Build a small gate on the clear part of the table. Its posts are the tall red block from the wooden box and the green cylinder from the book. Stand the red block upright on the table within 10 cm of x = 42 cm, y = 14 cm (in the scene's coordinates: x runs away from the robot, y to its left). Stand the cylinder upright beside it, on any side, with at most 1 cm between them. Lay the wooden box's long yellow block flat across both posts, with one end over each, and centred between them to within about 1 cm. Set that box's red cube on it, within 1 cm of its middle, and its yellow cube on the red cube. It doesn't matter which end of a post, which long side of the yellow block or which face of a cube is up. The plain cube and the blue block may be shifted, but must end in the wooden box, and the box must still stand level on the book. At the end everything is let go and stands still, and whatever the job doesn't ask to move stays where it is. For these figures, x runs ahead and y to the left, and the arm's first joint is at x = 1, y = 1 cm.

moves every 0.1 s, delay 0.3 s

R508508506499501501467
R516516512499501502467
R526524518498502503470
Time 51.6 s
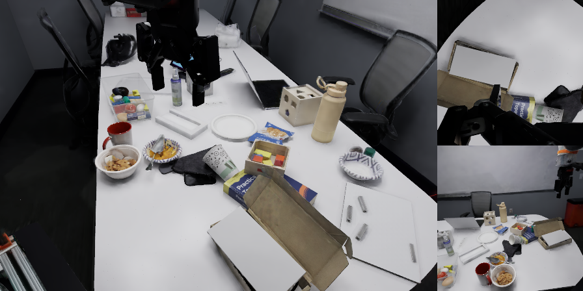C537 R488551348500600496421502561087e409465263

R533529523497503503480
R538530526497504504489
R532523522497503503500
R533522523497504503500
R534522524498504503500
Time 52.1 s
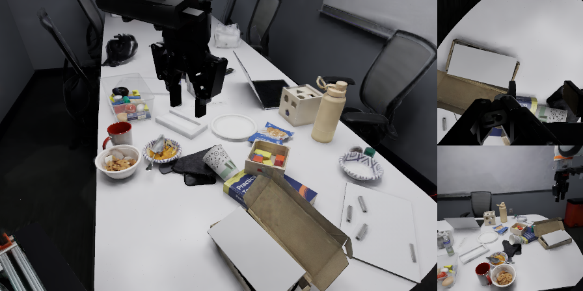C537 R493559353497600494422502562054e415463271

R537524526498504503500
R532520522498504503500
R533523524498504503500
R535524525498504504500
R537526528498505504500
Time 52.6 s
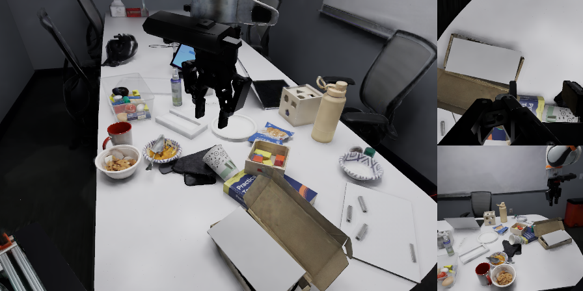C537 R502567359494599491423501564054e427462283

R532522524499504503500
R533524525499504503500
R534525525499504503500
R537526527498505503500
R533522523499504503500
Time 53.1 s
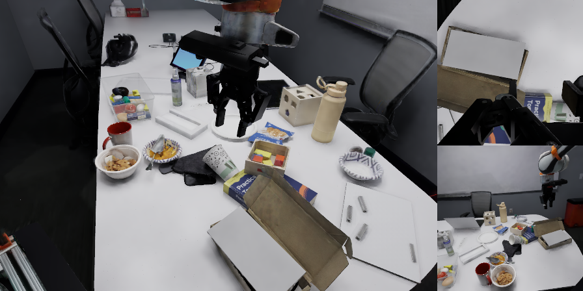C537 R511576365490599488425501566054e438464296

R533524524499504503500
R534525525498504504500
R536526527498504504500
R530521522498504504500
R530522522497504504500
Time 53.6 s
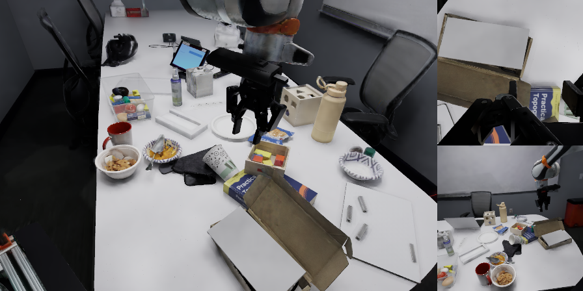C537 R522586373487598486427501569054e450471309

R531523522497504504500
R533525525497504504500
R528520521498504504500
R528523521498504504500
R529524522497505505500
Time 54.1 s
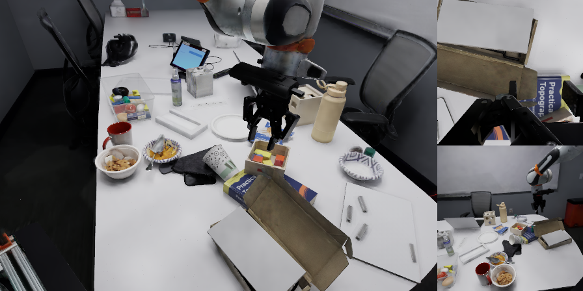C537 R532596381485598484429501571054e461481319

R532527524497505505500
R528522521497504504500
R527526522498504504500
R526529522498503503500
R526530523499503503500
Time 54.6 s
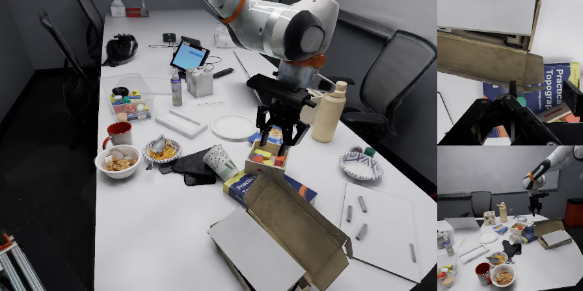C537 R541606387482596481431501573054e470494327

R522525519499503503500
R518523517500503503500
R515519514500503502500
R513516512
R510513511
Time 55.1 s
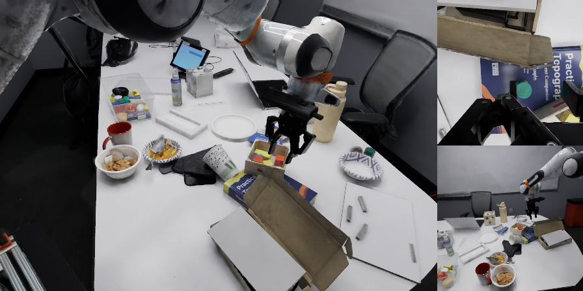C537 R548616393480596479432502573054e477507333

R507508509
R506506507
R504505506501502502500
R504505505501502502500
R503505505501502502500
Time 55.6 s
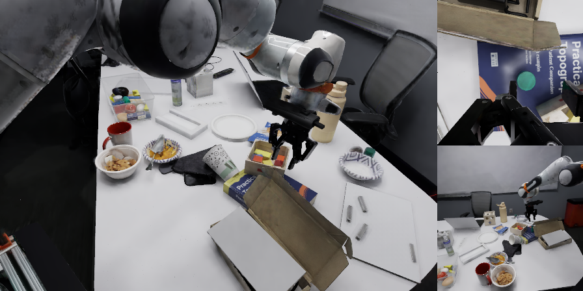C537 R551623395480596479432502573054e480517335

R503506505501502502500
R502505505501502502500
R502502504501502502500
R501499504501502502500
R501497503501502502500
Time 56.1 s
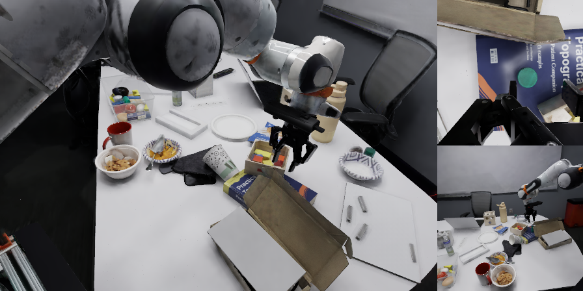C537 R552627396480596479432502573054e481521336

R500496503501502502500
R500497502501502502500
R500499502
hold
hold
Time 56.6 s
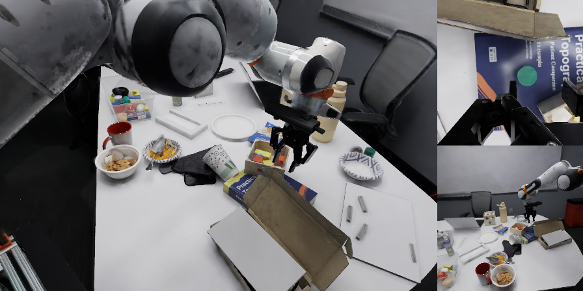C537 R553627397479596480433501574054e481522336

hold
hold
hold
hold
hold
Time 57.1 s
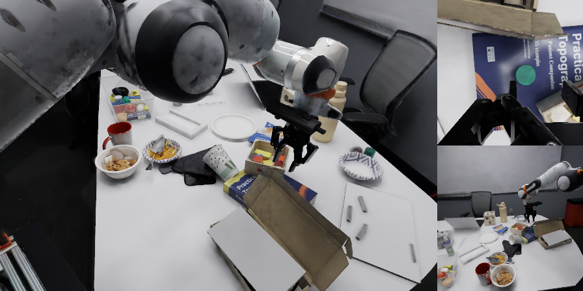C537 R553627397478596481434500575054e482524336

R499505497
R499512495
R500522493
R501531491
R502536491
R503538492
R501532494
R500525495
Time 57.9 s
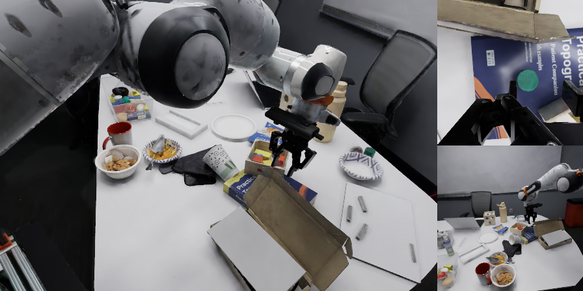C537 R552632396477595479434500575054e483526336

R501516497
R501509498
R502504499501498498460
R502503500501498498460
R502503500501498499460
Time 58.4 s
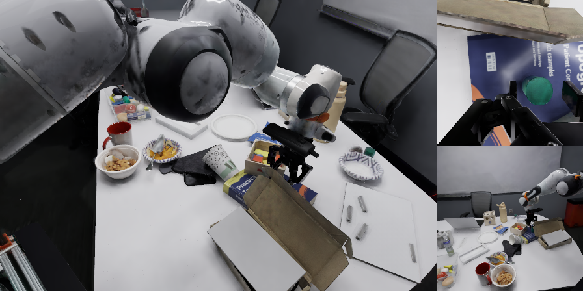C537 R552642394476595479434500575054e484530336

R502503500501498499460
R502503500501498498468
R502503500501498499471
R502503500501498499471
R501503499501498499471
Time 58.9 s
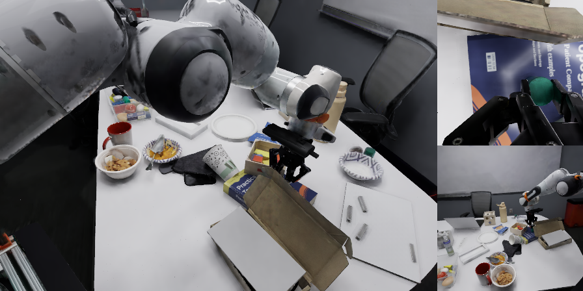C537 R552642394477595479434500575029e484530336

R501503499
R501503499
R500503498
R500503498
R498500497500499500490
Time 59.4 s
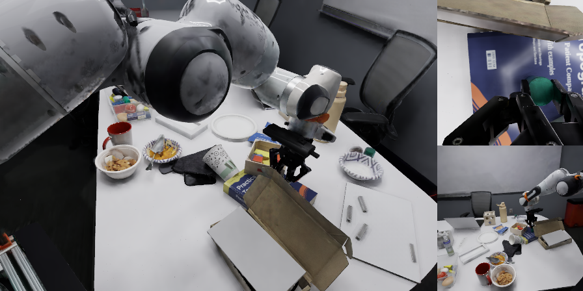C537 R552642394477595480434500575029e484530336

R496497495499499501490
R496489495
R496481495498499502490
R496464495497499503490
R495449494496499504490
R495431494497499503490
R495421494497499502490
R493415492498498502490
R490415490497497502490
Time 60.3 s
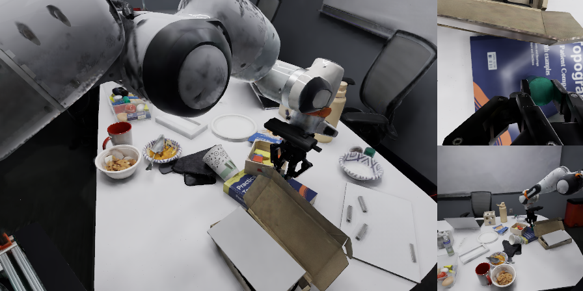C537 R552636394476595479433500575029e483527336

R484417487497497502490
R479420485497496501490
R465441483497496501490
R453461481497495501490
R448478480497495501490
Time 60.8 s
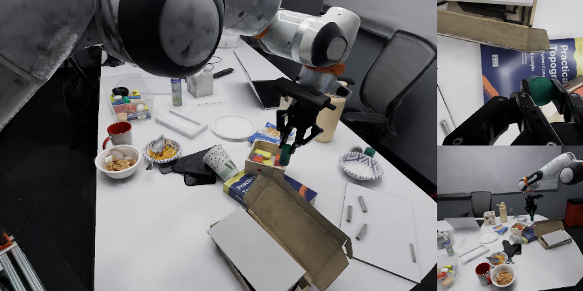C537 R552605395476595480432499574029e479512333

R448498480497496500490
R451511480498496499490
R452520479498497499490
R454524480498498498490
R456524481
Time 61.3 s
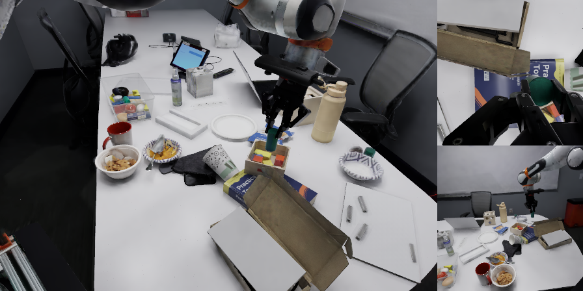C537 R539597394476595479429498571029e472497330

R457523482499499498490
R469512484
R470512485
R469513486
R465518487499501497490
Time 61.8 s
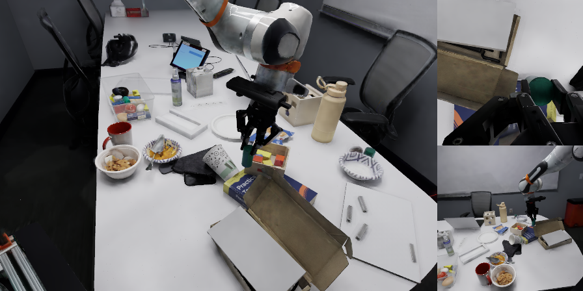C537 R523610390477595478426498567029e465490328

R472512489
R471514489
R470515489499500498490
R466519488
R474512489
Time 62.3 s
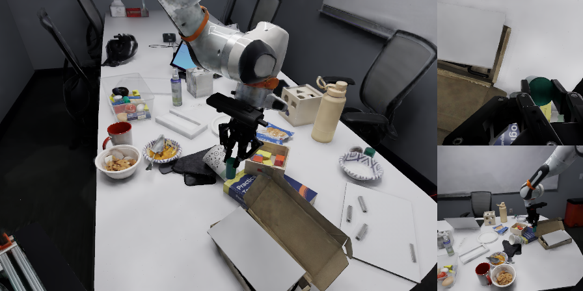C537 R513618388478595478425498567029e462488328

R473514490
R472516490499501498490
R468520490
R475514491
R475516492499501498490
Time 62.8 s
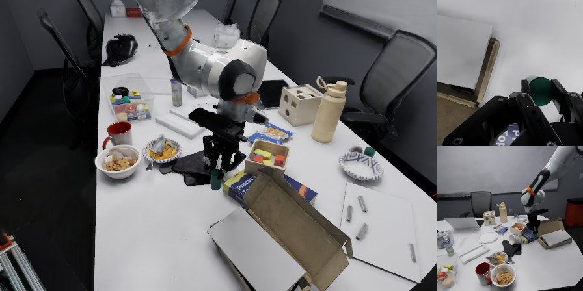C537 R502628385479595478424498565029e460487329

R474520493
R473524493500501498490
R478520494
R482521495
R487520497
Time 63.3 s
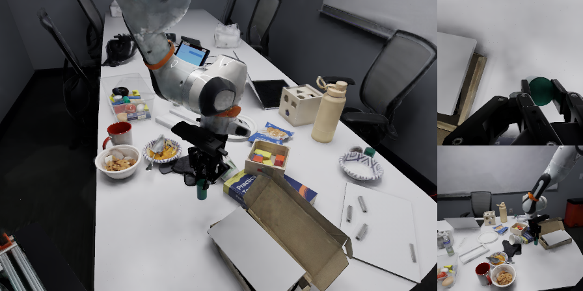C537 R492637383480595478423499564029e459487331

R490519498
R491518498
R493515499
R495510500
R496508500
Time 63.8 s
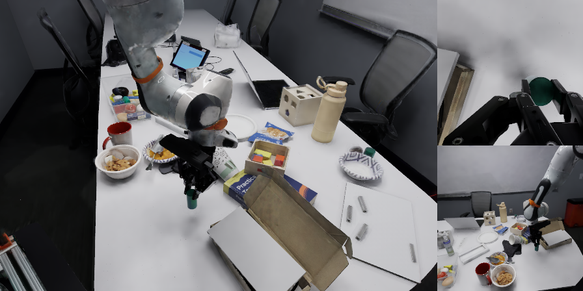C537 R486644381480596478423499564029e458489333

R497507500
R496508500
R496509500
R496510500
R497507500
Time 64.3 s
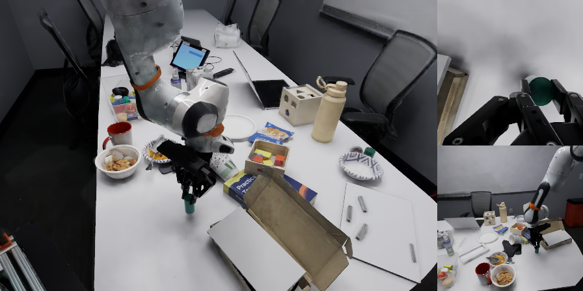C537 R485648381481596478423499564029e459492335

R498504501
R499502501
hold
hold
hold
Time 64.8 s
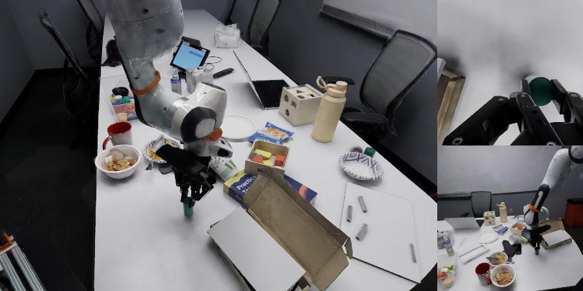C537 R484650380481596478423499564029e459493336

hold
hold
hold
hold
hold
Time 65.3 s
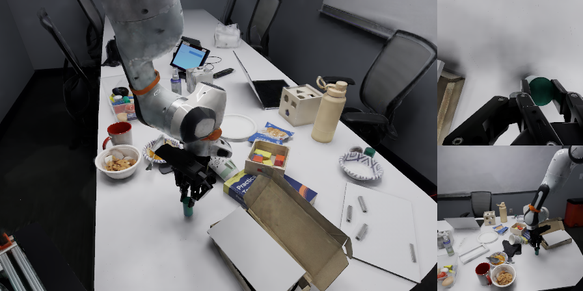C537 R483650381481596478424500565029e459493336

hold
R501503500
R501506500
R501508500
R501509501
R501507501
R502505501
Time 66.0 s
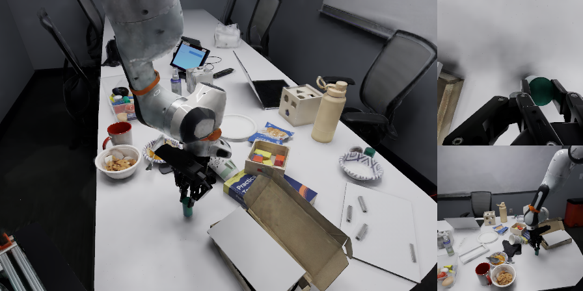C537 R483651381480595478424500565029e459493336

R502503501500499499529
R501503501500499499529
R501503501500499499529
R502502500500499500521
R502498500500500500512
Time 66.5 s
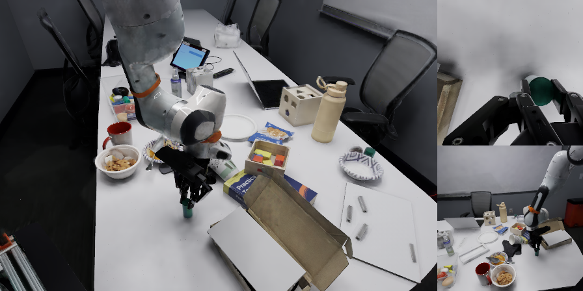C537 R483652381480595477424500565036e460494337

R502493500
R503483501
R504474503
R508458505501497500500
R510443506502494500500
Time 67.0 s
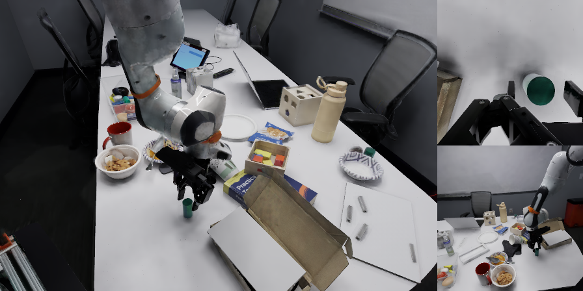C537 R484653382481596478424500565058e459494337

R520434510503491499483
R529430513504488499483
R540435516503488499486
R547442518503488499495
R547455517502489499500
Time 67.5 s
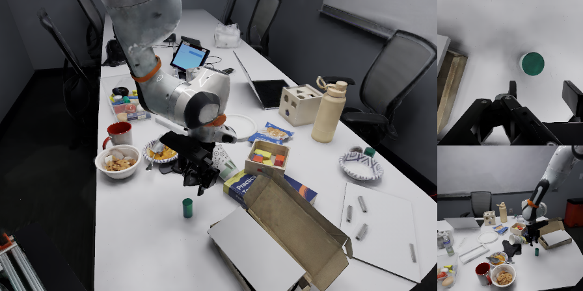C537 R490638389485597482422499562045e457489333

R544465516501489500500
R540472515501490500500
R527482509500492501500
R528485510499492501500
R531485512499492500500
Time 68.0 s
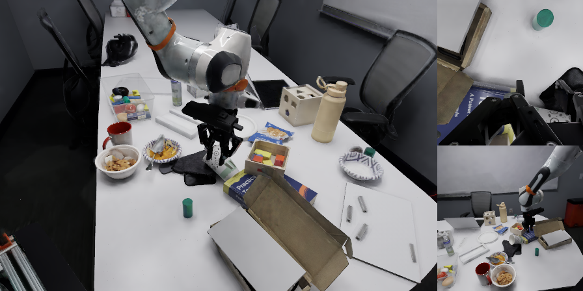C537 R506621399490599487416498554040e457485329

R537482516500491500500
R529486510499493500500
R532487511499492500500
R534488513500492500500
R540486518500491500500
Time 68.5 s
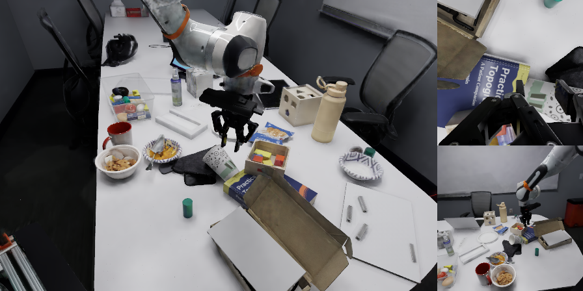C537 R515616405492599489413498549040e460488330

R531489512499493500500
R533498513499492500500
R535506516500492500500
R538511519500491500500
R534523516500493500500
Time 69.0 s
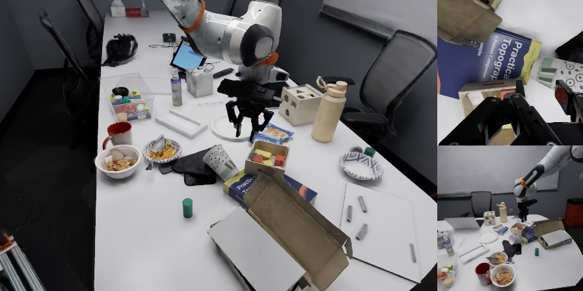C537 R526612412495600491410499544040e464493333

R528533513499494501500
R521538509498496501500
R516530506498496501500
R514525505499497501500
R513519504499497501500
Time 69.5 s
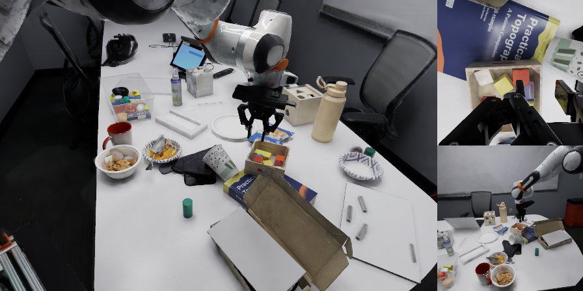C537 R535620419496600493408499539040e469505338

R512515503499497500500
R511513502499497500500
R510509501499497500500
R509507500
R509506500
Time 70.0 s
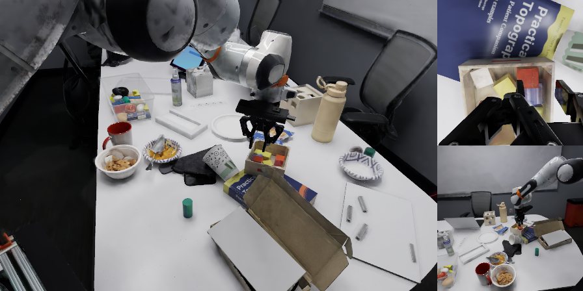C537 R537630421496600492408499538040e472514341

R508505500
R508505500
R508506499
R507503499
R507500498
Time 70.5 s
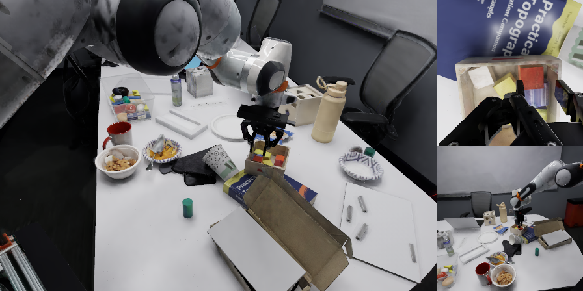C537 R538634422496600492408499538040e473518342

R506498497
R506496497
R506496497499497501500
R504496496
R503498496
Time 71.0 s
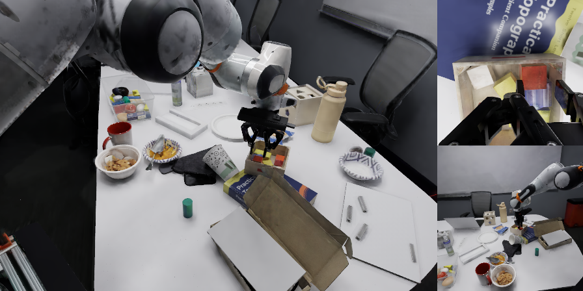C537 R539636423497600492407500538040e474521343

R501499497
hold
R498500501
R498500501
R498500501
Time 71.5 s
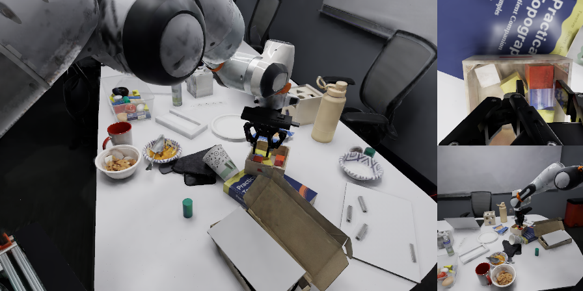C537 R541635422496600491407500536040e474521342

hold
hold
hold
hold
R501507502501500499500
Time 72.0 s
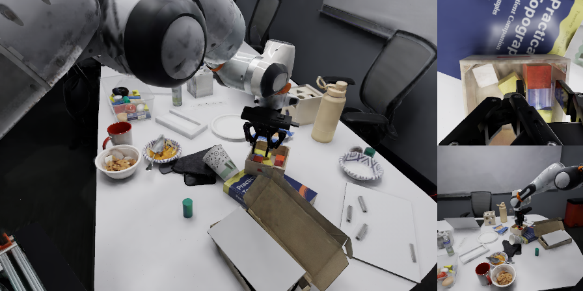C537 R540635422495600491407499536040e475522342

R502515504503499498500
R503520504503499497500
R503522504503500497500
R502517503503500497500
R502511504503500498500
R502504503502500498460
R501499502501500499460
R501498502501500499463
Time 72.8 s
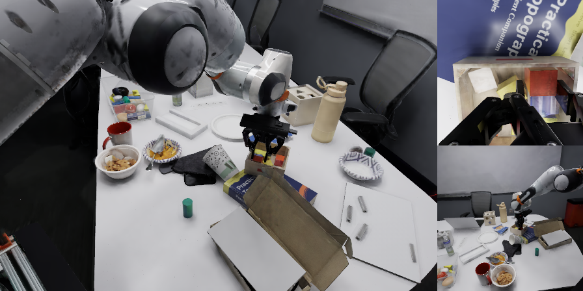C537 R540642422496600492406499535040e475524343

R501498502501500499471
R499495500500500500471
R497492497499500501471
R497484497
R497477497
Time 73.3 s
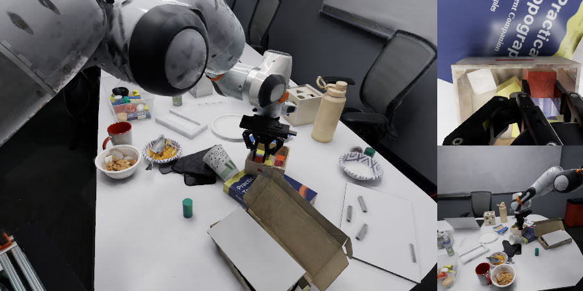C537 R540642422496600492406499535029e475524343

R497461497498500502490
R497449497497500503490
R495442496498496502490
R493440495499493502490
R484453491500486501490
R476468485500481501490
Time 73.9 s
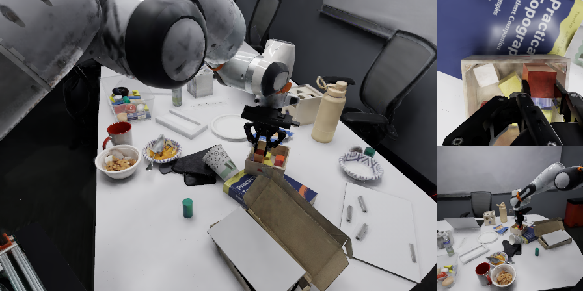C537 R541633422495599490406499535029e474521342

R463485477500477501490
R455495472501475501490
R451503470502476500490
R449506467502479500490
R450506466503481500490
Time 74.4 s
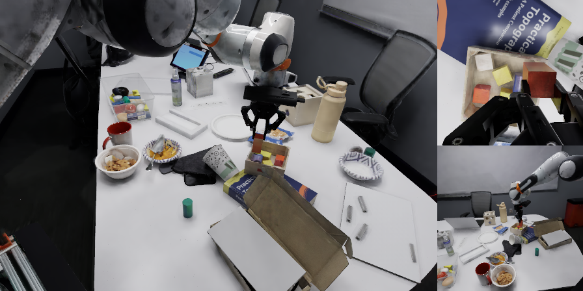C537 R536619422496599489401498516029e471510339

R451507466503481499490
R452508465503481499490
R458507468502483499490
R458507468502483499490
R458508469503481499490
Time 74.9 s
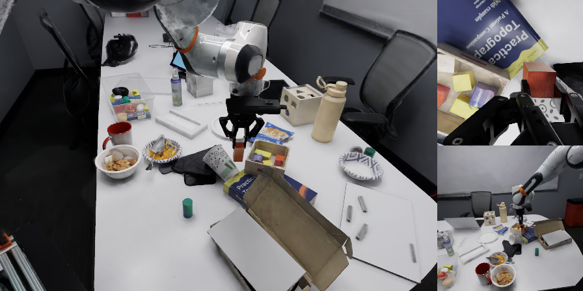C537 R520624415498599490401497488029e466498335

R464506472503484499490
R463507472503485499490
R462507471503486498490
R459509470503485498490
R457511470502484499490
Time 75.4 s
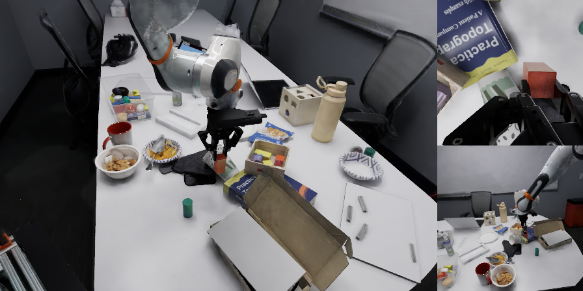C537 R504630407500600491407497464029e462490331

R456511470502483499490
R459510472502484498490
R461511473502481498490
R463511474502479498490
R474506479502484498490
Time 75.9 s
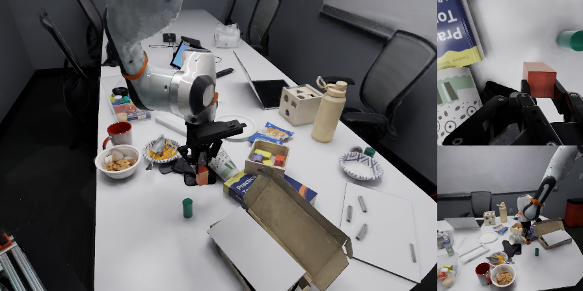C537 R491636400502600491415497448029e460487330

R480508482502491499490
R486509485503495499490
R489511486503498499490
R490512487
R491512489502500499490
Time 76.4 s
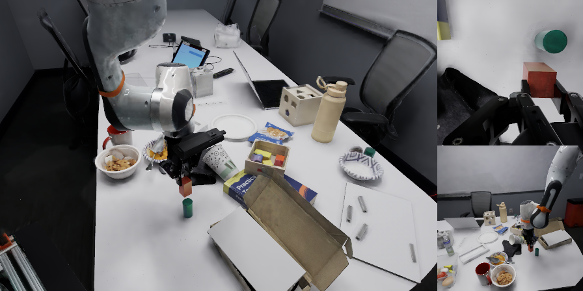C537 R479643394504600493428498431029e457487331

R493512491
R495511493
R496511494502503498490
R497510494502503498490
R497510494502503499490
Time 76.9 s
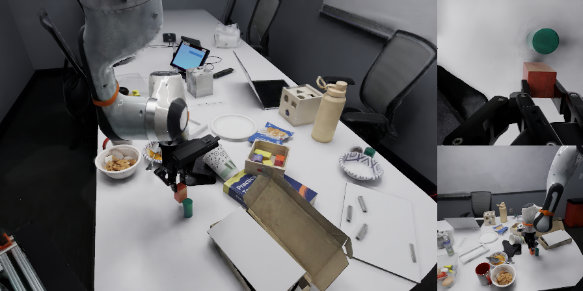C537 R476646392504600493430498428029e457488332

R497508495502503499490
R499505495502503499490
R500503496502503499490
R500501496502503499490
R501501497502503499490
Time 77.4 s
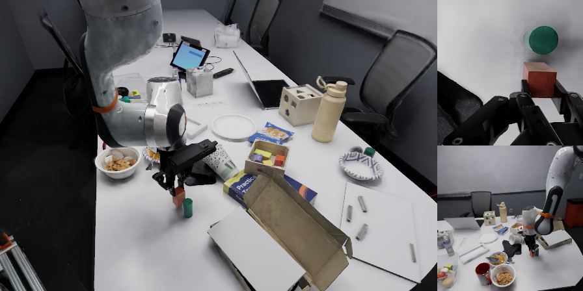C537 R475650391504600493431498428029e456490334

R501501497502503499490
R500501496501503499490
R499500496
R498500498
R499499499
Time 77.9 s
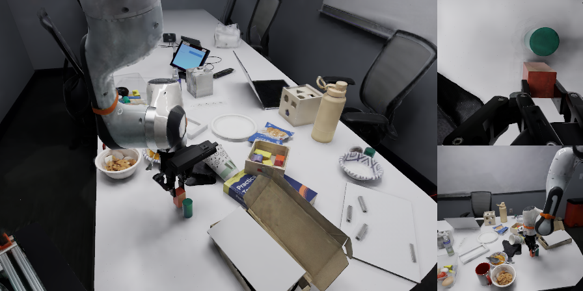C537 R476650390505600494429499429029e456490335

hold
R501498500
R501498500
R501498500
R500498500
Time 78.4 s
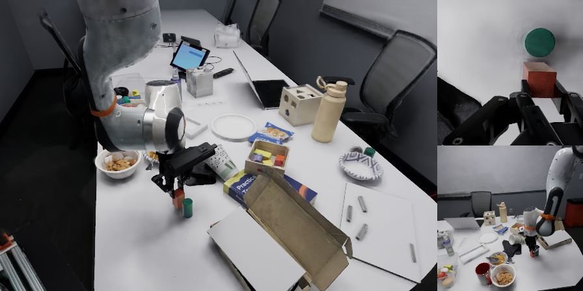C537 R475651390505600494428500430029e456490335

R500498500
R500498500
R500498500
R500498500
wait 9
R503500499
R506500498500499499490
R507500497
R508500497
R507504498
R505507498
R504509499
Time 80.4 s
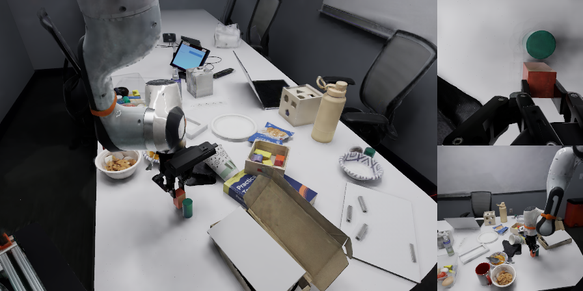C537 R476650390506600494429500430029e456490335

R503512500
R502512501
R502512502
R502511503501500500529
R502510504501500500529
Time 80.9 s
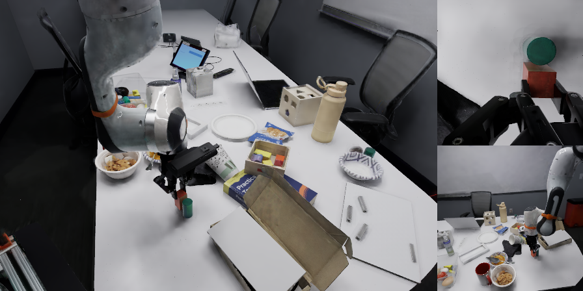C537 R477651389506600494429500430029e456490335

R502509504501500500529
R502508505501500500521
R501504504501500500513
R501499504
R500488503
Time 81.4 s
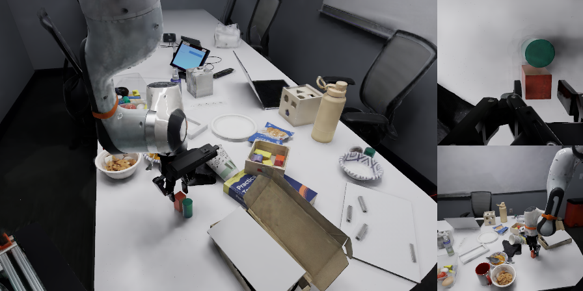C537 R477651388506600493429500430050e456490335

R499477503
R508462507501504500487
R517450509501508501487
R528451510500510502490
R536457510499509503500
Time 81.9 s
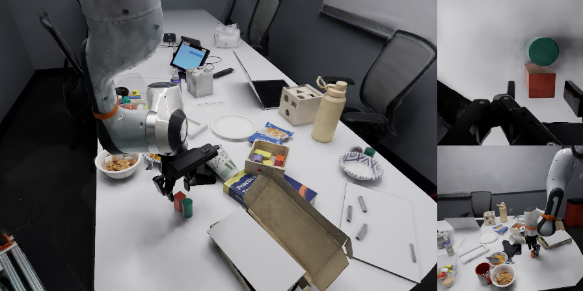C537 R478650390507600495429501430055e456489334

R539466511499508503500
R528478508499505504500
R527484511499504504500
R528486513498504504500
R533487518499505504500
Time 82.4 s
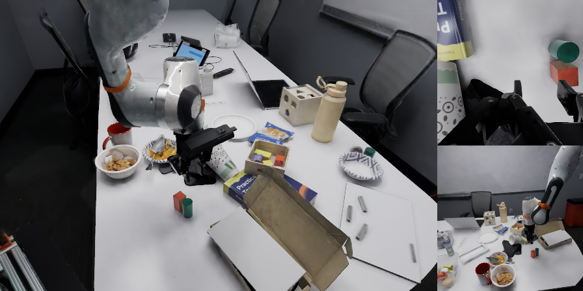C537 R491636396507600497420503440045e457484328

R526491516499503505500
R528493517499504505500
R530494517499505506500
R535493520499506506500
R528494517500505506500
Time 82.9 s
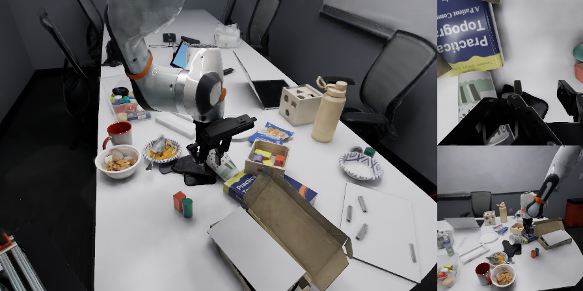C537 R503631401507600497417504445045e461486327

R529494519500505506500
R530494520500505506500
R534492523500506506500
R527494519500504506500
R530494519500504506500
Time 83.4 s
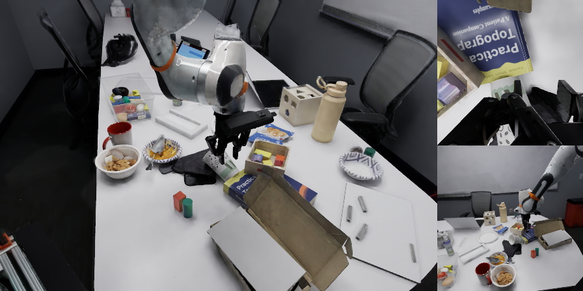C537 R516628406505600496412503452045e465491329

R532494520500504506500
R537493523501505506500
R529495519501503506500
R531498519501504506500
R534501520501505506500
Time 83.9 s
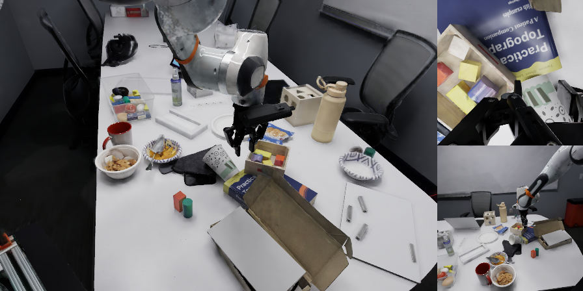C537 R527625412504600496409502458045e470496331

R539501523501507506500
R531502520501505506500
R526515519501504506500
R520527516501503505500
R517533515501503505500
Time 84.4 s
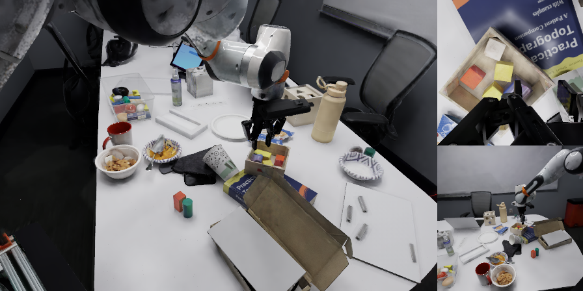C537 R542624419502600497406501466045e475508334

R512526512501502505500
R507523508501502505500
R503518506501501504500
R501515504501500504500
R500513503501500504500
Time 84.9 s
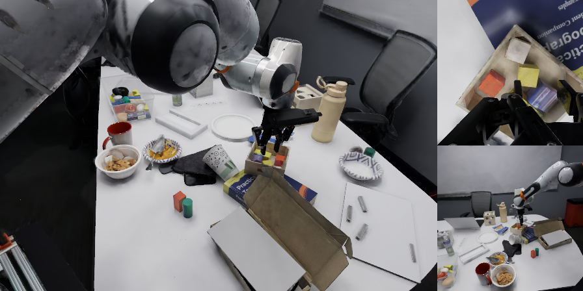C537 R548635422501600497405500469045e479520338

R500508503501500504500
R499506502501500503500
R499505502501500503500
R499505501501499503500
R499506501501499503500
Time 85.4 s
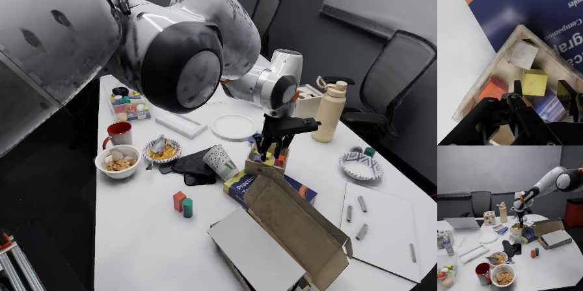C537 R549641422500600497405499470045e480526339

R499507501501499503500
R500506502502499503500
R500503503502499502500
R500500504502499502500
R501498504502499502500
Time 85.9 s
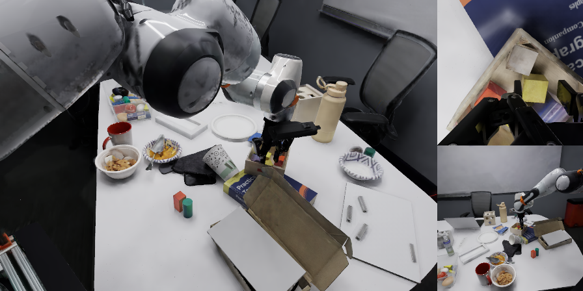C537 R549644421499600496405498470045e481528339

R501498505502499502500
R500498504502499502500
R500499503502499502500
R499499502
hold
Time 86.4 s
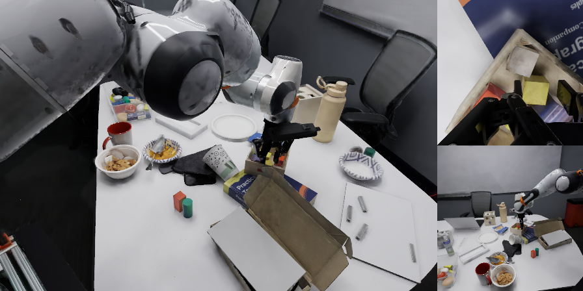C537 R549644421499600497405498470045e481529339

hold
hold
hold
R501505500501500501500
R502510501502499500500
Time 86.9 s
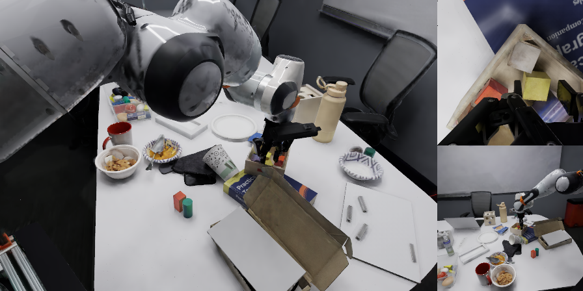C537 R549644422498600498405497469045e481529339

R502514501
R502516502
R503512503
R503508503
R503502503502501499460
R502498502502501500460
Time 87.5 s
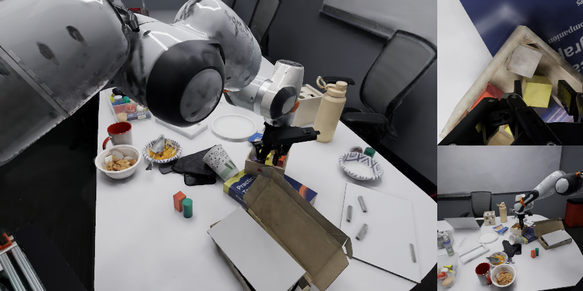C537 R549647422497600498405497468045e481531339

R501497502502501500460
R501497501501500500468
R498495498500500501469
R496492496499500502469
R495484495498500502469
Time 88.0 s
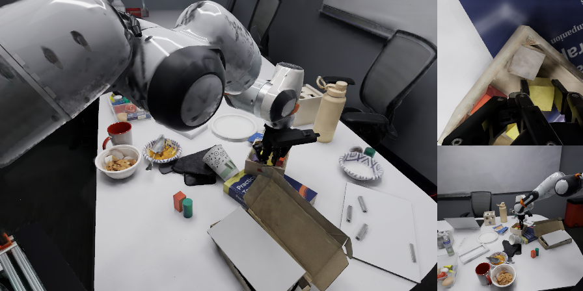C537 R549648422497600499405497468031e481532339

R495476495498500503490
R495461496497500503490
R495448496497500504490
R488437495498498503490
R481432493499495502490
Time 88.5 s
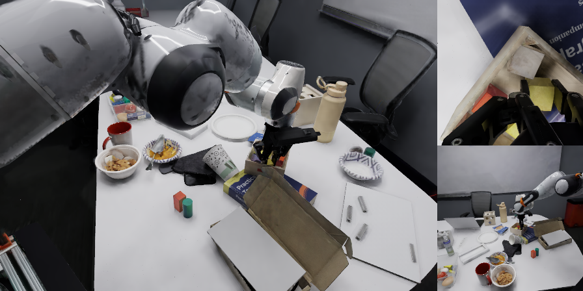C537 R549645422496600497405495468031e481530339

R465448488499493502490
R451467481499492502490
R442483476499492502490
R440496474499492501490
R440502473500493500490
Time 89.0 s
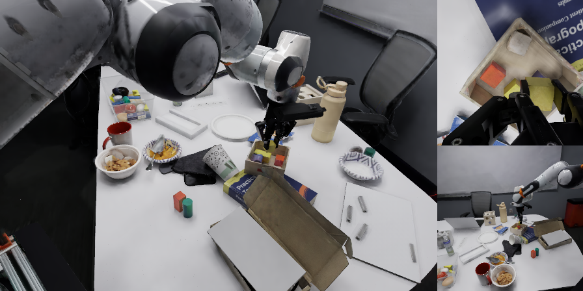C537 R547627423496600497407495464031e479520338

R441503473500493499490
R443504473500493498490
R444503474500493497490
R444503474500492497490
R444503475500492497490
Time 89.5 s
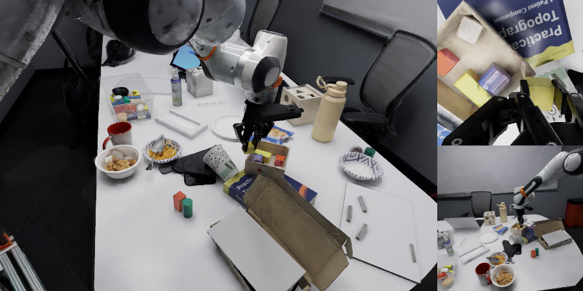C537 R527629419493600497410492456031e474505334

R445503476500492496490
R446503476500493496490
R446503476501493496490
R446503476501494497490
R446503476501494497490
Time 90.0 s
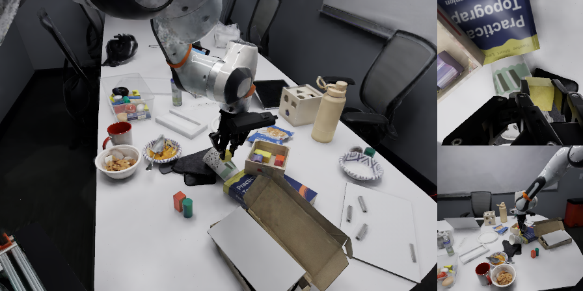C537 R509634414494600497415493448031e469497333

R447503477501494496490
R447503478501495496490
R446503478501495496490
R446504478501495497490
R447504478501496497490
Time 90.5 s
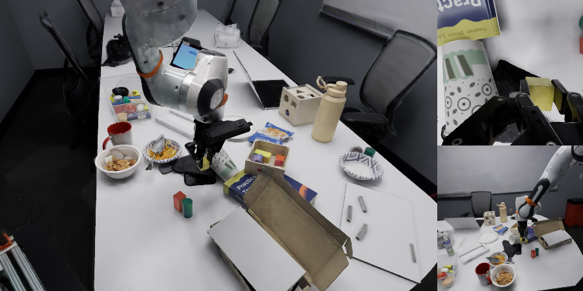C537 R493639410495600498420494441031e464493333

R448504478501496497490
R450506479501495497490
R451508479501494497490
R455508480501494496490
R467504482501496497490
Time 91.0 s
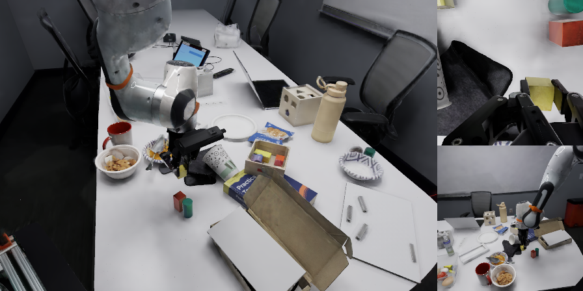C537 R475644405496600498424495435031e459491334

R474507485501498497490
R481509487
R484512488
R484513489
R485513491
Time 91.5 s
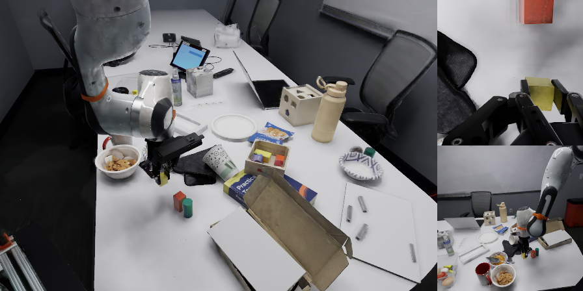C537 R462649401497600498429496430031e454491338

R488509492
R490507493
R491506494
R491507494
R491508495
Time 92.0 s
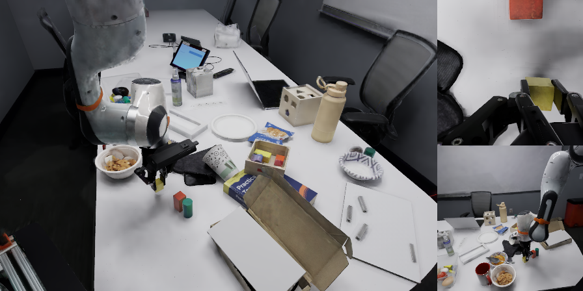C537 R459654400498600497429497430031e452493340

R490508495
R491506496
R493503497
R494500498
R495499498
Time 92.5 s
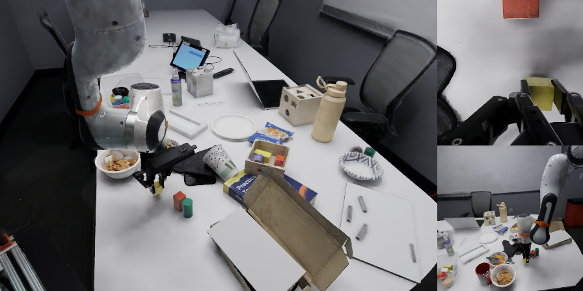C537 R457657399498600497429497430031e452495342

R495499498
R495499498
R495499497
R495499496
R497499495
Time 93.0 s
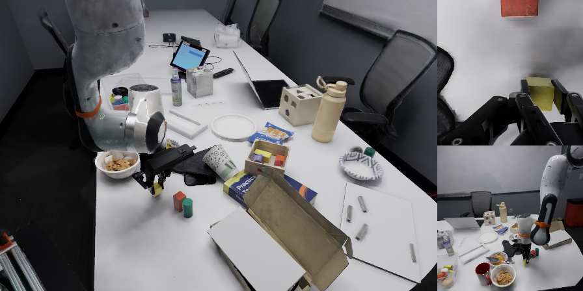C537 R457657399499600498429497430030e452496342

R499499496
R500498498
R501497499
R501497500
R500497500
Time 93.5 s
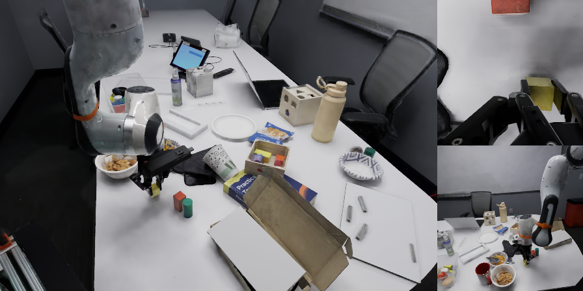C537 R456658398499600499428498430030e451496342

R501497500
R500497500
R500498499
hold
hold
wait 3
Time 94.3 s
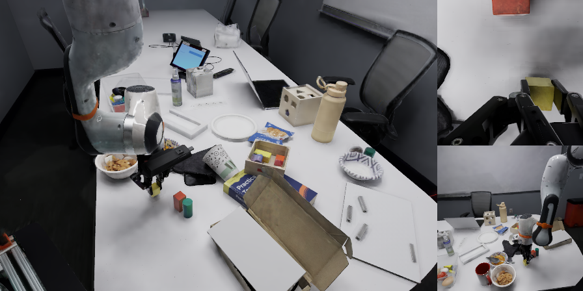C537 R456657398499600499428499430030e451495342

hold
R500500500500499498490
R501500500501499496490
R500503501501499496490
R499506501
R499508501
R500509502
R501509502
R501509502
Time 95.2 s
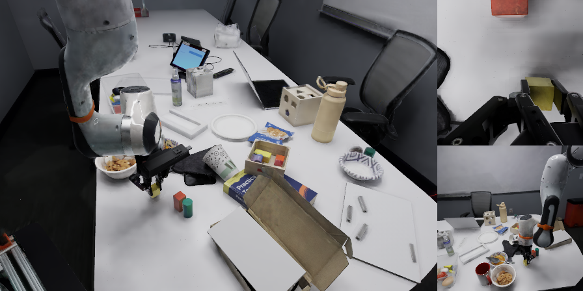C537 R456657398503600499429501429030e448495343

R500509502501500501529
R499509503501500501529
R499508503501500501529
R500506503500500500522
R501500503500500500513
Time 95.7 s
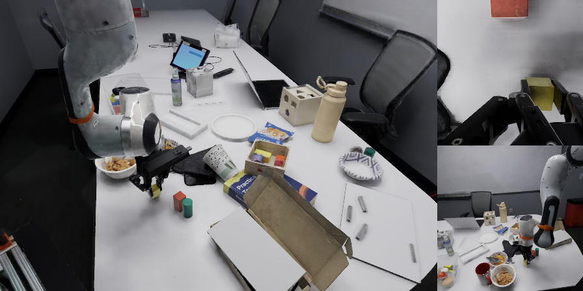C537 R456658398503600499429501429034e448495344

R501494502
R500483501
R500473499
R509459501500497500485
R517447502500494501485
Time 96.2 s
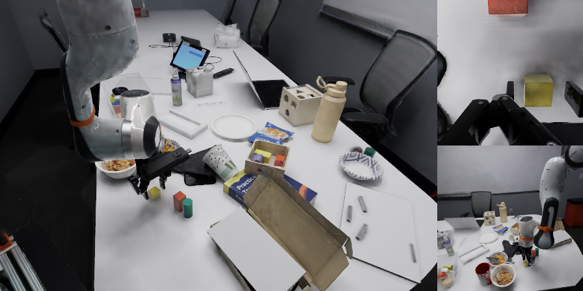C537 R456659398502600500429501429060e448496344

R529448500499492501487
R538453499499491501500
R541461498498492501500
R527474496498493502500
R526479501497494502500
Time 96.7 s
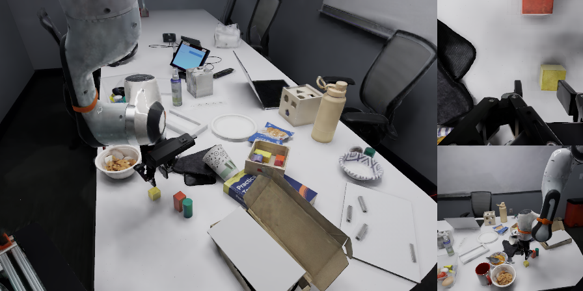C537 R461649403503600503432504427044e450491339

R528482504497494502500
R534480508498494502500
R526483506498495503500
R528485506498494503500
R530486507498493503500
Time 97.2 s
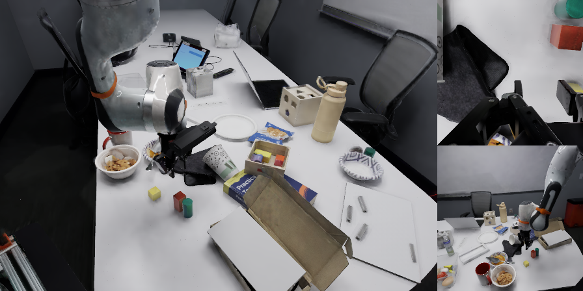C537 R477640405504600504437505422044e457487332

R535486510498492503500
R525489508498494504500
R527490510499494504500
R528490511499493505500
R534489513499492505500
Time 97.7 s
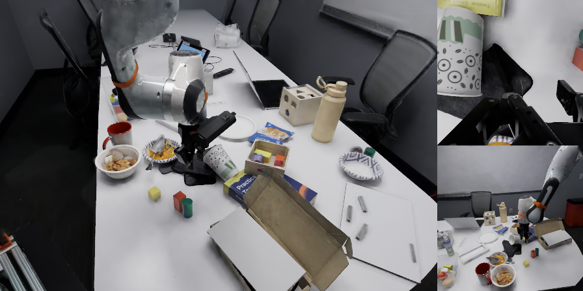C537 R490635408504600504441506419044e461488329

R525491510499494505500
R527490511499494504500
R528490512499493505500
R533488515499492505500
R524490512500494505500
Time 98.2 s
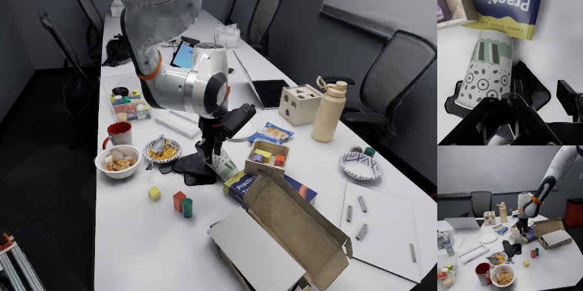C537 R504632412504600505446506416044e467491328

R526490513500494505500
R528490513500493505500
R533488515500493505500
R524490513500494505500
R526491514500494506500
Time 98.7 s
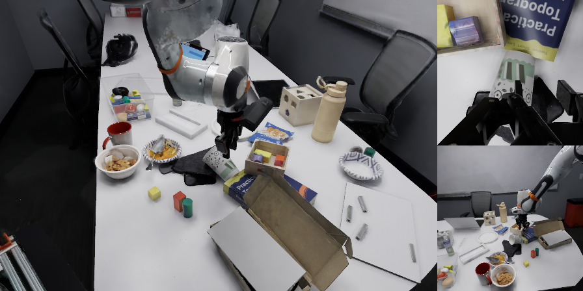C537 R517629415504600505452507413044e471494327

R528492516500493506500
R533491519501493506500
R524492516501494506500
R525497518501493506500
R527502521501492506500
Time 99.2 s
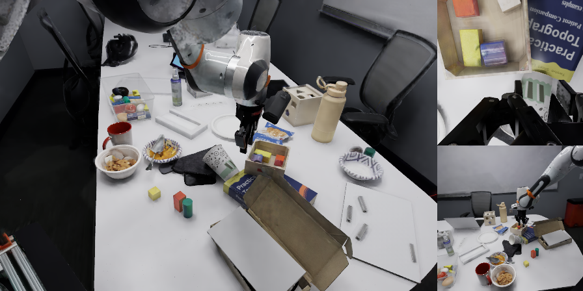C537 R531626419504600505456507410044e476500328

R532504525502492506500
R523504521502493506500
R518514522502495506500
R513522524501496506500
R510525525501497506500
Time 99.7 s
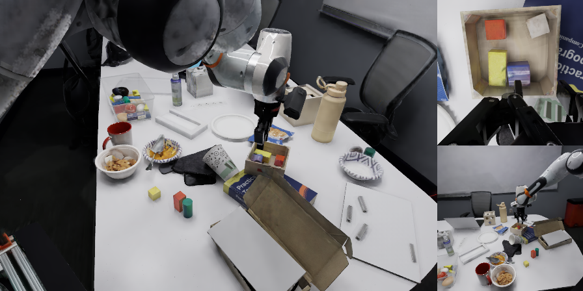C537 R544626424504600506462507408044e480511331

R506520522501497505500
R504518520501497505500
R503514516501497504500
R502511514501497504500
R501509512500497504500
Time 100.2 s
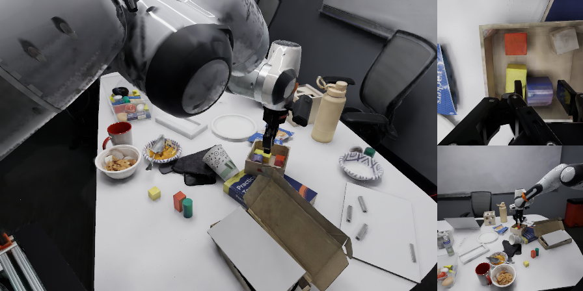C537 R549636430502600506462507408044e483524335

R499505509500497504500
R498503508500497503500
R498502507500497503500
R497502506500497503500
R497503505500497503500
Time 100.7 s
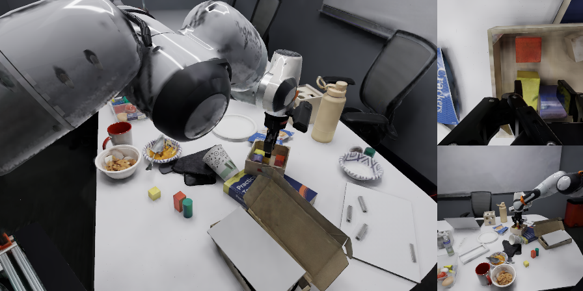C537 R551641432501600507462507408044e483534337

R497503505500497504500
R497501504500497504500
R497498504500497503500
R496496504500497503500
R495494504500497503500
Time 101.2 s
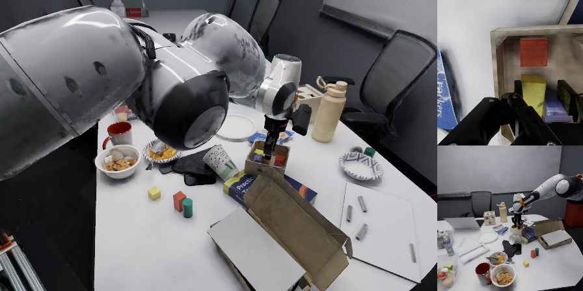C537 R551644433501600507462507408044e483537338

R494493504500497503500
R494493503500497504500
R495494502500497503500
R497496502
hold
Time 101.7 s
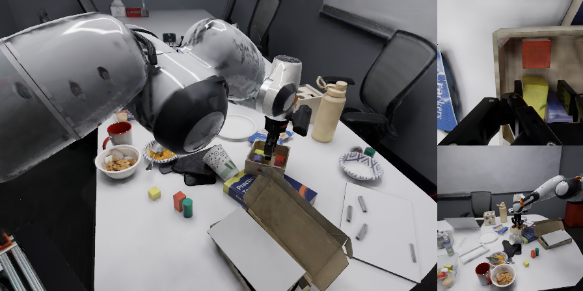C537 R551644434500600507463507407044e483539339

hold
hold
hold
hold
hold
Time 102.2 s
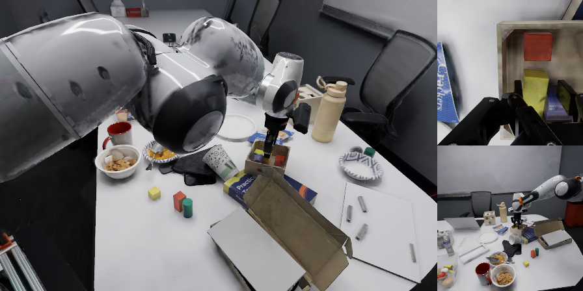C537 R550643434499600507465506407044e482539339

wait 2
R499500501
R499500502
R500505503501500499500
R502511505502500498500
R503515504
R504517504503501498500
R504513505503501498500
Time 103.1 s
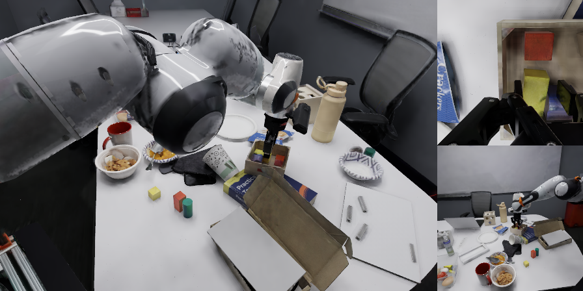C537 R550644434498600507465506406044e482540339

R505509505502500498500
R504503504502500498460
R503499503501500498460
R502498503501500498460
R502498503501500499469
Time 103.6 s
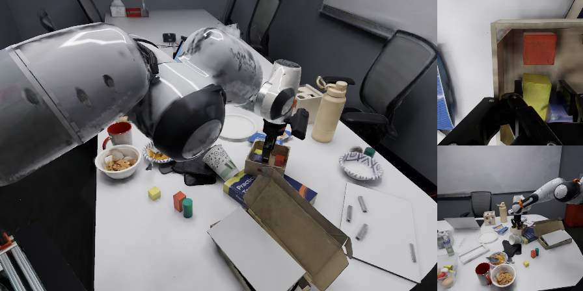C537 R550648434499600507465506407042e482543339

R500495499500500500471
R498493496499500501471
R498485496498500501471
R498477496
R498461496497500502490
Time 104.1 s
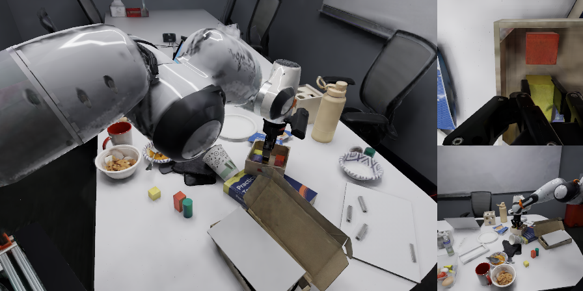C537 R550648435499600507465507407029e482543340

R497449496496500503490
R490437492497504502490
R483431488498507501490
R470447477497509501490
R459464464496510501490
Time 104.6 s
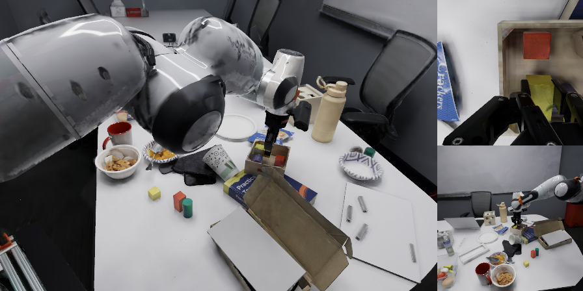C537 R550639434498600505465504407029e482538339

R453480456497511500490
R460490459498509500490
R458496457498508500490
R456497456499508499490
R453498455500508498490
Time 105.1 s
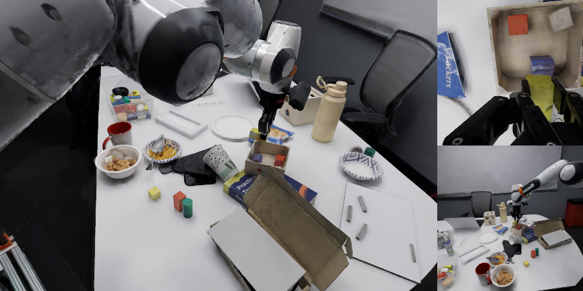C537 R543624432498600504457503410029e480518336

R460496461500507498490
R459496460500508498490
R459496459500509498490
R455497457500509498490
R462496462500508498490
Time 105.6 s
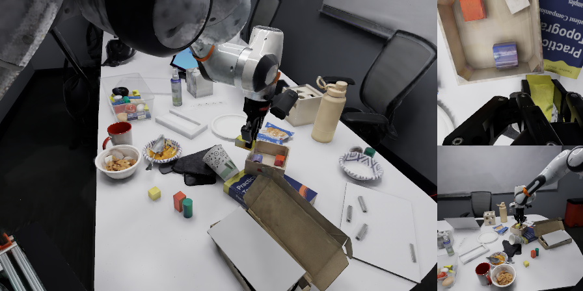C537 R529625421498600502450501413029e476503330

R461496462500508497490
R459496461501509497490
R456497459501509497490
R462496464500507497490
R461496464500507497490
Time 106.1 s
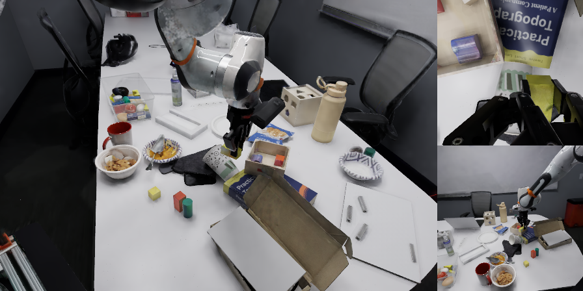C537 R518627411499600501443500418029e471493326

R460497464500507496490
R456498462501507496490
R462498466501505496490
R462499465501506496490
R461500464501507496490
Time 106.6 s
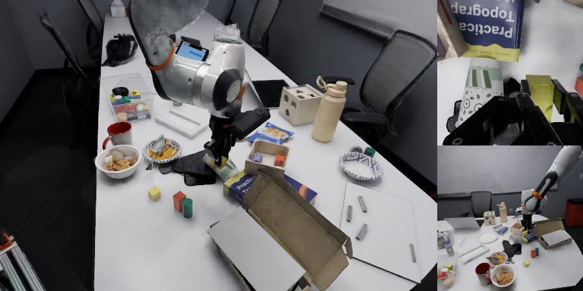C537 R507629402500600500437500422029e466487323

R459503462500508495490
R464501467500506496490
R468505471501504496490
R474508476501503497490
R478511478502503497490
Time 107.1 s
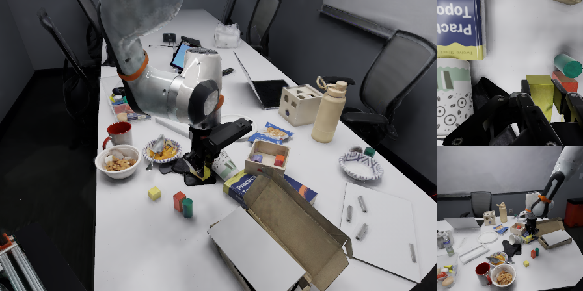C537 R493632391501600499431501428029e460482322

R480511481502502497490
R482510484502502498490
R485507488
R487507491
R489508493
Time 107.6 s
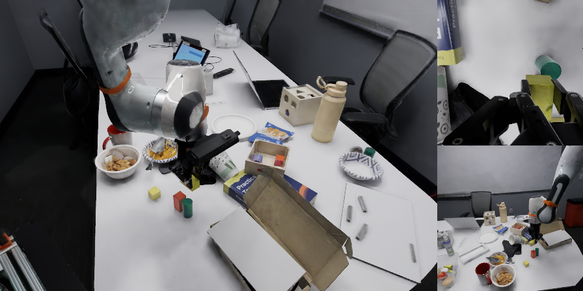C537 R488637386504600499429502430029e458481323

R488509493
R488510494
R487511494
R488509494
R489506494
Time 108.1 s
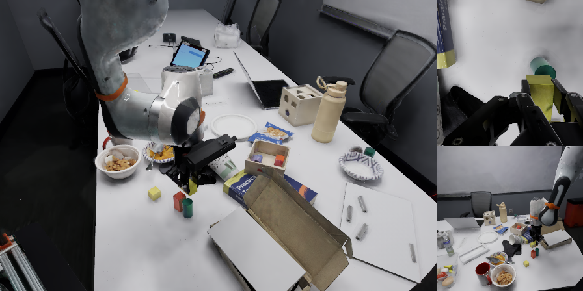C537 R487639384504600499428502430029e457482324

R490504495
R490502496
R490501496
R490500496
R490500496
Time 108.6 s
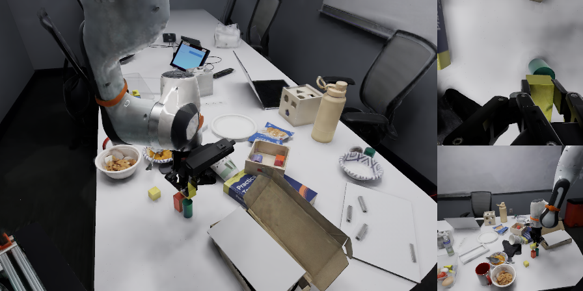C537 R486641384504600499428502430029e458483325

R491500496
R494499496
R497498498
R499497499
R501496499
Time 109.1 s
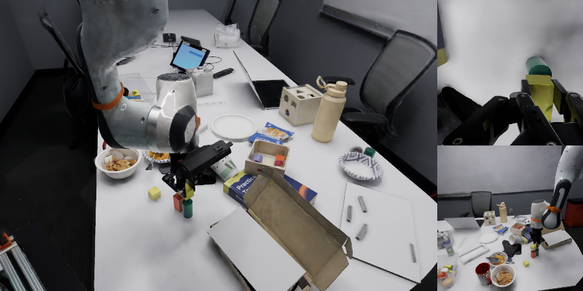C537 R484642383504600501428503431029e458483325

R501496499
R501497499
R501498499
hold
hold
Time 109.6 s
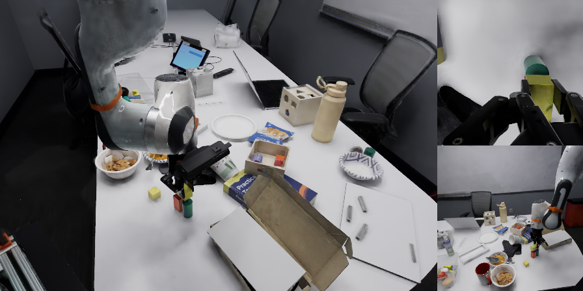C537 R484642383504600501428504431029e458483325

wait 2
R501505499499500499490
R501509499498499497490
R500512500498500498490
R498514502
R498514504
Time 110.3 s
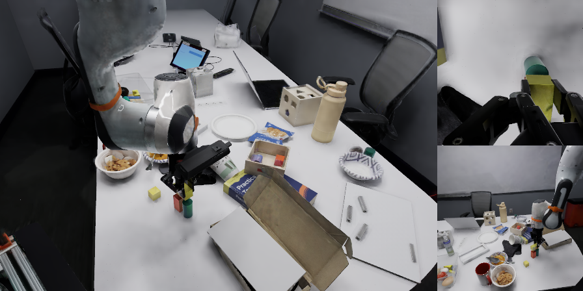C537 R484641382505600501428504431029e457482325

R500512504
R501511505
R502509506
R502509507
R501509507
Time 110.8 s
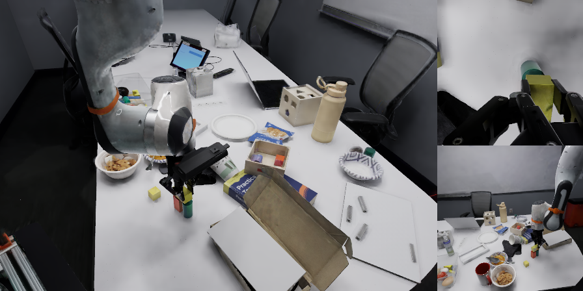C537 R484643381507600499428504431029e456483327

R501508507501500500529
R501506505501500500529
R501503503500500500529
R501501501500500500521
R500495499500500500513
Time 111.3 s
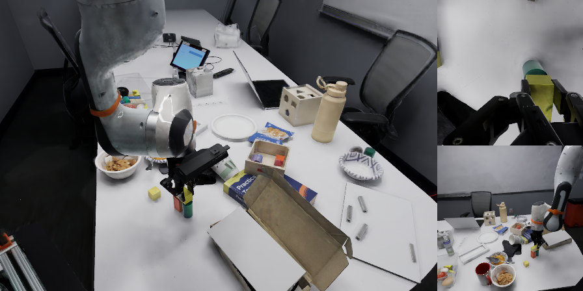C537 R484645382506600499428504431036e457484328

R499491498
R497481497
R496471496
R499454498500497500500
R502440496499495500500
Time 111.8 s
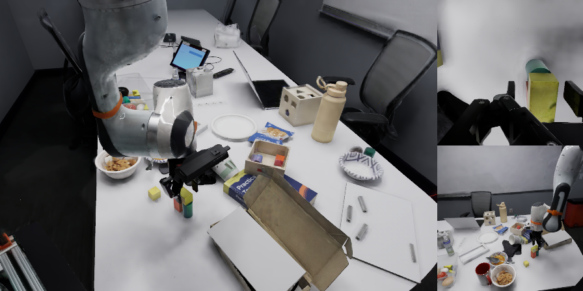C537 R484645383507600500428505431058e457484327

R516432499498491500486
R528429502498488500486
R534442505498488501488
R536457508498489501500
R535471511498490502500
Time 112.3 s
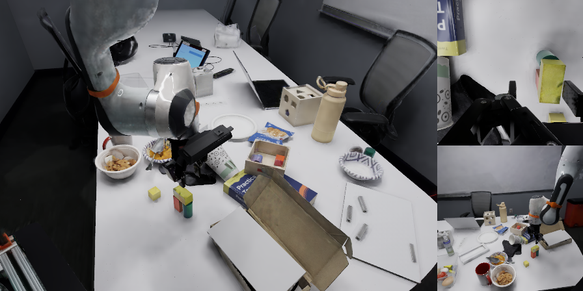C537 R487631388508600502431507428051e454479321

R521484507498492503500
R522490510498493504500
R525494514498492504500
R532495518498492504500
R524497515498493504500
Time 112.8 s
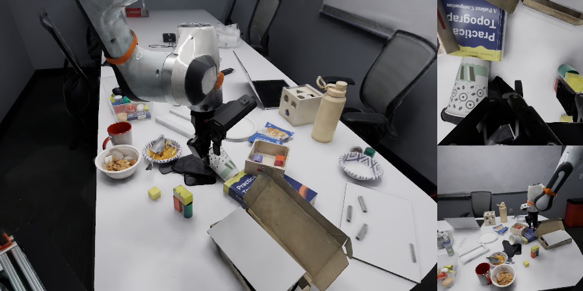C537 R503617393511599504440509420043e454475315

R526498516499493504500
R527498518499493504500
R532496521499492504500
R524496516499493504500
R526496518499493505500
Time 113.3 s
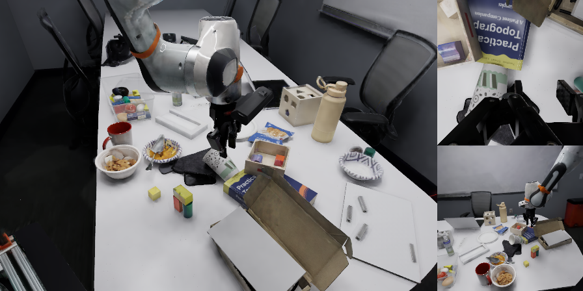C537 R515615400511599504446510416043e460479318

R528496519499493505500
R533495522499492505500
R525496518499493505500
R526498520500493505500
R527499522500493505500
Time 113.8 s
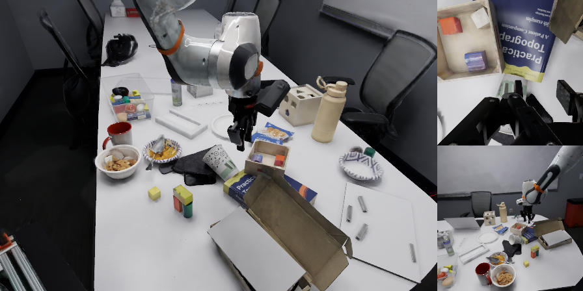C537 R527613407512599504452509413043e466485321

R532498525500492505500
R524498519500494505500
R526503521500493505500
R528507522500492505500
R532509526500490505500
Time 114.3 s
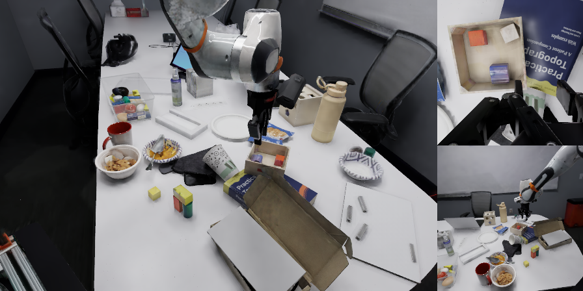C537 R538613413512599504457509410043e471492324

R524508521501492505500
R521516521501494504500
R518524521501496504500
R519531522500496504500
R517537522500496504500
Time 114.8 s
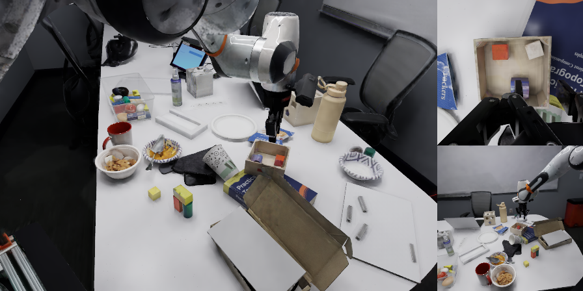C537 R550617420511599505463509408043e478505329

R515539521500497504500
R513537518499497503500
R510525513499497502500
R509519511499497502500
R507513509499497502500
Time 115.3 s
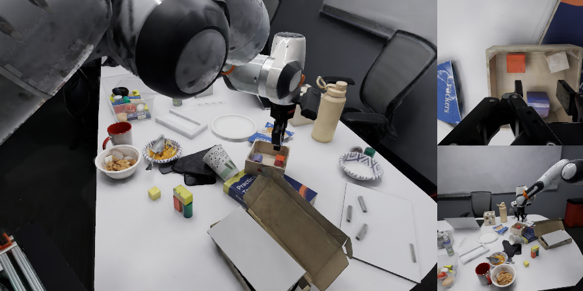C537 R556631426509599506463509407043e482520334

R506511507499497502500
R505509506500497502500
R503505504500497502500
R502504503499497502500
R502502503499497502500
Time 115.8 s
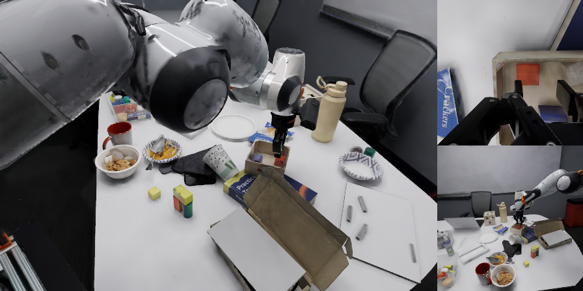C537 R558639429510599506463509407043e483532337

R502503503499497502500
R501504502499497502500
R501505502499497502500
R501502501499497503500
R500499501499497503500
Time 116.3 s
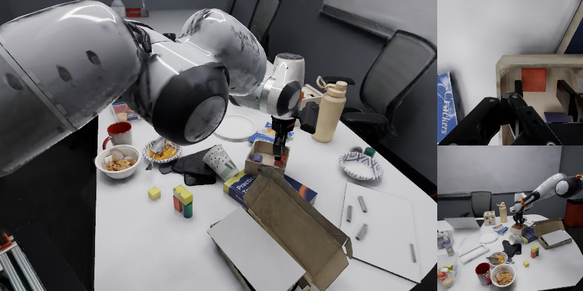C537 R559643430510599506464509407043e483537338

R500496500500497503500
R499494500500497502500
R498494500500497503500
R498494500500497503500
R498494500500498503500
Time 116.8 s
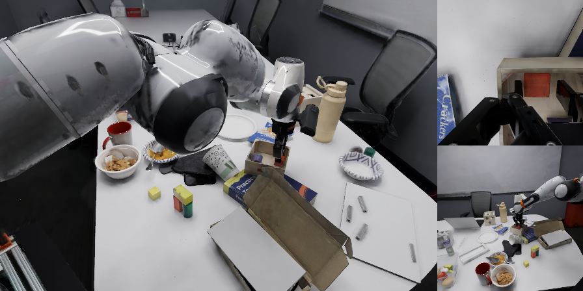C537 R560645431510599506464509407043e483540339

R497496501
R497498501
R497500501
R497501501
hold
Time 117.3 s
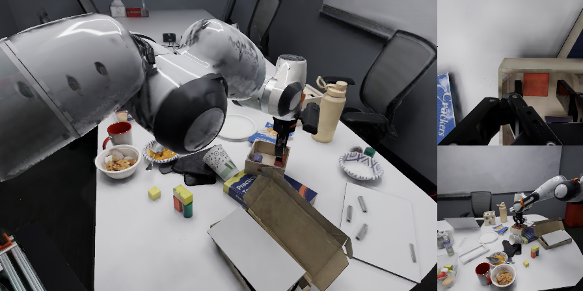C537 R560643431508600505466508406043e483540339

hold
hold
hold
hold
hold
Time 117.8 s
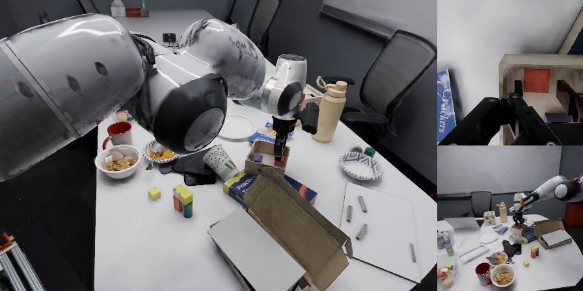C537 R559643431507600506466508406043e483541339

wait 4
R502505502501500498500
R504511504502500497500
R504515504502500497500
R505517504502500497500
R505513504502500497500
R506508505502500497500
R506502504501500497460
R505498503501500497460
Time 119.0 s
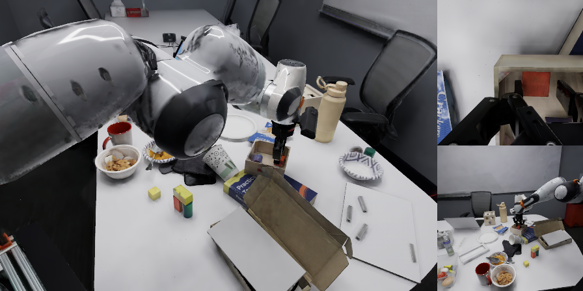C537 R559647431507600506466508406043e483542339

R505497504501499497460
R504497503501499497469
R502494501499499499470
R499491498498499500470
R499484498
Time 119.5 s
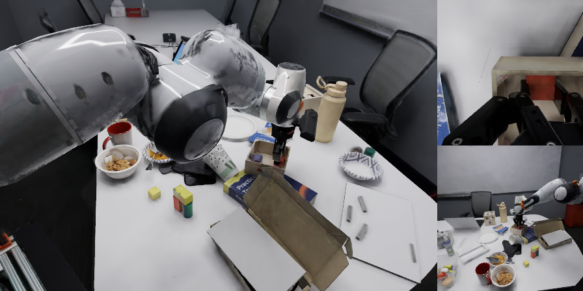C537 R559649431507600507465509407030e483543339

R498477497
R498462497497500501490
R498449496495500502490e499469499
R491437492495503502490
R486430489496505501490
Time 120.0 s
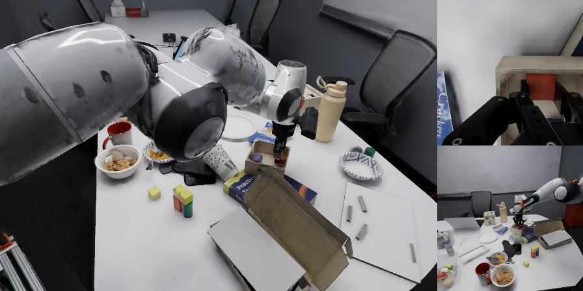C537 R559646431507600507466509407030e483542339

R473445481496508500490
R460461472496510500490
R451476465495511500490
R460486468497509500490
R461491465497508499490
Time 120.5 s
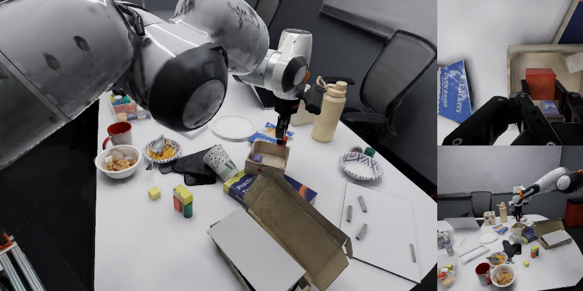C537 R557626432506600504463506407030e482529338

R461493464498508498490
R457494462499509497490
R466493467499507497490
R465492466498508497490
R464492465498509496490
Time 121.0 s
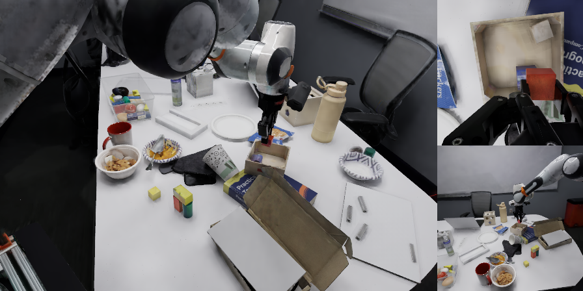C537 R541623424504600501455503411030e478509333

R460493463499510496490
R469493469499508496490
R467493468499508495490
R466493468499509495490
R461494466499509494490
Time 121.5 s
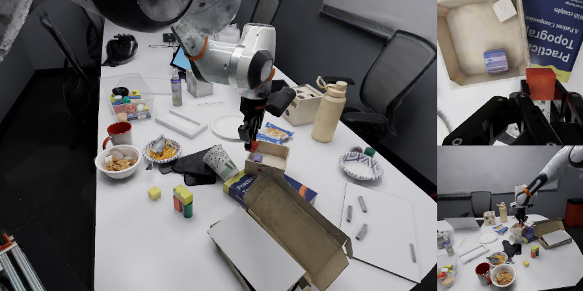C537 R528623417503600499448501414030e472498330

R471493470499508494490
R470492469499508494490
R469492468499508494490
R465493465499509494490
R474492471499507495490
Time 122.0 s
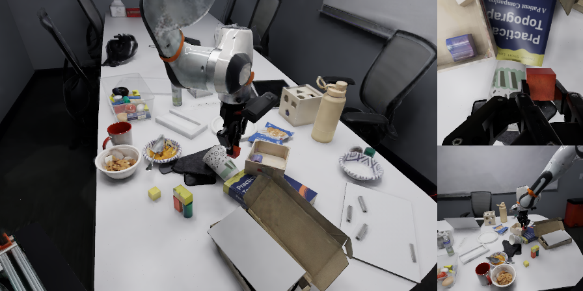C537 R514624410504600497442500418030e466490327

R472493470500507495490
R471493470500508494490
R466495467500508494490
R474494472501507495490
R472495472501508495490
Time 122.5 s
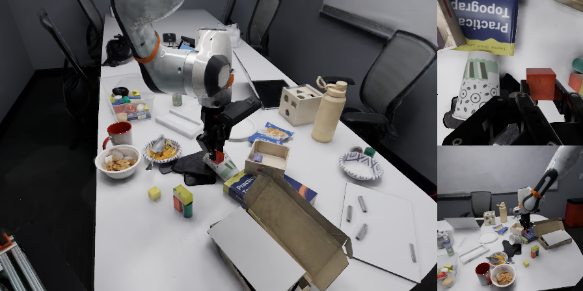C537 R503624403505600495437499422030e461484324

R472497471501509494490
R469500469500510494490
R474499474501508495490
R480504478501506495490
R487507481502505495490
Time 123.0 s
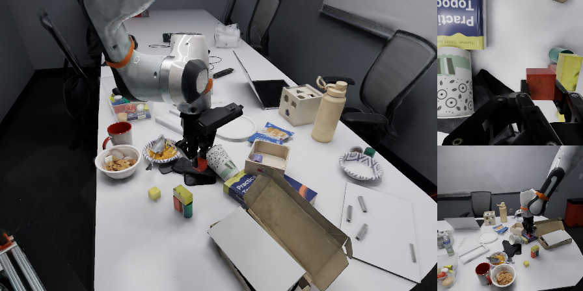C537 R489626395506600493431499427030e455479322

R491510483502504496490
R493510486502504496490
R495509489502504497490
R498506492502503497490
R499506494502503497490
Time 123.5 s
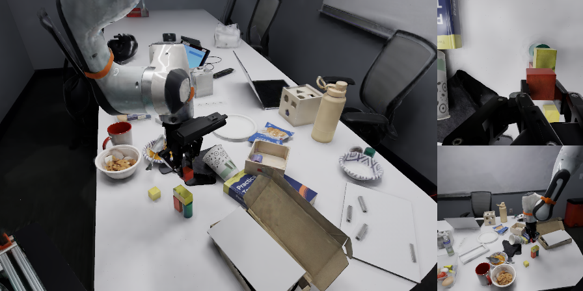C537 R482629390508599492429500430030e451478322

R501507495502503497490
R500509495502503498490
R500510495502502498490
R500511495502502498490
R501509495502502498490
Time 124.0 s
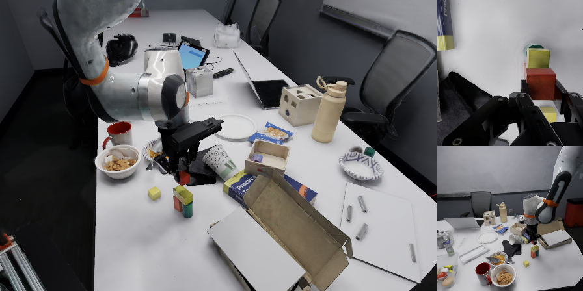C537 R480632388509599492428501430030e451478323

R502506496502503497490
R502503496502503497490
R503501497502503497490
R503500497502502498490
R503500497502502498490
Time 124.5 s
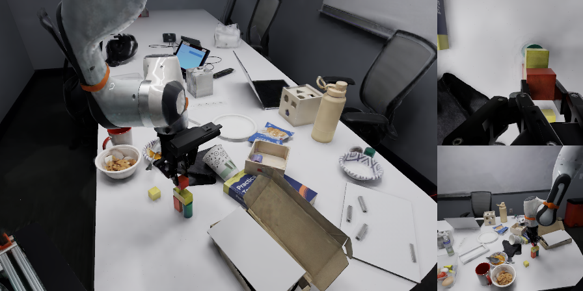C537 R479635388509599492428501430030e452479325

R502500496
R501499497
R500498498
R500497500
R500497500
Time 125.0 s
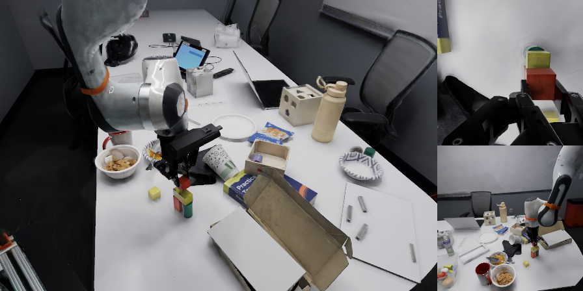C537 R480636387510599493427503432030e452479325

R500497500
R500497499
R500498499
R500498499
hold
hold
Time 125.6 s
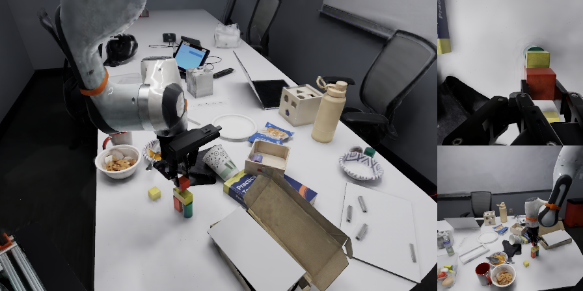C537 R480635387510599494427503432030e451479325

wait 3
R500505500499500499490
R499510500498500498490
R499514500
R498517501
R499516502
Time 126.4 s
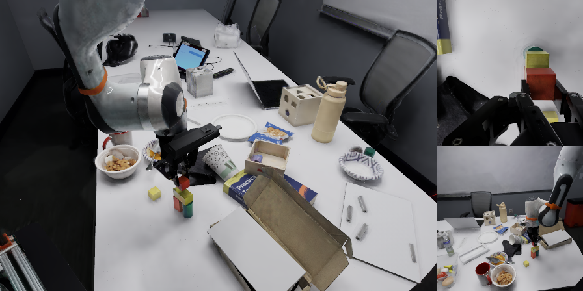C537 R480635387511599494427504432030e451479325

R501513503
R502511505
R503509506
R502509507
R502509507
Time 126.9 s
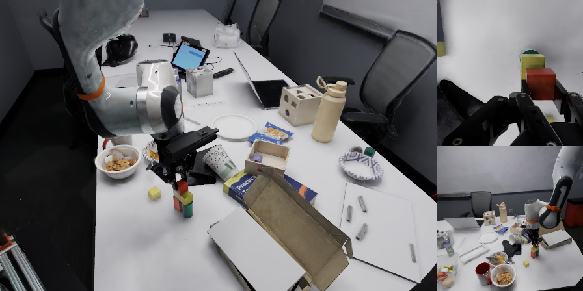C537 R479637385512599492427503431030e450480327

R502508507501501501529
R502506505501500500529
R501503503500500500529
R501501501500500500522
R499495500500500500513
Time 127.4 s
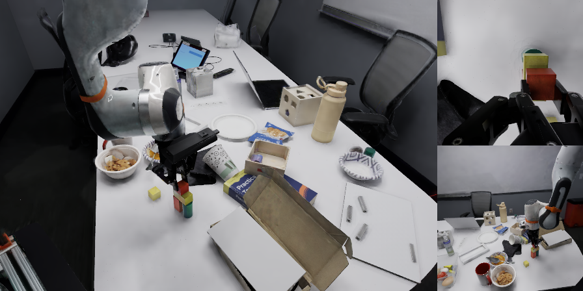C537 R479639386512599492427504432033e451481327

R498490498
R496481498
R494471498
R484464502501499503500
R473460504501499506500
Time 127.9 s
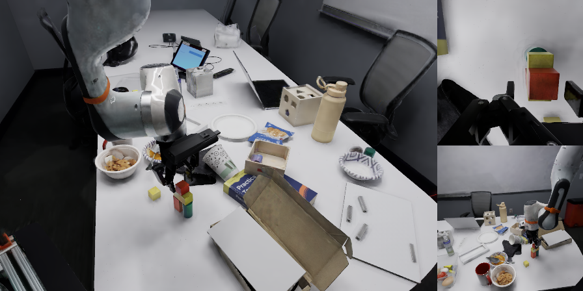C537 R480640387512599493427504432059e451482328

R466477503501498507500
R464496501500497507500
R464514500499497506500
R473515498499497505500
R474522503500498505500
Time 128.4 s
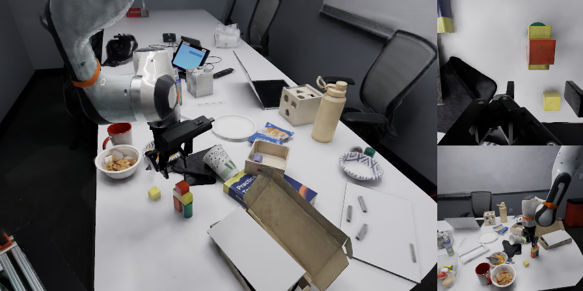C537 R472632394509600497427504432059e449479326

R472527507501499505500
R470531511502500505500
R476526510501500504500
R482525509501500503500
R488523508
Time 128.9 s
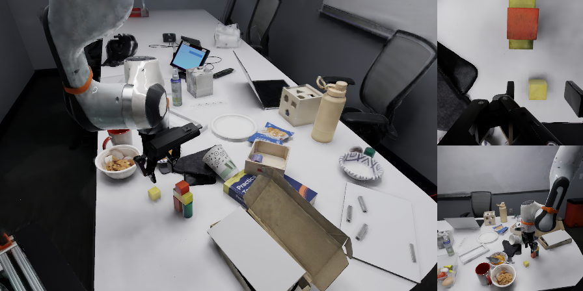C537 R462640395504600498429501430059e450482330

R492521507
R493519505500500501500
R494516505
R497511504
R499509503
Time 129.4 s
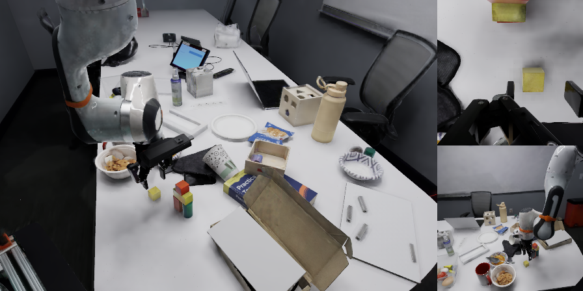C537 R457648397501600498429499430059e450488336

R499507502
R499508501
R498508501
R498509501
R499506501
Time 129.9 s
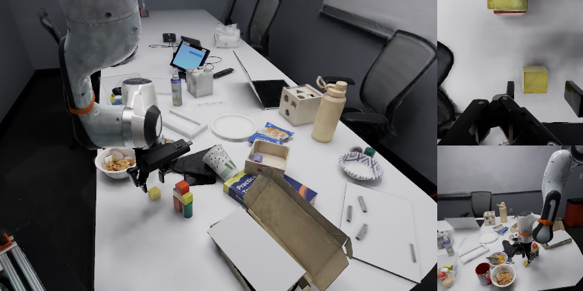C537 R455653399500600498429499430059e451492340

R499503501
hold
hold
R501498500
R501498499
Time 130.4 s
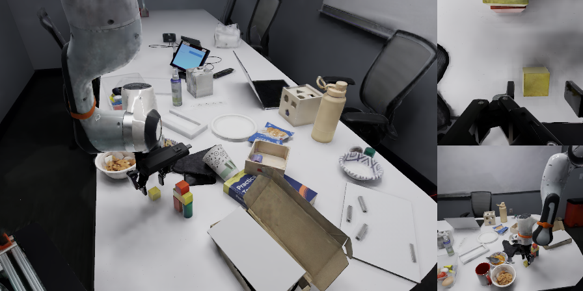C537 R455656399500600498429499430059e451494342

R500498499
R500498499
R500498499
R500498499
R500498499
R500498499
R500498499
R500498499
R500498499
R500498499
R500498499
R500498499
R500499498
R499499498
R499500498
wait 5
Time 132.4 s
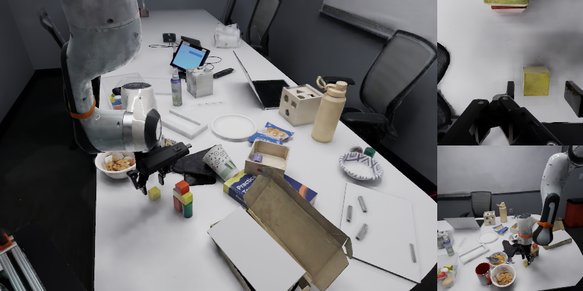C537 R455655399500600498429499430059e451494342

R502506503502500500500
R503512505504499500500
R502517505503499500500
R500522503502500500500
R499520503
R499517504
R499512504500500500460
R500508504500500501460
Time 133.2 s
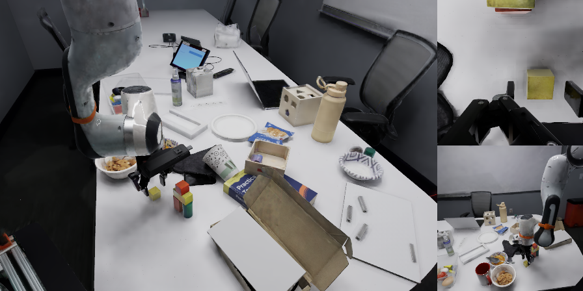C537 R456658399501600501429502429059e450495343

R501507505500500501460
R501507505500500501460
R500504502499500501463
R499501500498500501470
R499493500497500501471
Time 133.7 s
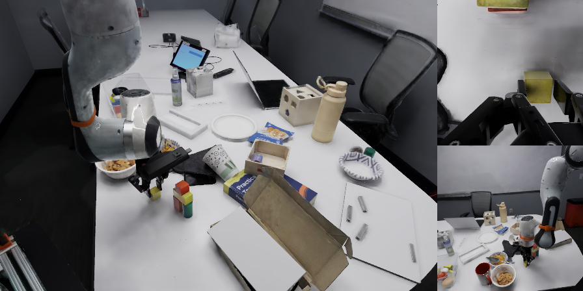C537 R455659398501600501429502429033e450496344

R499485500497500502471
R499469499495500502490
R500455498495500502490
R509440493495501501490
R517431486496501500490
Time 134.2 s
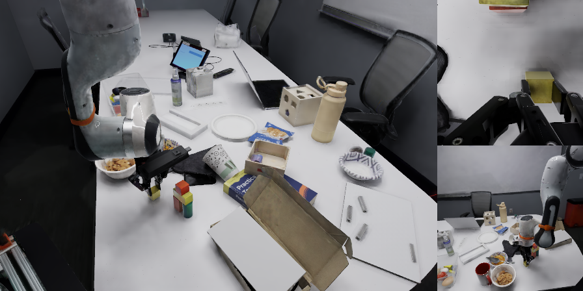C537 R455656399501600500429501429030e449493341

R529429477496501500490
R538431471496500500490
R545437466497500500490
R548442464497500500490
R538467469
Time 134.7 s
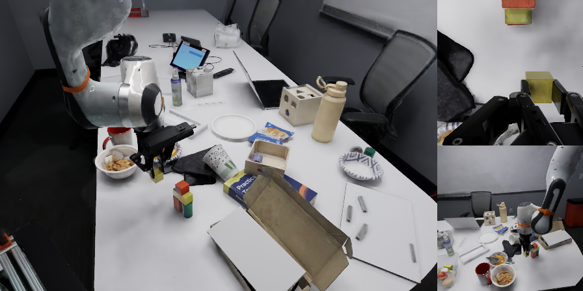C537 R461637398503600497427500432030e449482330

R525488476497499501490
R512505484498499502490
R507513489498498503490
R507513494498498502490
R507514498499498502490
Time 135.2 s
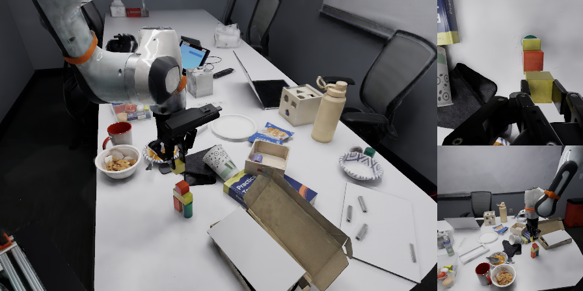C537 R478621389506600496425502434030e446472315

R506515501500498502490
R505516503500498502490
R505517504500498502490
R506517504
R506516506
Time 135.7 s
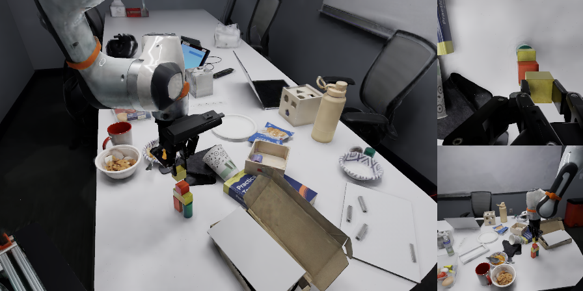C537 R479623385506600494425500434030e447473316

R505513507
R504510508
R504508509
R505507509
R505506509
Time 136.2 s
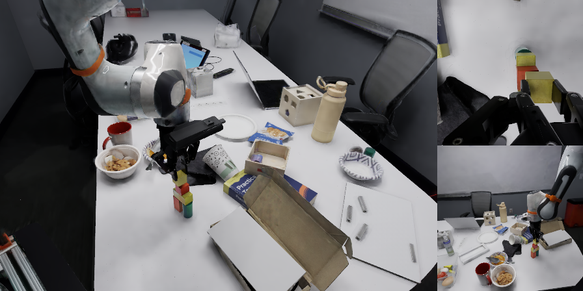C537 R479627384505600493425499434030e449474317

R504506507
R503505505
R502504502
hold
hold
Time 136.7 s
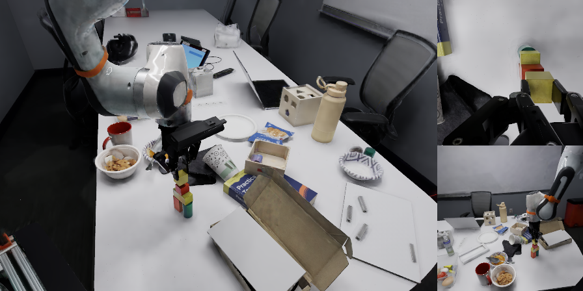C537 R480628386505600494425499434030e450475319

R499498500
R498497500
R498497500
R498498499
R499498498
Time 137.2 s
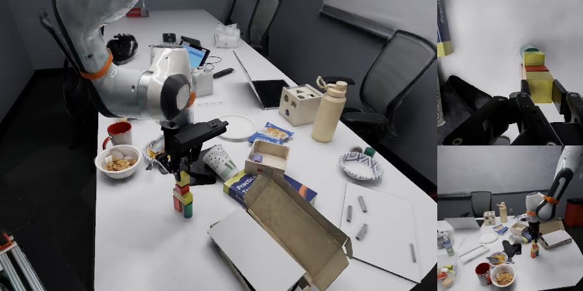C537 R481629386504600494426499433030e452476319

R500498498
R500498498
R500498498
R499498498
R499498498
R499498498
R499498498
R499499498
R499499498
R499500498
hold
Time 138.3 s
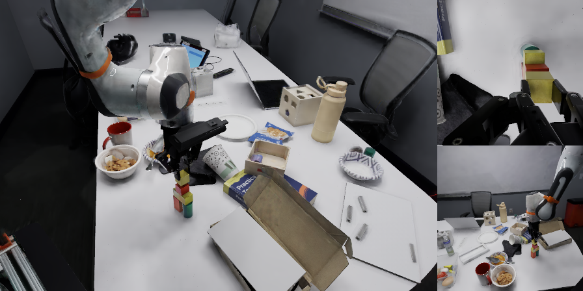C537 R481628387504600494426499433030e451476319

hold
hold
hold
hold
R500502500501500500490
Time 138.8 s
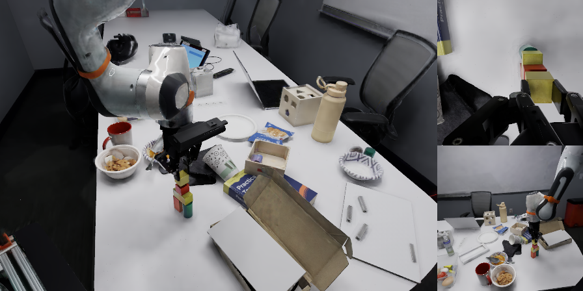C537 R481628386504600494426499433030e451476319

R500504500
R500505500502500500490
R500506501
R501505502
R502505502
R502504502
R502504502
R502504502
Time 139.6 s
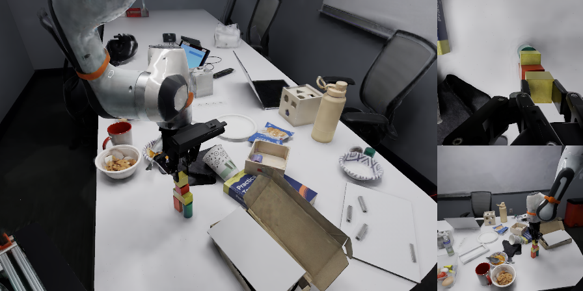C537 R480629385504600494426499433030e451476319

R503504502
R503504502501500499529
R502504501501500499529
R501504501501500499529
R500503501500500500522
R499499500500501500513
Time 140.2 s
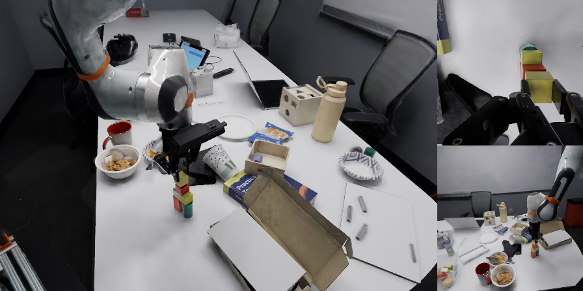C537 R481629386504600496426501433037e451476319

R498494500
R498483501
R497473500
R496457499
R494445494
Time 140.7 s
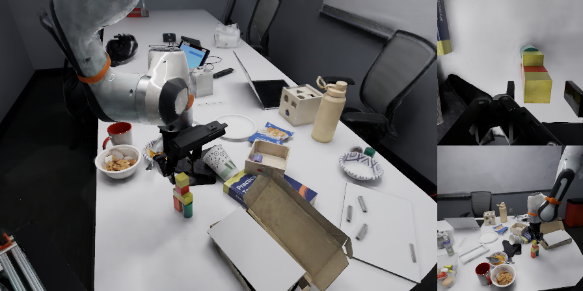C537 R481630386505600496426501433059e451475318

R490439483
R486438473
R484450469
R484461469
R487475476
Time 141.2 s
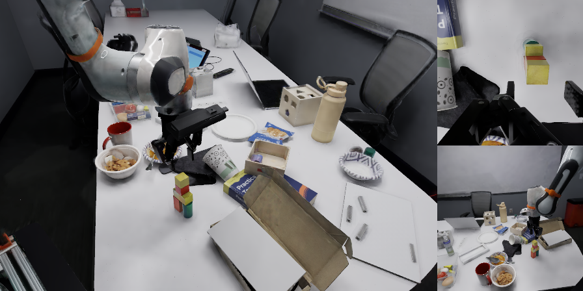C537 R480617387505600498425502434059e445471312

R490485482
R493492488498499502500
R494494491498499502500
R495495493498499502500
R495494494
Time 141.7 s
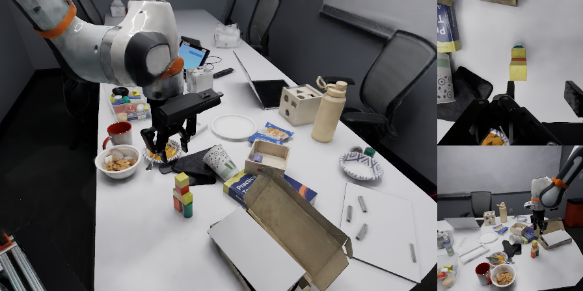C537 R478607381506600498425503434059e435465302

R496494495
R497495497
R498496498
R499499499
hold
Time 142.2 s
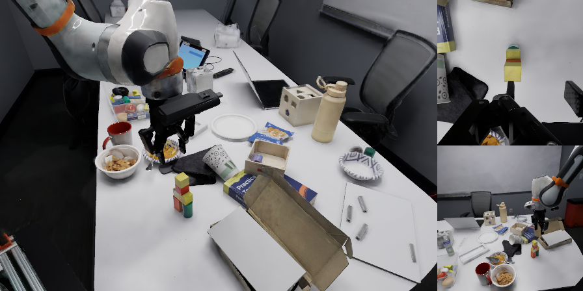C537 R477606379505600497426501433059e434465301

hold
hold
hold
hold
hold
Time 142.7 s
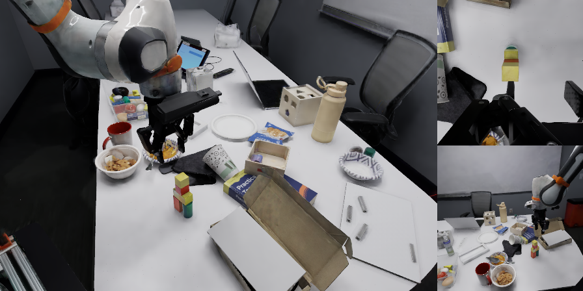C537 R476605379505600496426501433059e433464301

hold
hold
hold
hold
hold
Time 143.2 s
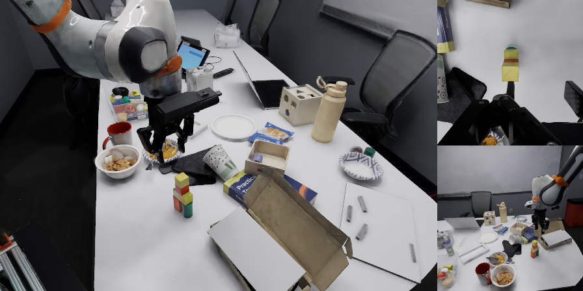C537 R476605379505600496426501433059e433464301

hold
hold
hold
hold
hold
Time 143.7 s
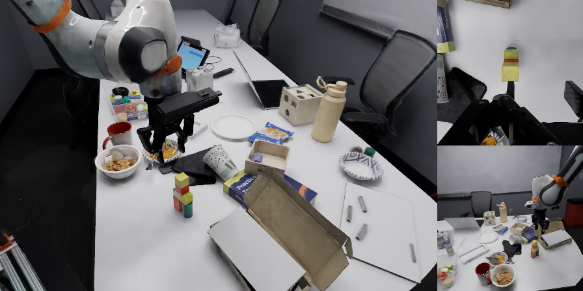C537 R476605379505600496426501433059e433464301

done
